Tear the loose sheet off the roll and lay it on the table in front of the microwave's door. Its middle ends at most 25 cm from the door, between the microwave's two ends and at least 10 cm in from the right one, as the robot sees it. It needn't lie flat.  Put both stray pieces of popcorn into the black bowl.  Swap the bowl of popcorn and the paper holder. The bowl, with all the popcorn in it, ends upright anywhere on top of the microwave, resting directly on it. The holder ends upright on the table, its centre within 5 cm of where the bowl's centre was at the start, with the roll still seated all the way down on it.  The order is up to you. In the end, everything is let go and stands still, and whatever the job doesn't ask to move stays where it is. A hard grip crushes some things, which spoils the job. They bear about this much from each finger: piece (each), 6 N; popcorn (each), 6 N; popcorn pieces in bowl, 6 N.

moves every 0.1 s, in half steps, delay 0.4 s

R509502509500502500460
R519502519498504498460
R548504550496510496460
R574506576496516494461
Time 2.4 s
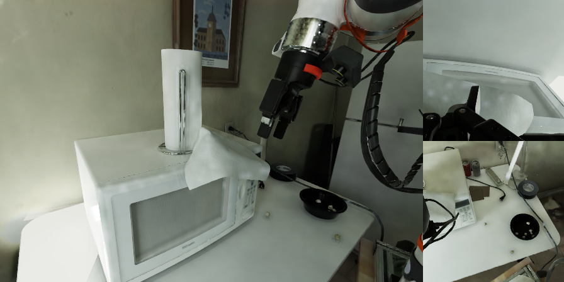C517 R533533353473596492441477422088e661468309

R612508609495524490472
R637510627493526489482
R650510636491528487493
R656510636491528487500
R656514634491528487500
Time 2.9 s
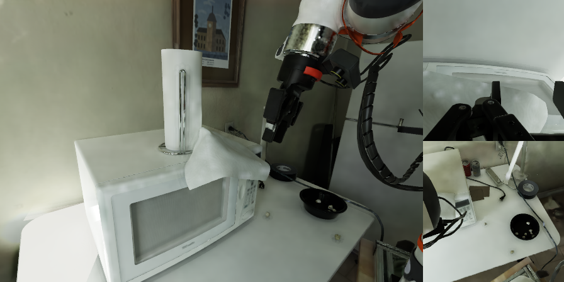C517 R536534358474596492438477425053e661468309

R654516632491530485500
R653524628489532485500
R653534626487534483500
R654554616485536481500
R654572606484538479500
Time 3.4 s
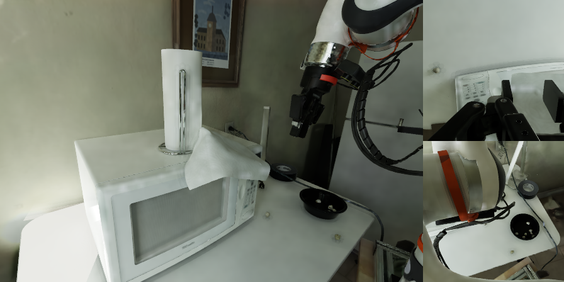C517 R564538386479597491422478442036e660469305

R648600583482540479500
R639622567484542479500
R624646537484542479500
R610664510486544479500
R592676479488542479500
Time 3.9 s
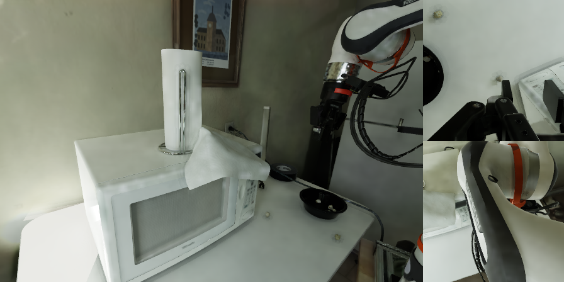C517 R592548407484598488408481465036e653465307

R577680458489540481500
R560682452489536483500
R548682455491534483500
R532668474493528485500
R521656492493522487500
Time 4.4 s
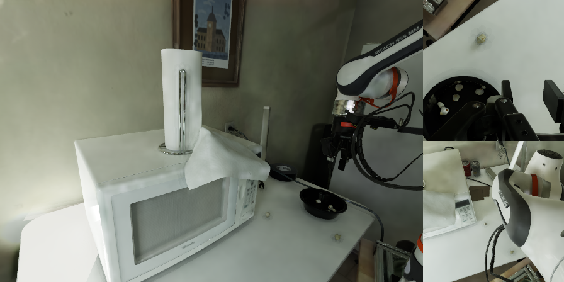C517 R612576411491598481401490492036e643459318

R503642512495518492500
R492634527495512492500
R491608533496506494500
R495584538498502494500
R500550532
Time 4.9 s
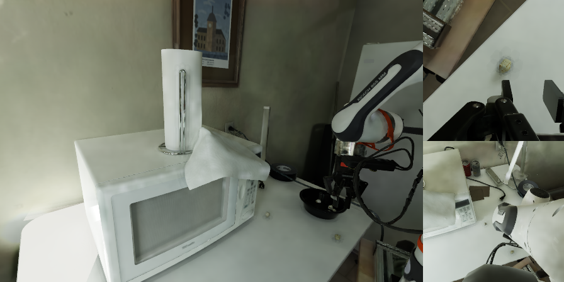C517 R618606404494597478401496511036e633457336

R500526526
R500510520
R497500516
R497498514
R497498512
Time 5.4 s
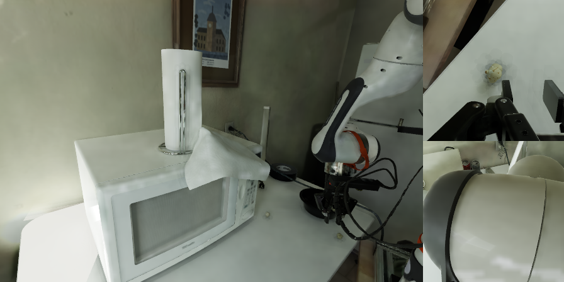C517 R616623406496597476401500515036e618461358

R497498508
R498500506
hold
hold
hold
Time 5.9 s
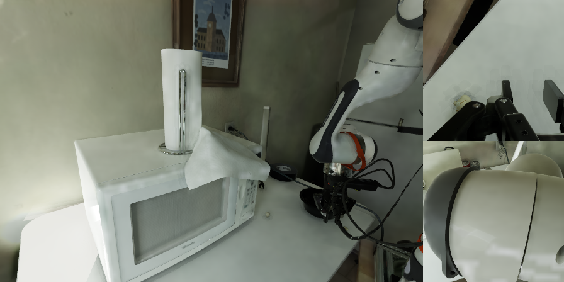C517 R616624408496597476401500515036e617462360

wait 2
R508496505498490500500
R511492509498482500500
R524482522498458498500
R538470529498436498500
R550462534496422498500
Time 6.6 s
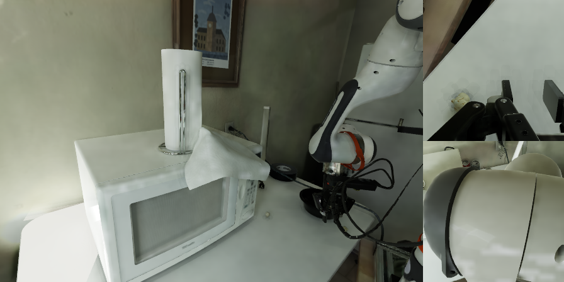C517 R616624409496597476401499514036e616462360

R553456536496418498500
R546458528496432500500
R537462517496448500500
R526470504494468500500
R518476495494482500500
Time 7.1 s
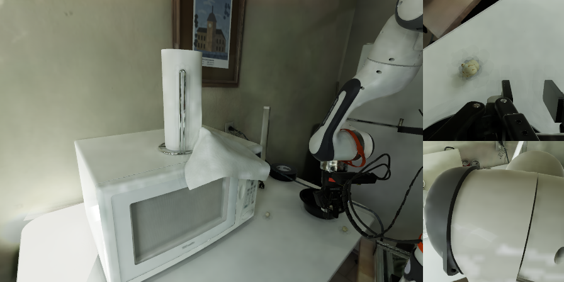C517 R619622414504598478402500482036e617462360

R513480491496492498500
R513482491496496498500
R511482489
R511482489
R509484493
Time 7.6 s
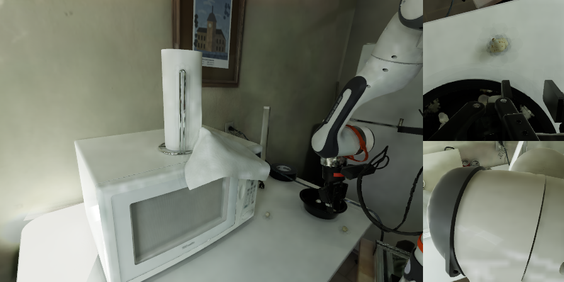C517 R623619419509597480410500457036e618462360

R504488494
R500492496
R498498496
R498502496
R498504496
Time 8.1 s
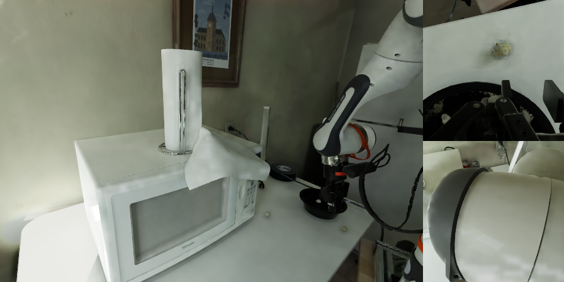C517 R625617418511597478411500455036e619461358

R498504496
R498504498
hold
hold
hold
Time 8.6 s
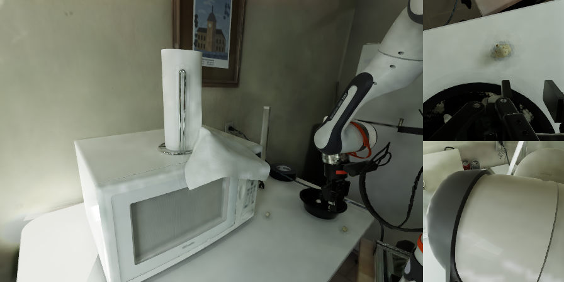C517 R625616418511597478410500456036e620461357

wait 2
R504504498506494502500
R508504497510490507500
R521506486523480516500
R534504476534470525500
R540506471538468529500
R538504469536468529500
R526504476530476522500
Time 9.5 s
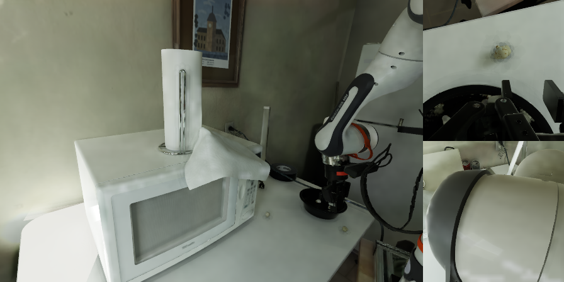C517 R625617417510597480411500454036e621461357

R519504485523482516500
R512506495517486509500
R510508501514488505500
R514510503512488503500
R520516504512488501500
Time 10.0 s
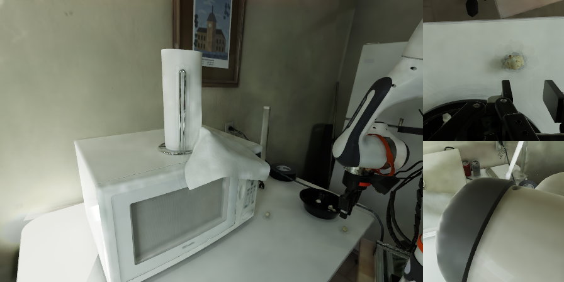C517 R631620413497600500420498440036e626459352

R523520508510490499500
R525522514508490497500
R525518516506492494500
R523514514504496494500
R519510513
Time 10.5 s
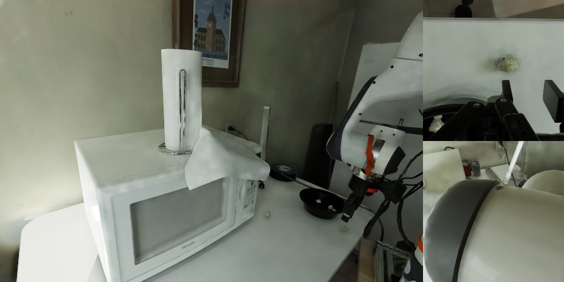C517 R631621410489599507424496435036e623459353

R517506511
R517516511
R517524511
R515544513
R511560513
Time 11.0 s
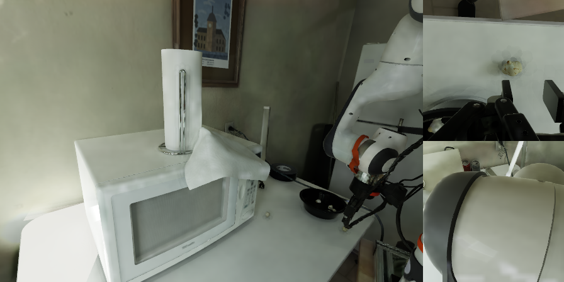C517 R631623411489599509426498433036e619461357

R507562511
R509558511
R509550511
R509540511
R507530511
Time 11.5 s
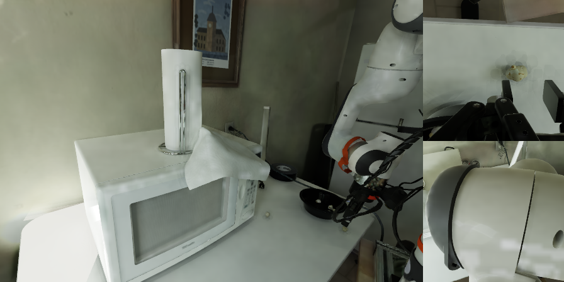C517 R632627411490599511425500433036e615464363

R507522509
R505516508
R506512506
R504508506
R504506504
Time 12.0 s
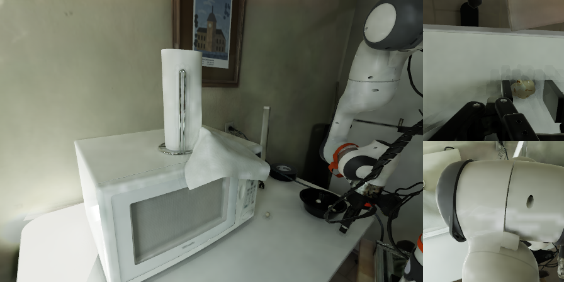C517 R632634412491599510426500433036e610469371

R504506504500498502487
R504506504500498502487
R504506504500498502490
R506508502
R506508500
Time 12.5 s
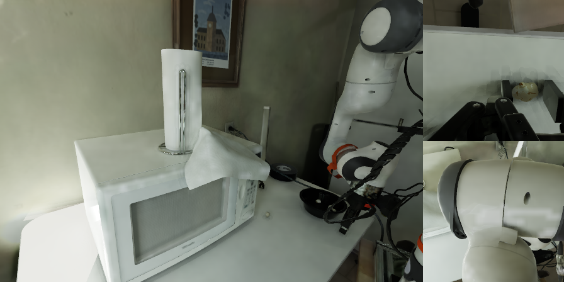C517 R633635412491599510426500433034e609470373

R506508500
R506508500
R506508500
R506508500
R506508500
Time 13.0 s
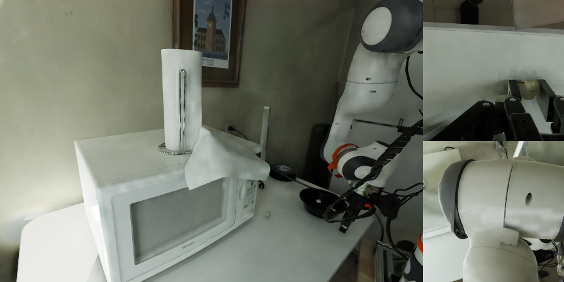C517 R632634413490599510426500433023e610470373

R506498500
R506488498
R508462499
R506438496
R505422492
R501412490
R495422486506504500500
R489436483506504502500
R485456483506504502500
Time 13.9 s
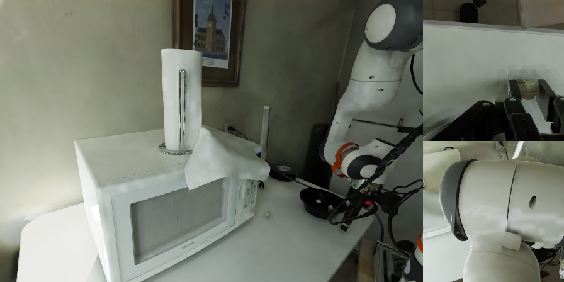C517 R634632413491599508427499431023e612468370

R487472485
R491482489
R494488494
R496490496
R496490496
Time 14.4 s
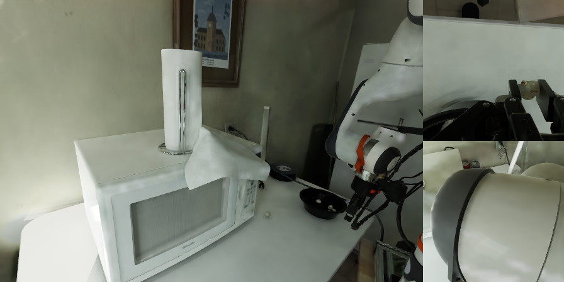C517 R635622413490599508427498432023e621461357

R496490496
R496492496
R498494498
hold
hold
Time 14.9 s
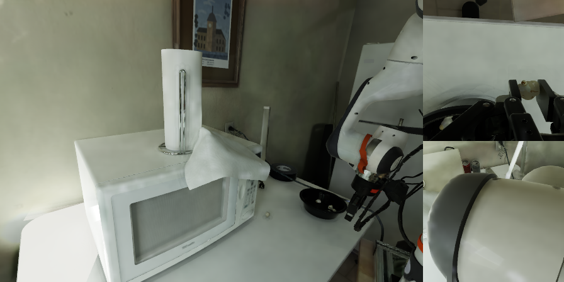C517 R634621412491599509426499432023e622460355

hold
hold
hold
hold
hold
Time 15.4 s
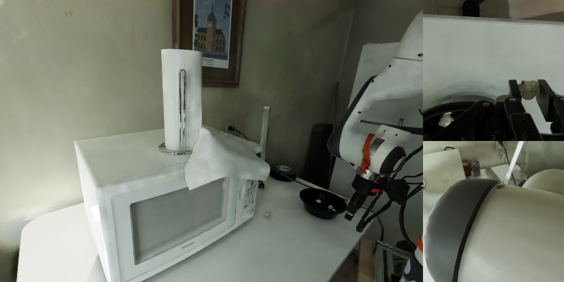C517 R634620412490599510426500433023e624459353

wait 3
R500496506498504498500
R499490510498508498500
R497482516498514498500
R497474516498518500500
R492462525498528502500
R487452533498536504500
R476450554494552504500
R470450574490564503500
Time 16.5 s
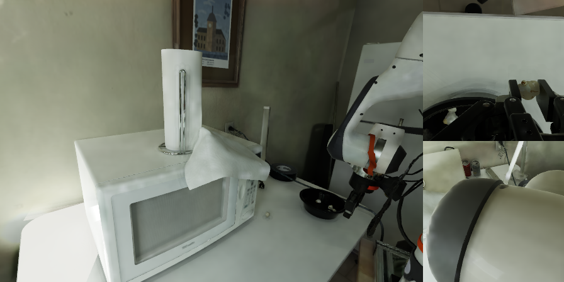C517 R633619414493599509424500435023e625459352

R468470600486576501500
R467494614482582499500
R474532602480572496500
R481566589480560494500
R485594563482544497500
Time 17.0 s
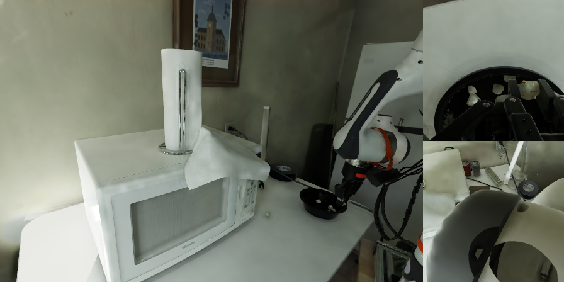C517 R630612424496599509409500459023e627458349

R484610547484532499500
R486598531488522499500
R490582525492514499500
R495554518496510502500
R495530514498506504500
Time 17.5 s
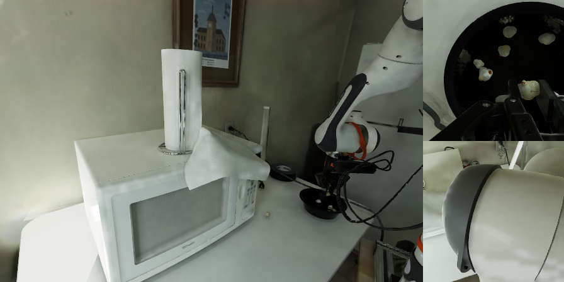C517 R627616440500600504400500498023e621463362

R495514512500504504513
R493506510500502504513
R492504505500502504510
R490506503
R492506503
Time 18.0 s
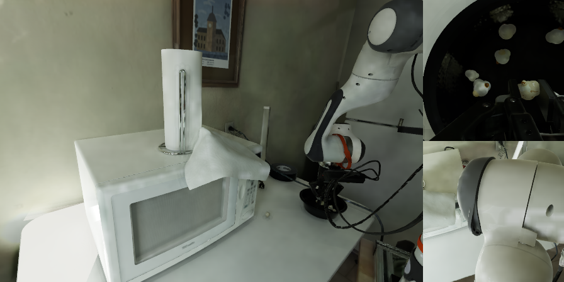C517 R626627442502600500400502505024e616470375

R496504502
hold
hold
hold
hold
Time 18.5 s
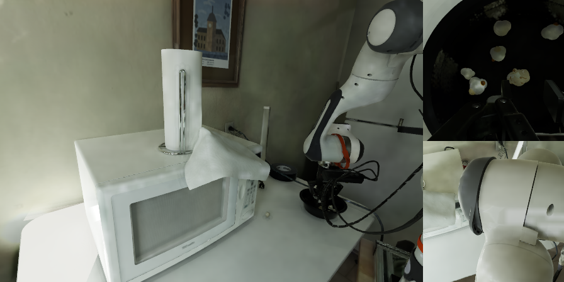C517 R625627443500600500400500507036e616470375

hold
hold
hold
hold
R498488498498504502500
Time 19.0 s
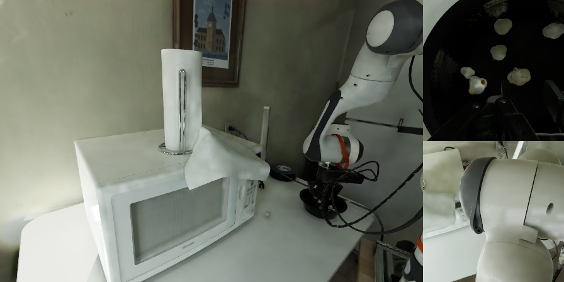C517 R625628444500600500400500506036e616470376

R496478498496508502500
R490446495494520506500
R486416495491530507500
R465392489487546513500
R443380482483558515500
R406404471479572518500
R376432465474582520500
R347470458470592522500
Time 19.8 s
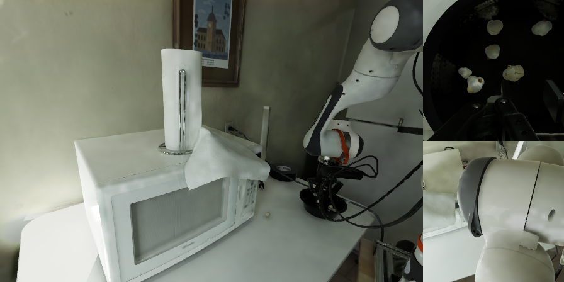C517 R624623444497600496401497515036e617469373

R329498455468596524500
R325516457466596522500
R329526459466594522500
R350540465469582516500
R372554472473572512500
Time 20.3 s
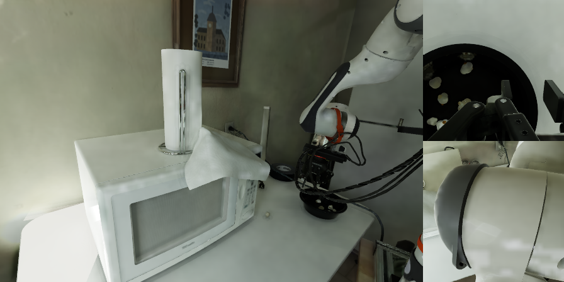C517 R603609440478597488420489559036e617463362

R399566486479558506500
R416576498484548503500
R443570506488534499500
R465562509492524495500
R487544511494516494500
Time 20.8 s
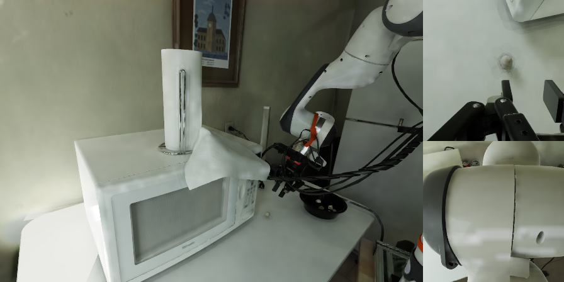C517 R570612433455589488462494592036e610465365

R501528510497512492500
R507516509499510492500
R510512507501508492500
R510510503501508492500
R510510501501506492500
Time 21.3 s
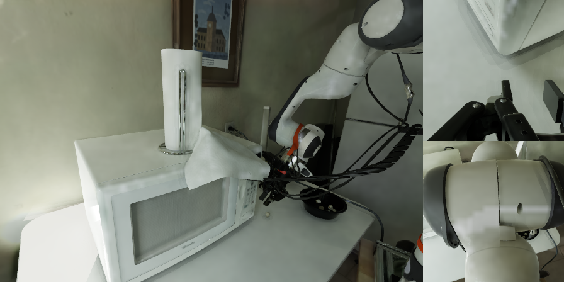C517 R559621432450586489476499597036e604471372

R508510499498506494500
R506508496
R506506496
R506502496
R506500498
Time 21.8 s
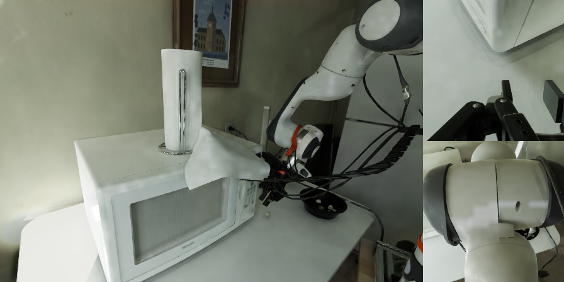C517 R559622434451587490479499598036e603471373

R504498498
R504498498
R502498496
R500498496
R500496496
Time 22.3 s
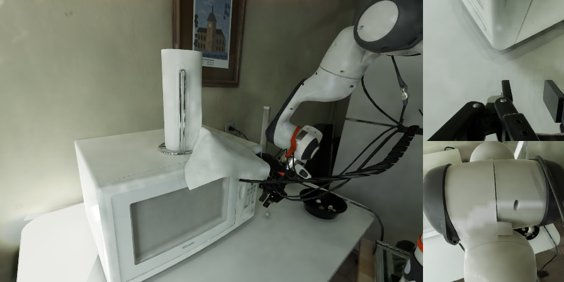C517 R559623433452587491481500598036e603472373

R500496498
R500496498
R500496500
R500496500
R510496503
R518494505
R539494513
R557492516
R555492514
R547492512500496504500
R528492504500494504500
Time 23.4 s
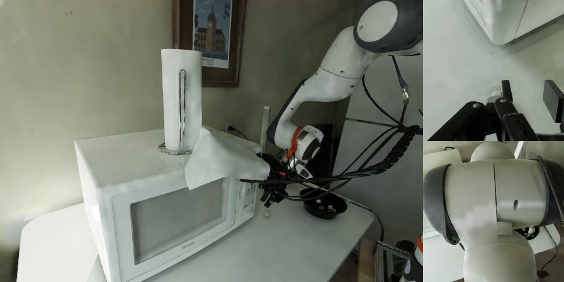C517 R561624434453588491482500598036e603472373

R512492497498494504500
R502492494498494504500
R498494494498496504500
R498494494498496504500
R498494494498496504500
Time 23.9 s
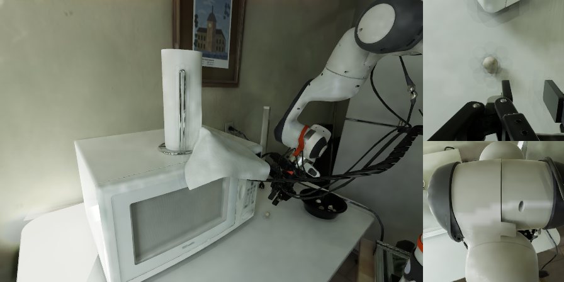C517 R570623438454588492482499598036e605471374

R500494496
R502496498
hold
hold
hold
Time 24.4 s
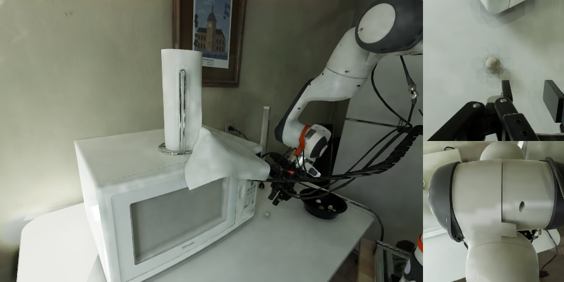C517 R570623437453588491481500598036e605471374

R496500498
hold
hold
hold
hold
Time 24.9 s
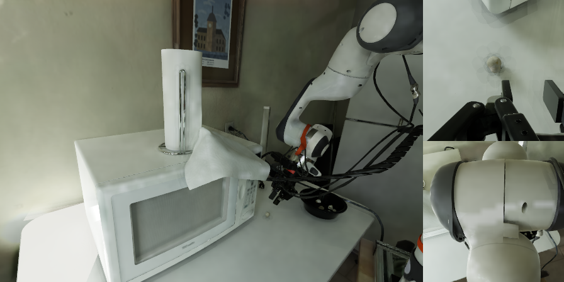C517 R570623437452587490480500598036e606471374

hold
R500502496500496500500
R497502488500490500500
R492504473500478502500
R487506459500466504500
R487504461500468504500
R488504467500472504500
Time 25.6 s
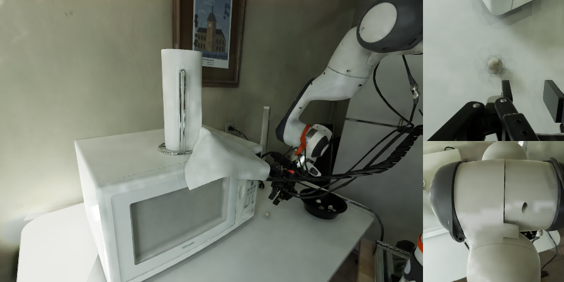C517 R570623436453587490479500598036e606471374

R491502481500484502500
R495500490500490502500
R496500496
R496500498
R492510495
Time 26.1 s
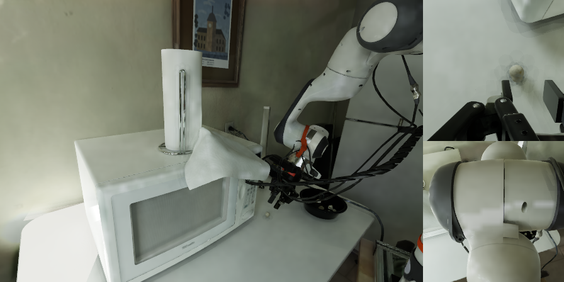C517 R568623430454587482463500593036e606471373

R486518495
R477536490
R469552490
R472560494
R480560502
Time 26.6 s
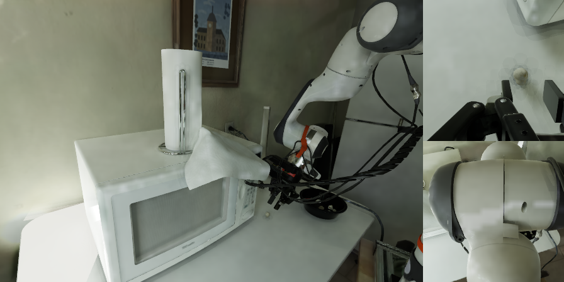C517 R568624429454587481460499592036e606471374

R487554515
R490548521504504498500
R492540523504506498500
R492536523504506498500
R494530522504504498500
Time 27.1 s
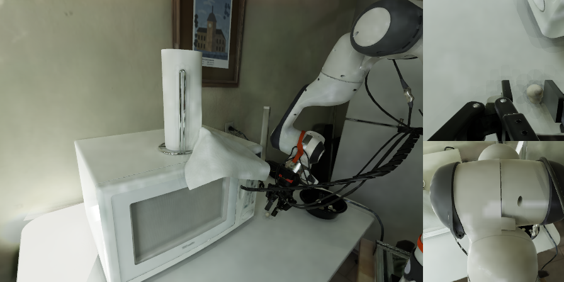C517 R565629425454586478458501591036e604473376

R494526522504504498500
R494524522504504498500
R494522522504504498500
R494522522504504498481
R494520520504504498481
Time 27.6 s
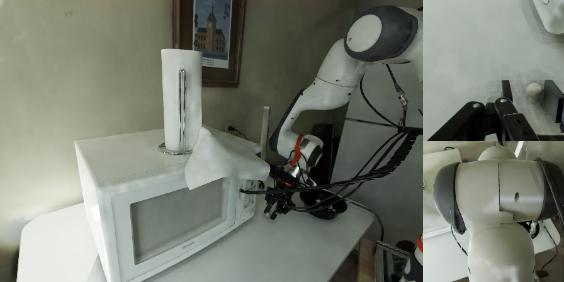C517 R564632425454586477458501591036e602476378

R495520516504504498484
R497516510502502498494
R498510506
R500500500500500500500
hold
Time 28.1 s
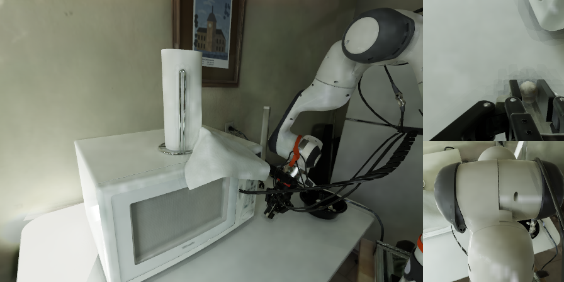C517 R564633426454586479459500591019e602477379

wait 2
R504488500
R508478501
R518452505
R525426508
R528418506
R524416496
R517436483
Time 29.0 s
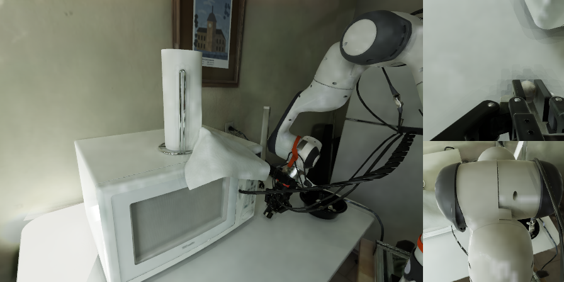C517 R563633428453586480460500592016e602477379

R514454475492500501500
R510470471492500499500
R510476471492498499500
R510478473492498499500
R508478477492498499500
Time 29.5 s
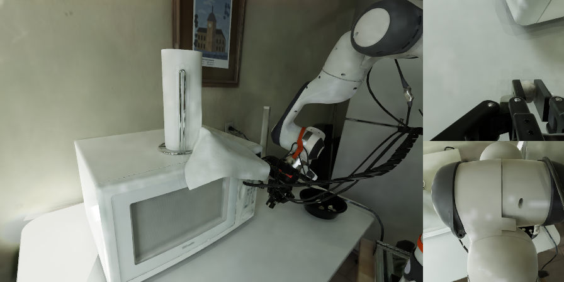C517 R566625432453587483460497592016e604473376

R507478481
R505482488
R503490492
R500496496
hold
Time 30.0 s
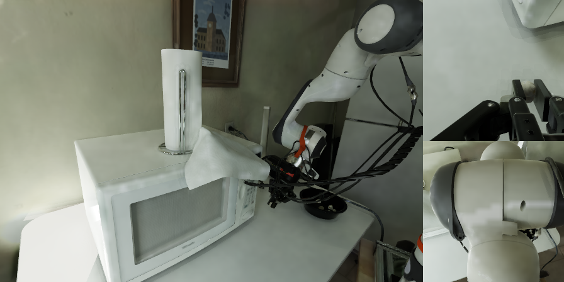C517 R567623430454586480460499591016e605472374

R498504502
R498506502
R498504504
R500504504
R500504504
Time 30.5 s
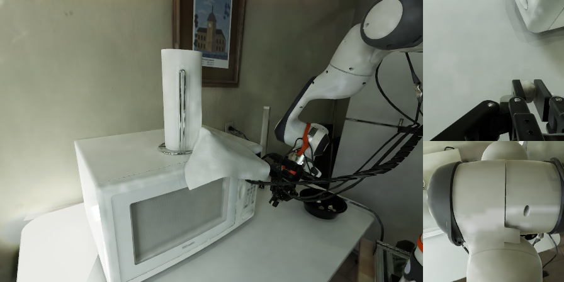C517 R568621428453586479460500591016e607470372

R500504504
R500504504
R500504504
R508496507504496500500
R515488509506492498500
R541466515512476499500
R563444521518462497500
R594426529524444498500
R616416533530430498500
R639428539536416499500
R653444540538408499500
R655472540538402499500
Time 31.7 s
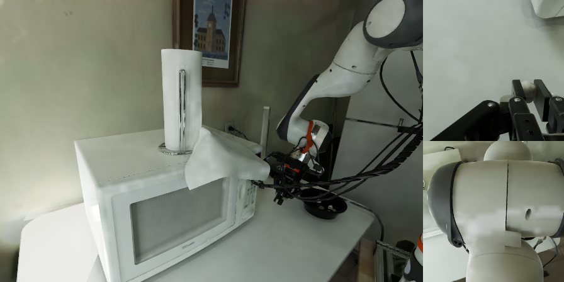C517 R575619431460589478448498586016e609469370

R652492538538402497500
R622524531534412497500
R596550531534422497500
R559580521528438496500
R537602513522450496500
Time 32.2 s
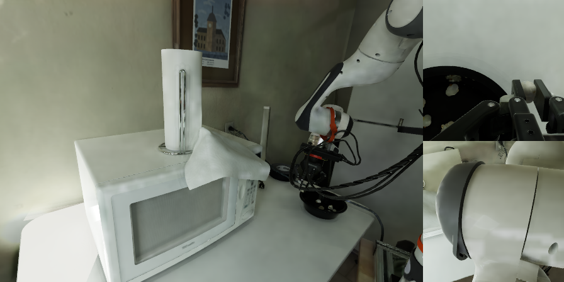C517 R603609438475595481412486545016e616465365

R513596509516466497500
R501582508512476501500
R497550510510486503500
R497526514508492503500
R497508518508496503520
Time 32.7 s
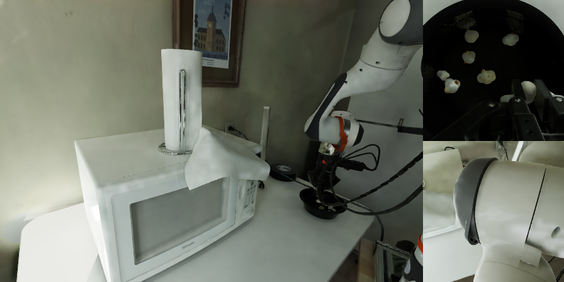C517 R619618442485598487401485503016e618467370

R496500522508498505520
R496500520508498505516
R497502518508498505506
R497502514506498502500
R497502508
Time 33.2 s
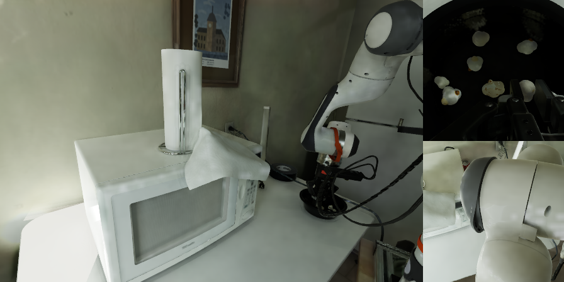C517 R619627441487598487401486496024e616471376

R498502504
hold
hold
hold
hold
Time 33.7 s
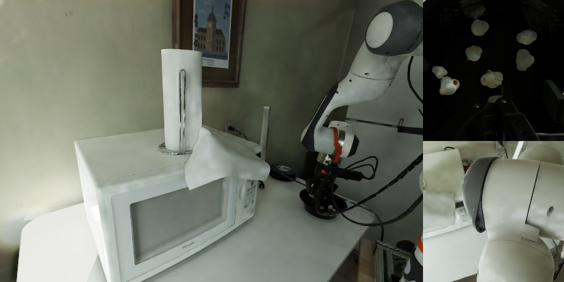C517 R619626443485598490401485495035e616471377

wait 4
R500488500500500504500
R500476500500500506500
R496440496497498518500
R489406491494498528500
R468364473493496546534
R449332460491494560534
R419326434490492573531
R396332414490490581521
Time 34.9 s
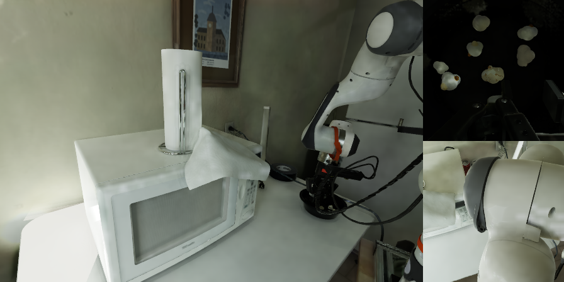C517 R619625444482598490402482494035e618470375

R376354396489490585511
R367374382487488587500
R363386375487488587500
R363392373485488587500
R365394377486490583500
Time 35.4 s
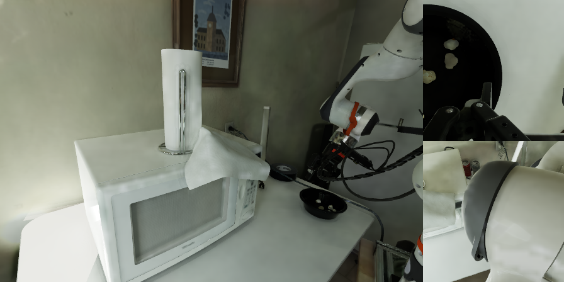C517 R607599437446583484417444493069e625463362

R364398383486492579500
R370410396489492569500
R373424404489492561500
R380442417490492549500
R385454425489492541500
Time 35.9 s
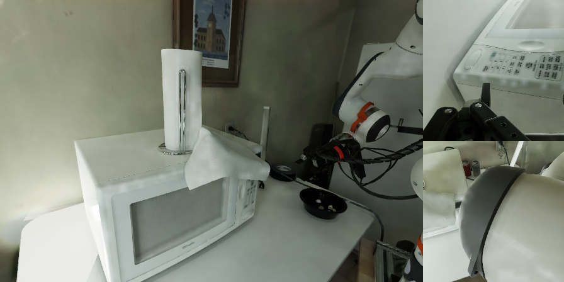C517 R581579418412540474460409494070e626461358

R412468441492494529500
R435476453493494519500
R466480467493496512500
R486482477493498508500
R496484480493498508500
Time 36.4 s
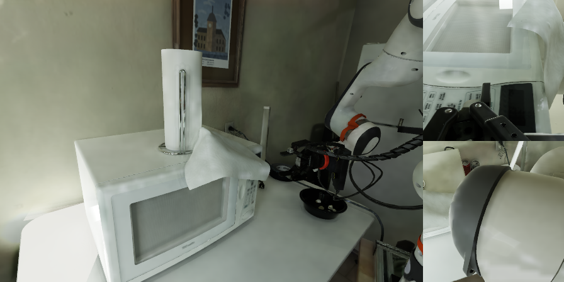C517 R558567405405508470493400497070e624462360

R498486480494498506500
R498486478494498506500
R500486480494498506500
R499490482496498504500
R501492488
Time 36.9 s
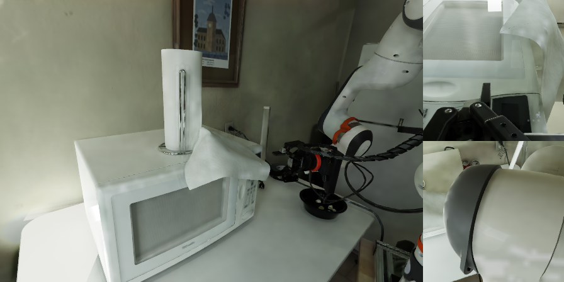C517 R552566403405503469498400498070e622462361

R500494494
R500496498
hold
hold
hold
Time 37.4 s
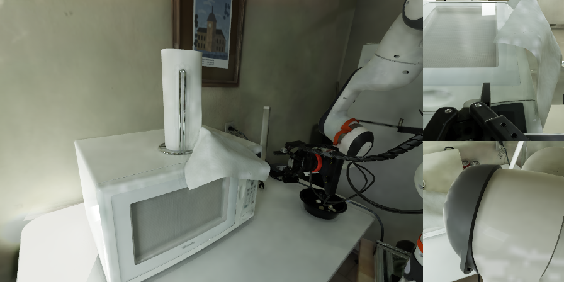C517 R551565400405500468500400500070e622462361

hold
hold
hold
hold
hold
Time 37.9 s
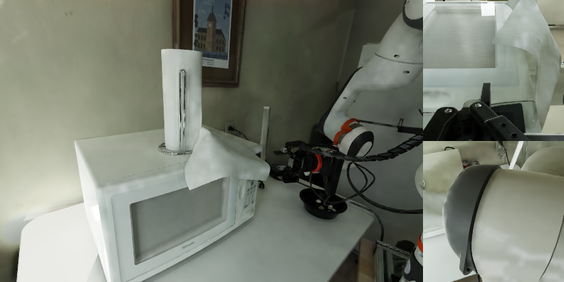C517 R551564400405500468500400500070e622462361

hold
R490500495
R481498493
R459494489
R441490485
R427490480
R421492478
R433496481
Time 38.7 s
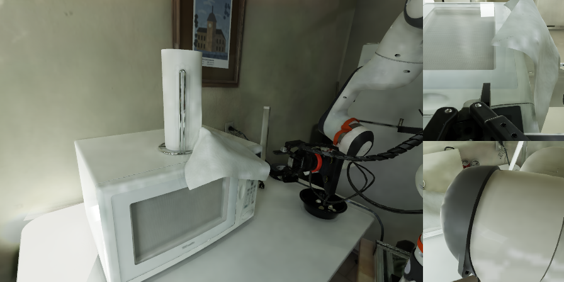C517 R550564399405499468501400500070e621462360

R447498486
R468502494
R484506501
R494508504500502496460
R496510506500502496460
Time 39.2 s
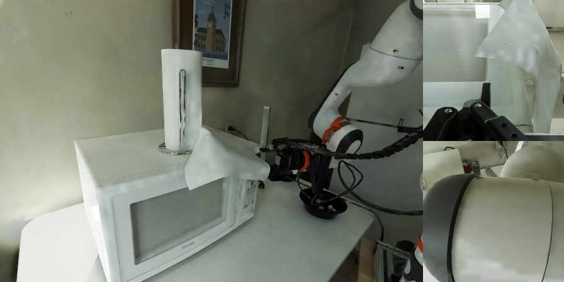C517 R538561395406498467502400500070e619461357

R496510506500502496460
R496510506500502496460
R496508504500502496460
R496504502500502498465
R498502502500502500476
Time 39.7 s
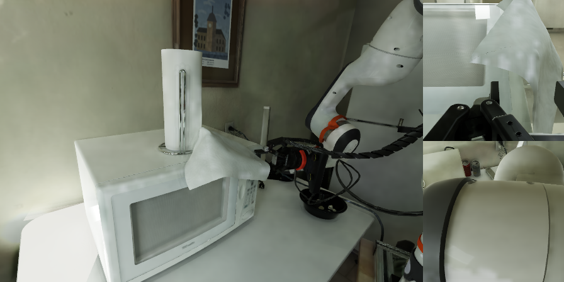C517 R536560395406498467502400500050e618460355

R502504502500502498484
R504510498498500498484
R504512498498500498485
R502512498
R500510498
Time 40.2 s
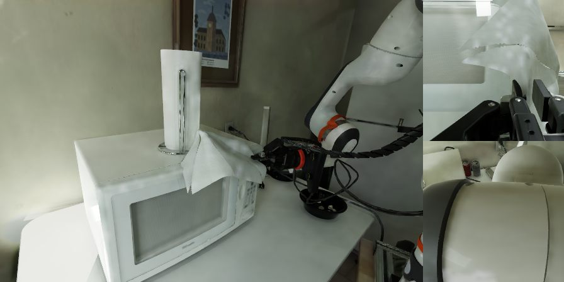C517 R535560395405499468501400499015e618460355

R500510496
R500510498
R509510493
R519510489
R533510482
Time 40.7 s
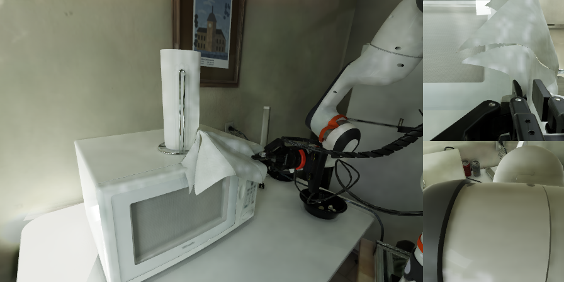C517 R535560395405499469501400500015e619460355

R546508477500496498490
R556508470502488498490
R561502467504482498490
R565494467504472502491
R571496467504462502500
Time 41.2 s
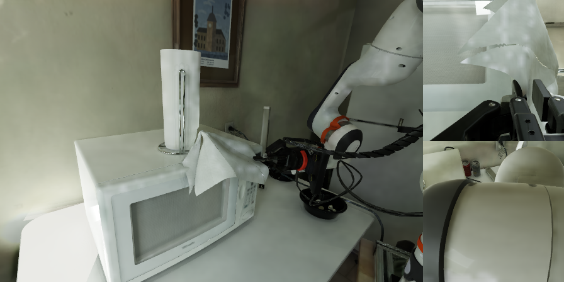C517 R537561395405499470501400501015e619460355

R562494477504464506500
R549488488501468508500
R530482496499478512497
R518478501499484512497
R514476503501490512497
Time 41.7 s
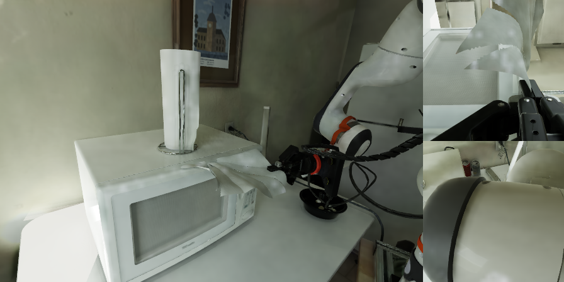C517 R548564388409503458496400501003e621460355

R512474503501492512497
R512472503501492512497
R510472503501492514497
R508476505501494512497
R506484502499496508497
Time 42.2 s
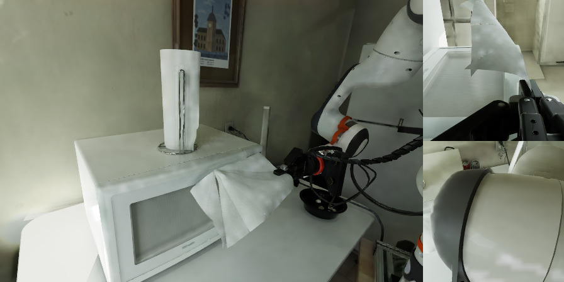C517 R551566386413505450494400501003e621461359

R502492500
R500496496
R498498496
R498498496
hold
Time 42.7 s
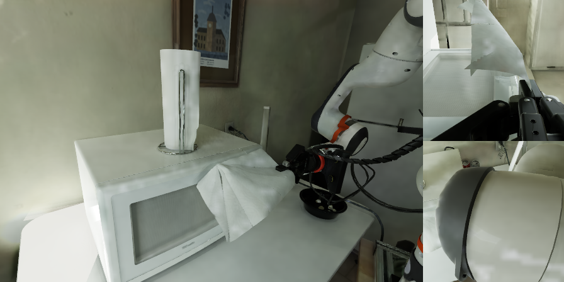C517 R553563387415501448499400500003e621462360

hold
hold
hold
hold
hold
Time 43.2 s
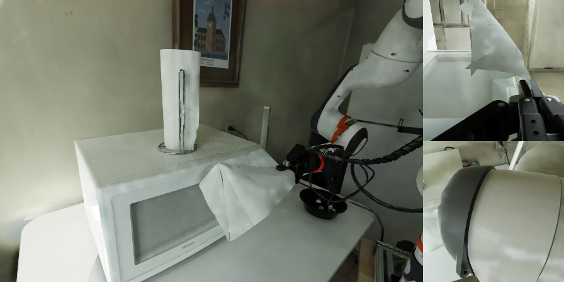C517 R553562387415500447500400501003e621462361

R502504494502502496497
R505508486505504490497
R510530469512510479497
R516550453516514469497
R517582439521516461497
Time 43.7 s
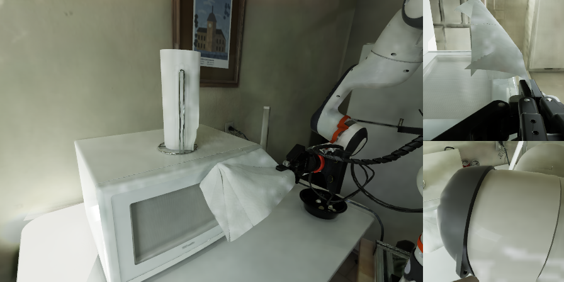C517 R553562387415500447500400501003e621462360

R519606433523518458497
R515628439521518461497
R508640448518516469497
R499648464514514477497
R496656474509512481497
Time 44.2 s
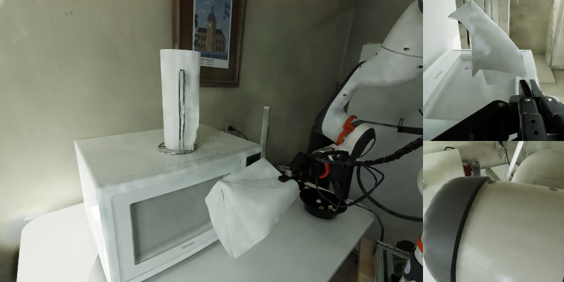C517 R555571382414514452487401494003e622460354

R495648486507508486497
R495638490503506488497
R496622498503504492497
R494612506500502494497
R493594508500502494497
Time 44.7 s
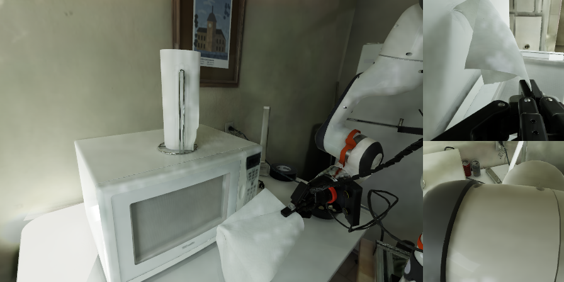C517 R556594374414533461470406486003e619461356

R500588506501502492497
R506576500501502488496
R510566495499500488496
R513556491499500486532
R513552489499500486531
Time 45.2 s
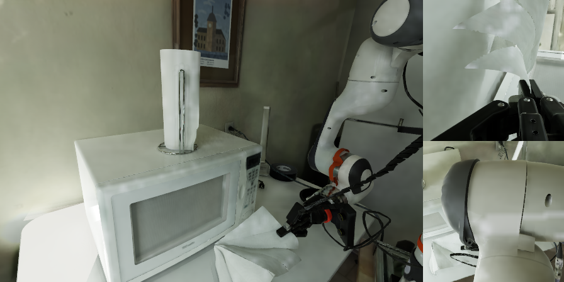C517 R555608373413533462471406485003e612469372

R513546489501500488529
R505530492501500492519
R498518500500502496509
R496508504
R496500506
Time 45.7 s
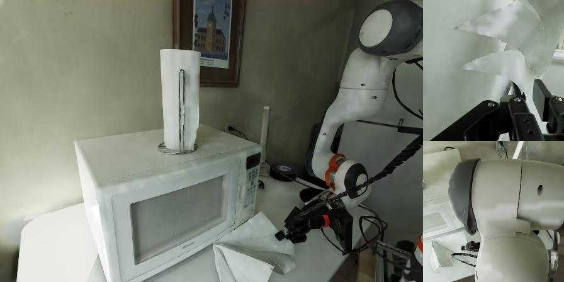C517 R555614373414535462468406485021e610473377

R500498506
R500496504
R502496502
R502496502
R502496500
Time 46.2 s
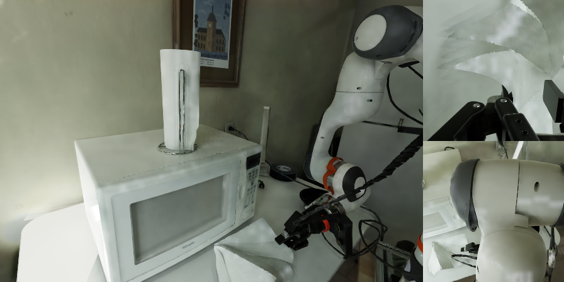C517 R555618372415537462466407486036e609474379

R502496500
R500496500
R500496498
R500496498
R500496498
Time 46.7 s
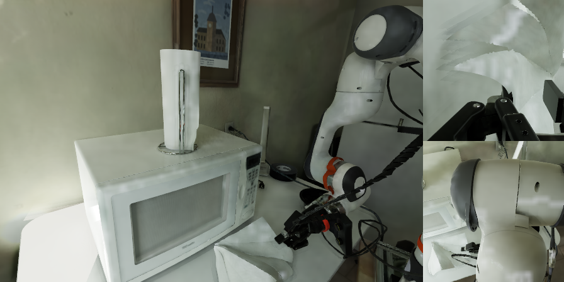C517 R556618373415537463466407486036e609474379

R500496498
R500496498
R500496498
R500496498
R500496498
R500496498
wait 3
R512492505
R523486510
R554466526500500496500
R583448542501502492500
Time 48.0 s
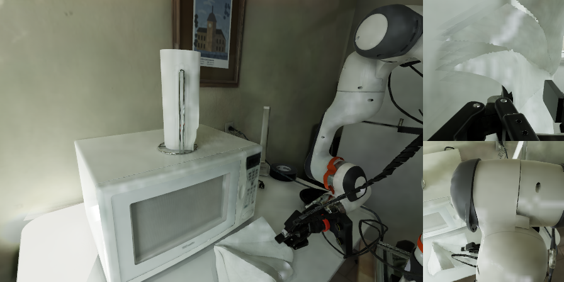C517 R556617373415537463466407485036e610474379

R599430576502514474500
R603416600503526458500
R601410624507540434500
R596406636510550421500
R606408638510562419500
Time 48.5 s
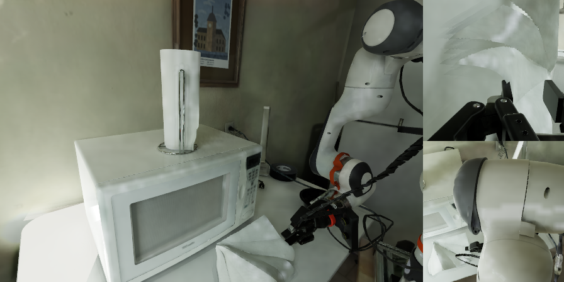C517 R563614377416540464463408485036e614470374

R614414633512570421500
R638440613509578436500
R657464598508584448500
R679498570506588472500
R691522549507588488500
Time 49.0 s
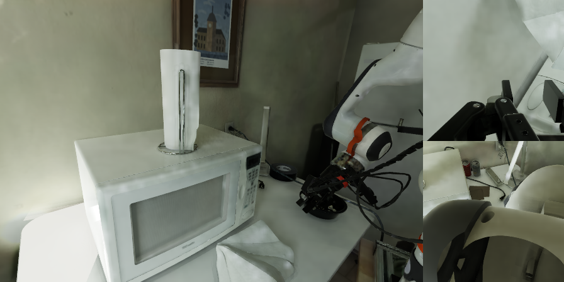C517 R584602403434574487426433497036e625458344

R689544522508584507500
R686556508511580519500
R660570504508566521500
R642582509507554515500
R597576519503534508500
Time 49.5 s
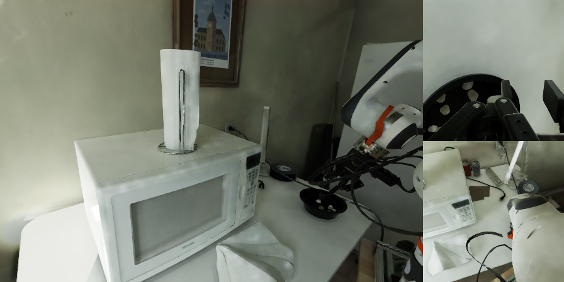C517 R614597419457587523421452537036e630456327

R566568529500520502500
R542552531498508498500
R528536528
R518524523
R514514521
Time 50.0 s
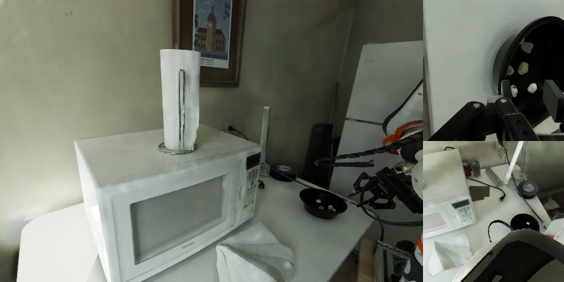C517 R639607418461580545448440561036e634457336

R511510519
R509508519
R509508515
R505508508
R504506504
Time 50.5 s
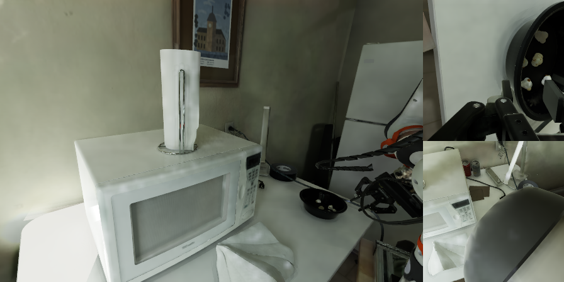C517 R642611419462581545449441563036e633458346

hold
hold
hold
hold
R498496498
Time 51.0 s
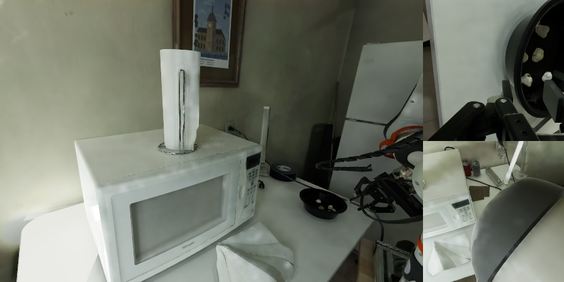C517 R643612421463581545448441562036e633459349

R498496500
R498496500
R498496500
R498496498
R498496498
R494506504
R489516507
R483536517
R478558522
R478570526
R480578529492496497500
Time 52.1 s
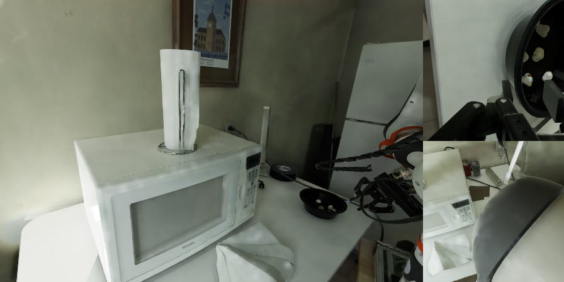C517 R643612422462580546449441562036e632459351

R484574525492496497500
R488566521492496497500
R495550514494498498500
R499536508494498498500
R500524502
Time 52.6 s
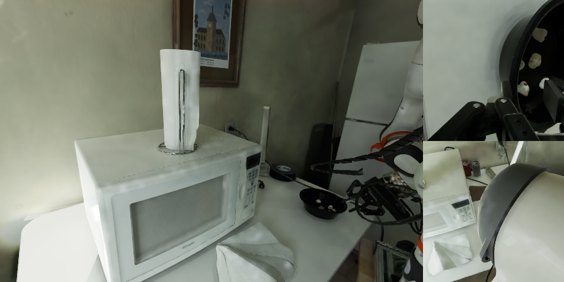C517 R639618426462579548450438561036e630462359

R500518500
R498516500496498498464
R496514500496498498464
R498514498496500498468
R500512498498500498478
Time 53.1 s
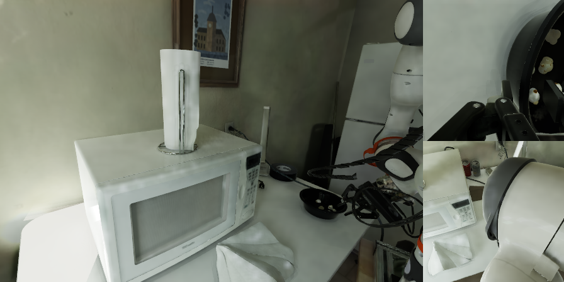C517 R638624428462580547449440562036e627465368

R502508498498500498489
R504506496498500498490
R504506496498500498490
R504506496
R504506496
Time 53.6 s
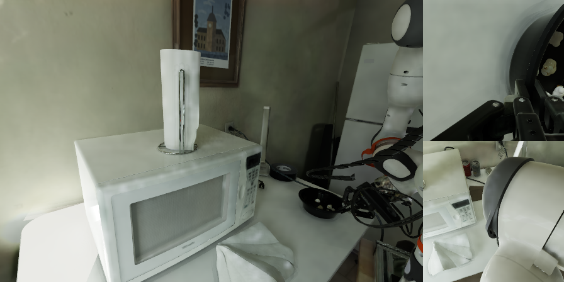C517 R637625429462580546449440562010e627466369

R504506496
R504506496
R504506496
R504506496
R504506496
R504506496
R504506496
R504506496
R504506496
R504506496
R504506496
R504506496
R504506496
R504506496
R504506496
R502496496
R502488496
R500460500
R498432502
R490396505
R479364510
R459336511
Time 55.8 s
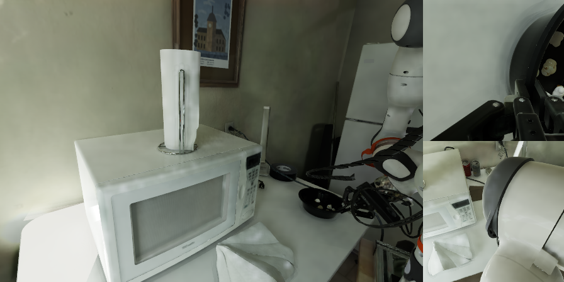C517 R637625429462580546449440562010e627466368

R447320508506500506490
R431310507508498507490
R423304504508498507490
R417304504508500507490
R422306500508500505490
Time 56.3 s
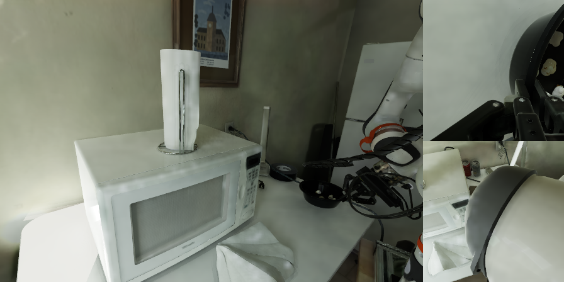C517 R637611432464583542446445563010e629460353

R422312494508500503490
R419322488
R409334481502498504490
R401342478
R392358476500498502490
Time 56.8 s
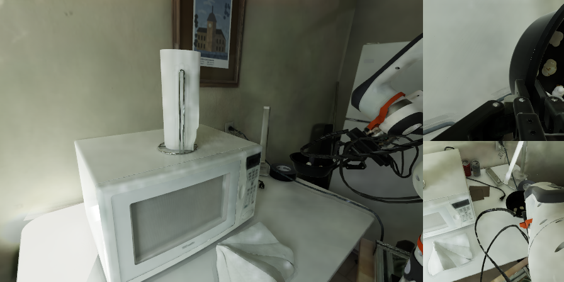C517 R623579439462582542445443561010e631457320

R384370473
R376392467498498500490
R371408460
R363428453496498500490e486528449
R359442449e489524457
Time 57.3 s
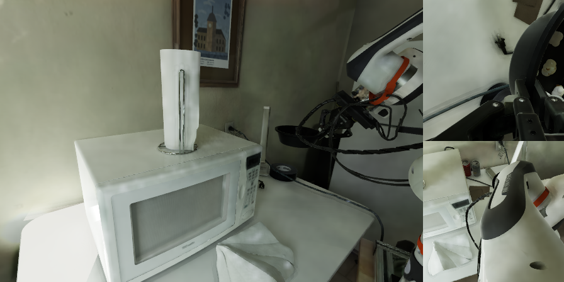C517 R602550439459580544444440558010e626462299

R356458447496500500490
R354470445
R352478443498500502490
R354482447
R361484455
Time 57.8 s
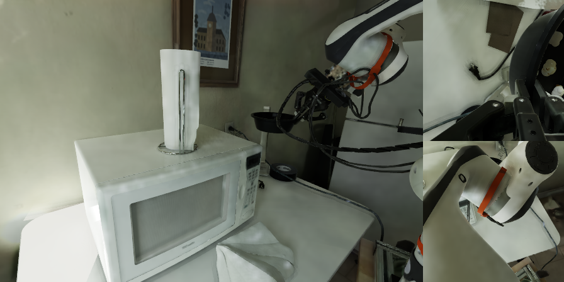C517 R578538435458580542442441556010e623466292

R367488462502504504490
R392500472
R413510481
R440520491
R458526497502504504490
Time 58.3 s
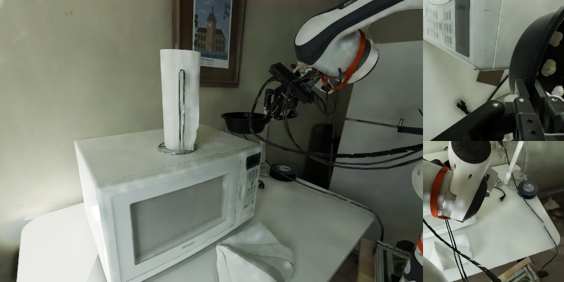C517 R546536423458582539440443555010e620467290

R474532500
R484536503
R494532504
R502528502
R506514500
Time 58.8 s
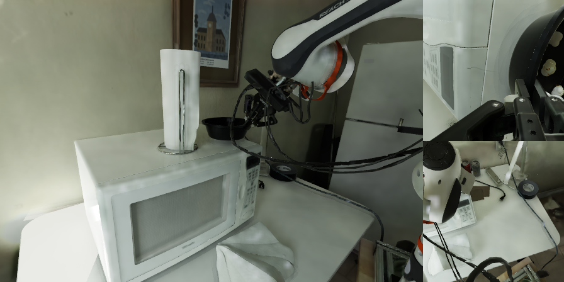C517 R531542418458582539440442555010e617465294

R510512497
R512510495
R514508495
R514508495500500498526
R514508495500500498526
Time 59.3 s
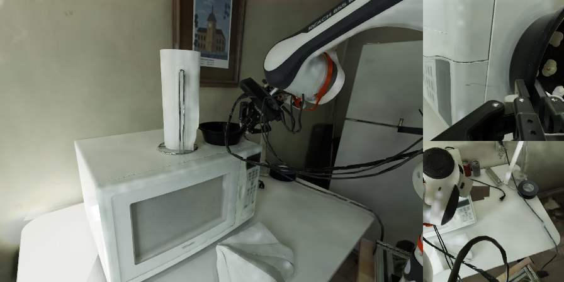C517 R528547419456581540442441556010e616463300

R514506495500502498525
R508496499502502500515
R504488500504500500505
R502484502
R502486502
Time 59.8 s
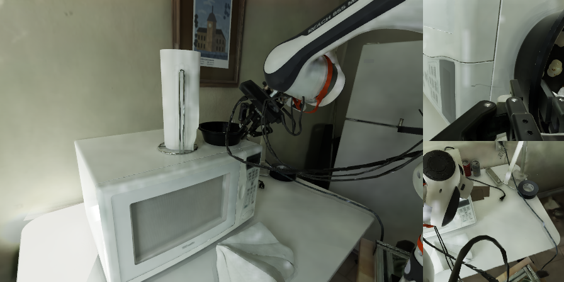C517 R529549419457581539441442556025e616462300

R504490502
R504496500
hold
hold
hold
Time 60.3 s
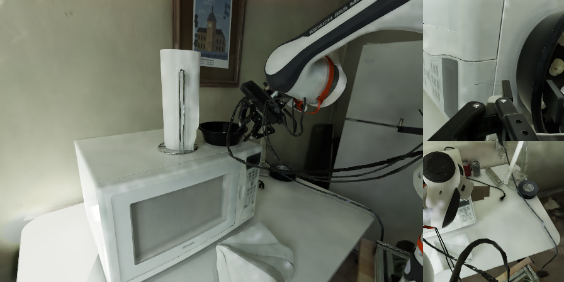C517 R529548419457581540441441555035e616463299

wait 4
R502488496
R509474493
R520440477
R533412462
R529394440503494492500
R520386423507492486500
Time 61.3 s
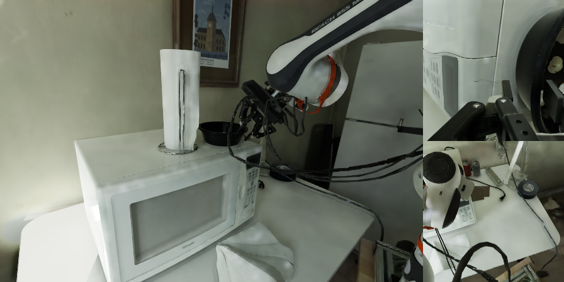C517 R530547419457580541441441555035e617464297

R488404399516484475500
R461424385525476464500
R427444374534466452500
R403458374540460443500
R384466389545456437500
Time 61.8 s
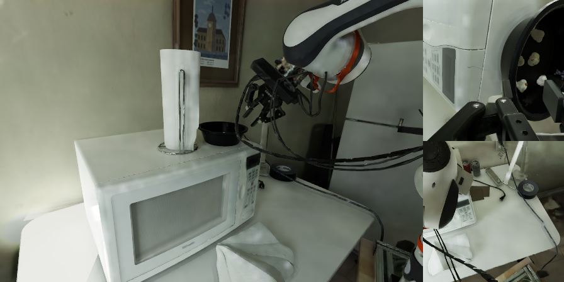C517 R532532412456580541437440550035e622470285

R373472406547456435500
R363476431547456435500
R357480455545456433500e400488526
R363486478539460439500e393480538
R372490492532464446500
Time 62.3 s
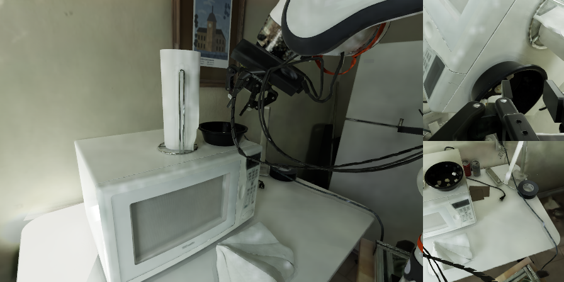C517 R516521387467579551412454515035e623480273

R402492503519472459500
R427492507512480469500
R455494507506490480500
R473496506501496488500
R486498505499500492500
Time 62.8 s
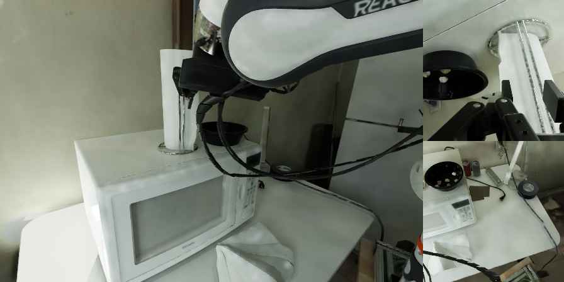C517 R492519377477571567403488479035e611482273

R490500503499500492500
R492500503499502492500
R492500505499502492500
R492500505
R494500506
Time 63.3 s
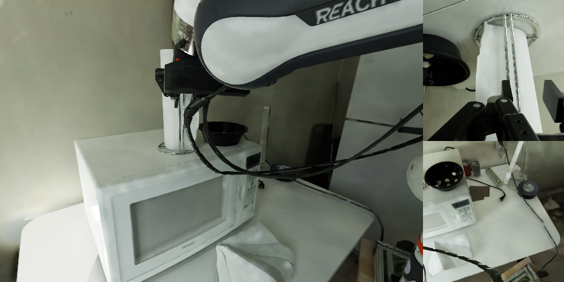C517 R486518377478570568404497472035e605480275

R496500502
hold
R500502496
R502502496
hold
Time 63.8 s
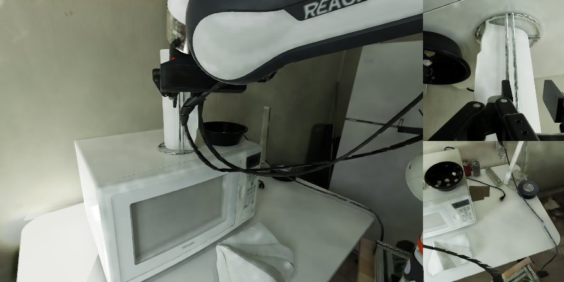C517 R485518378481571568404500473035e604479277

hold
hold
hold
hold
hold
R503500508
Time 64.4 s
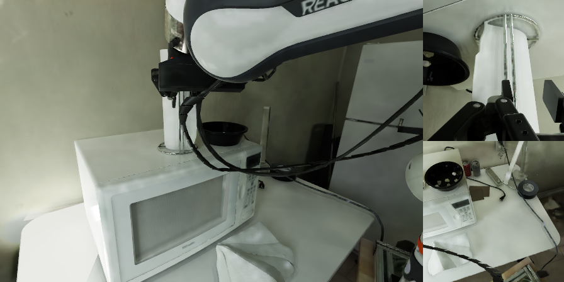C517 R485518378481571568404501473035e603479278

R503500516
R499500538500496500500
R497500560
R493500572500494502500
R484500573500492502500
R479502569500490502500
R473502562500490502500
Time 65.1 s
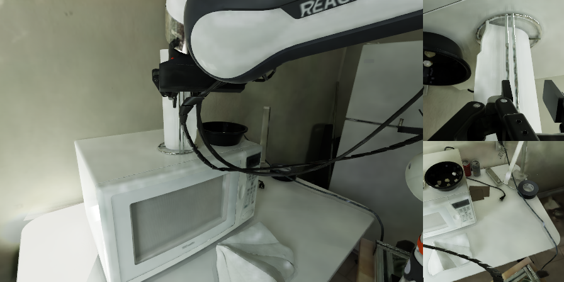C517 R485518379482571568404501474035e603479278

R472502550500490500500
R471498542500492500500
R474496528500492502500
R475494516500492502500
R479492510500492502500
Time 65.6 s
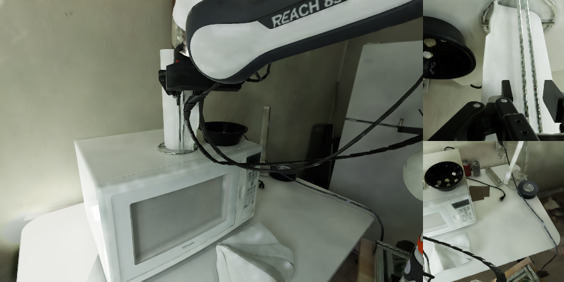C517 R485518391482571568403500474035e599477283

R479494508502492502500
R481494509502492500500
R483494509502492500500
R487496509500494500464
R491496507500496500464
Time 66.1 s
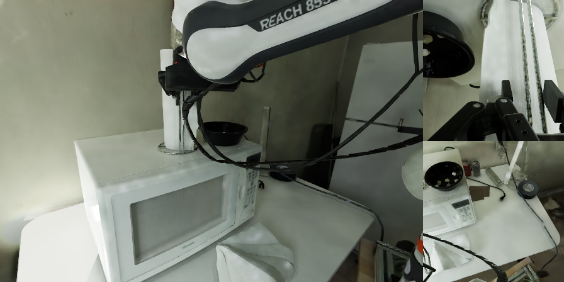C517 R484519394482571568403500474035e597476285

R494498504498498500468
R496500500500498500478
R498500498500500500483
R500500498500500500483
R500500498500500500483
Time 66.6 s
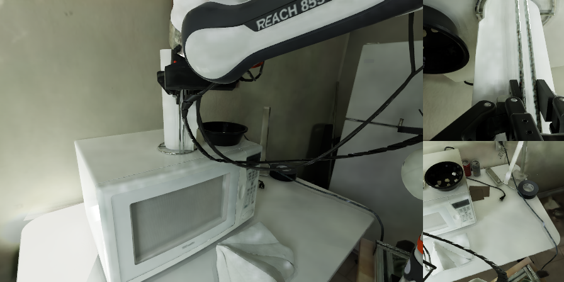C517 R482518395480571568404500471019e596475286

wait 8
R500492496
R498482496
R499456490
R497430486
R510416475
R525410466500504500490
R554428446500506500490
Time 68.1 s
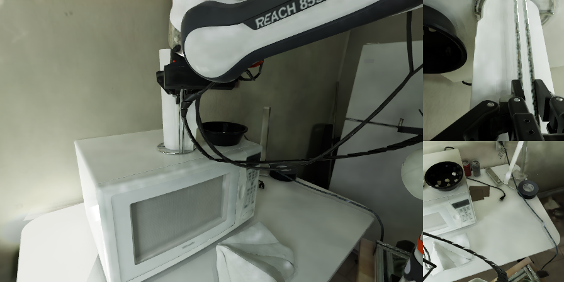C517 R481518395479571567405500470017e596475287

R578446428500508500490
R601462411502512498490
R620472401504514500490
R638478404506520502490
R649480409508522505490
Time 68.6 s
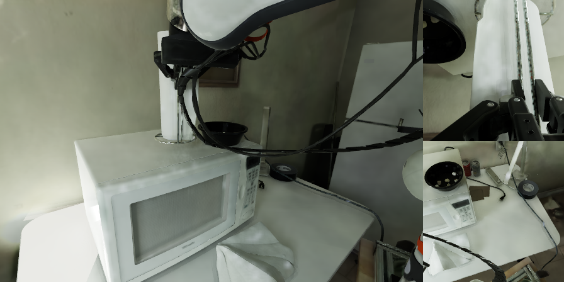C517 R482507389479572566405499470017e600474285

R663482434508528505490
R672484455508532507490
R679490496506538506490
R682494528505542508490
R681500572506546506490
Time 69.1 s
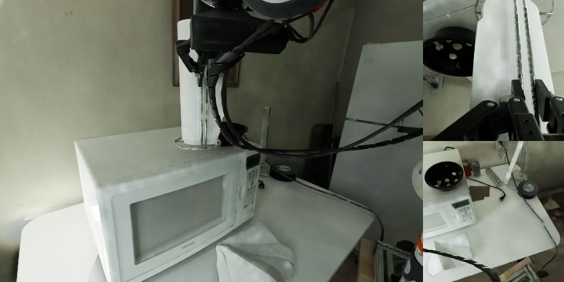C517 R500505371485573566403502475017e616479275

R679504602506548506490
R673506623506550504490
R670506633506550504490
R664504637506550504490
R658502636508548505490
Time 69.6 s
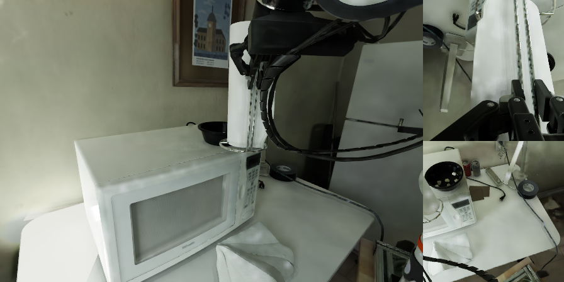C517 R529505372499572569400502496017e627489265

R654502638510548505490
R652504636510546503490
R648518634508546503490
R644530631508546503490
R641552623506546502490
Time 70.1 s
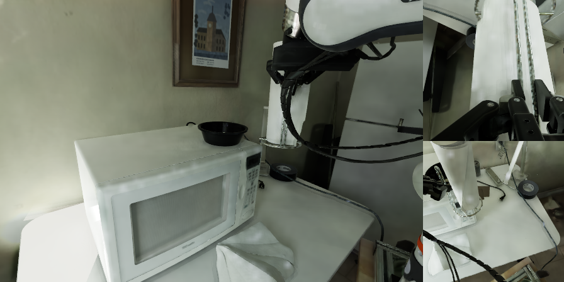C517 R557509397519573566403502525017e620490264

R638570615506544502490e425452568
R625592598506542502490e432456571
R612610585506538502490
R595628565506534502490
R586638551506532500490
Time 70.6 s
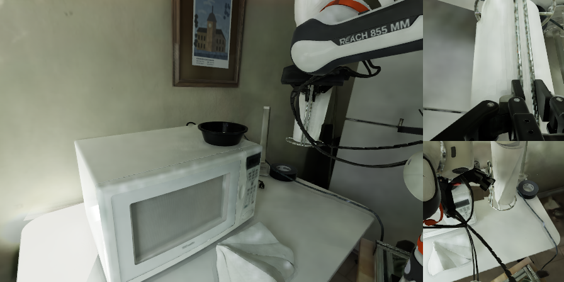C517 R585516421537572559415502552017e603486271

R576648534506528498490
R569652521508524499490
R558656508508520499490
R552658500508518499490
R546646496506516500490
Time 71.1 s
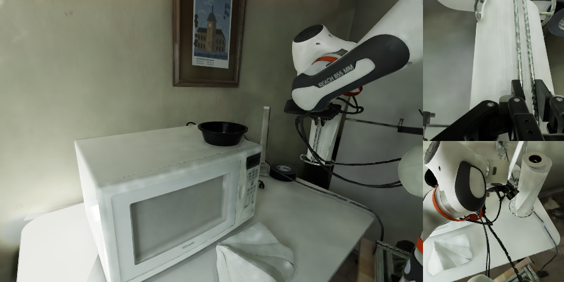C517 R603541435549573548428502569017e591478286

R544634495506516500490
R536606499506512500490
R530584500506510500490
R526562502506508500490
R522550504506506498490
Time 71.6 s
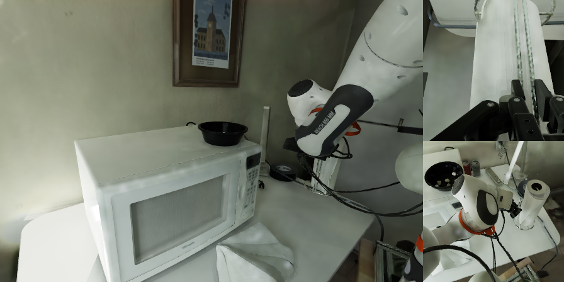C517 R612572435554572543436502577017e581476300

R522544504506506498490
R520542504506506498490
R520534504506506498490
R520528504506504498490
R520514506506504498490
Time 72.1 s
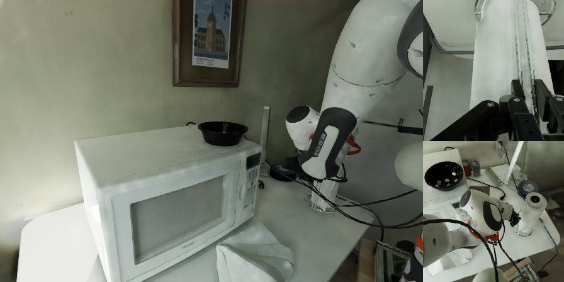C517 R614589435555572541438502579017e573477312

R520502506506504498490
R520500504504504498490
R520498502504504496490
R520498502504504496519
R520498502504504496519
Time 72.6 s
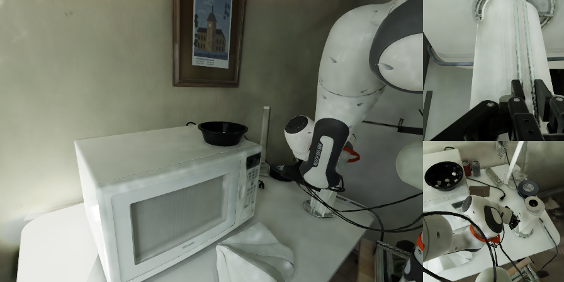C517 R614596435555572542439501579017e569479317

R518498501504504498519
R514496501504504498510
R508496499
R504498496
R502500496
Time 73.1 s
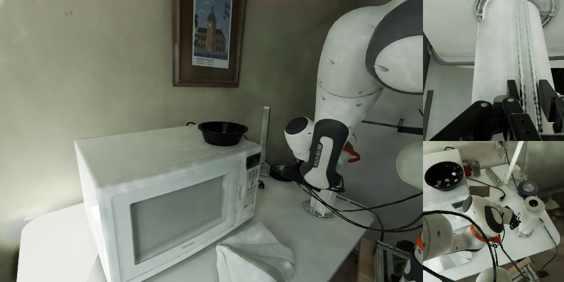C517 R615596435556572542439501580031e569479317

hold
hold
hold
R496500498
R496500498
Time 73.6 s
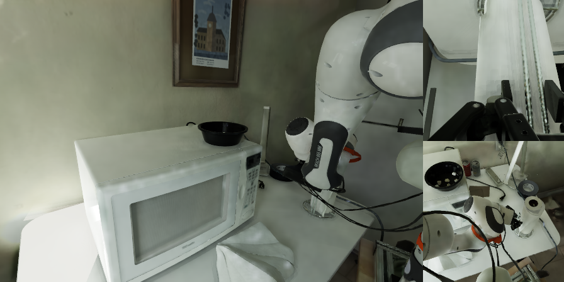C517 R617595436557571542441500581036e568480318

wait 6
R492490497
R484482495
R471454490498500500540
R461432483498502500540
R461412479496502500540
R463400479496500500539
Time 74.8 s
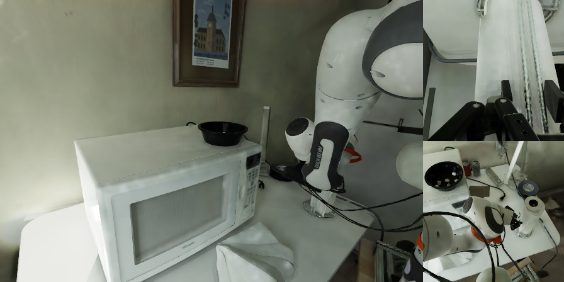C517 R616595435556571543440499580036e569480316

R475416484494500498529
R485432487494500498519
R495460492494502498510
R500478494494502498500
R502488496494502498500
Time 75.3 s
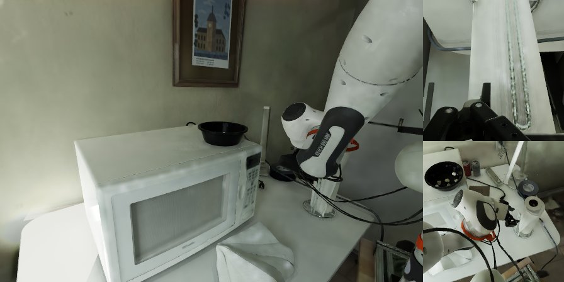C517 R609582433556570544440497580074e576477305

R502492496494502500500
R502494496492502499500
R502494496492502499500
R500494498494502500500
R498496500
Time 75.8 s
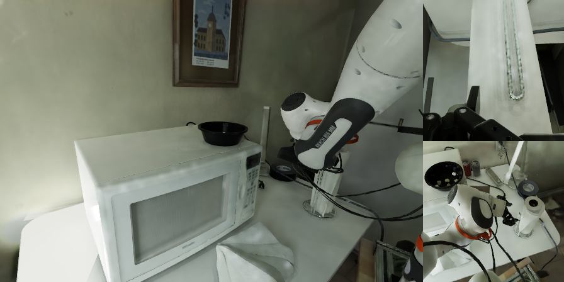C517 R608576432556570545439497580088e580477299

hold
hold
hold
hold
hold
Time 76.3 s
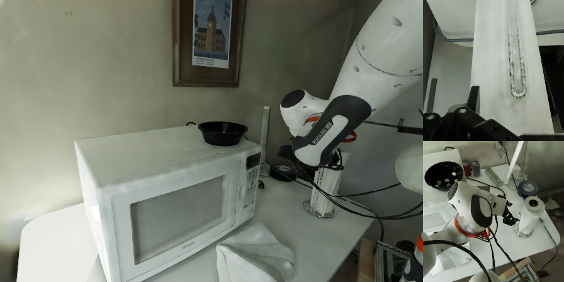C517 R608575432556571542440500580088e580477299

hold
hold
hold
hold
hold
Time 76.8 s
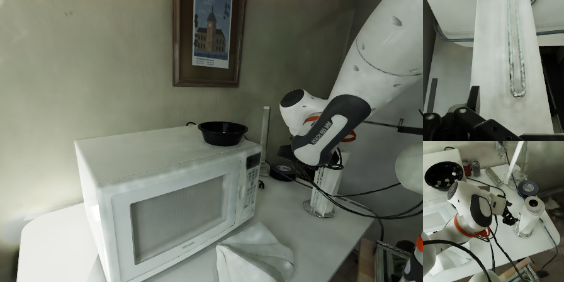C517 R608575432556571542440500580088e580477299

hold
hold
hold
hold
hold
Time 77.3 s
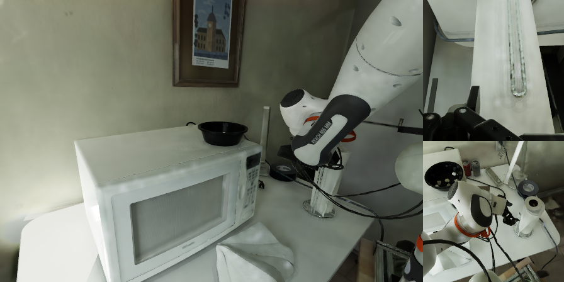C517 R608575432557571542441500580088e580477299

done
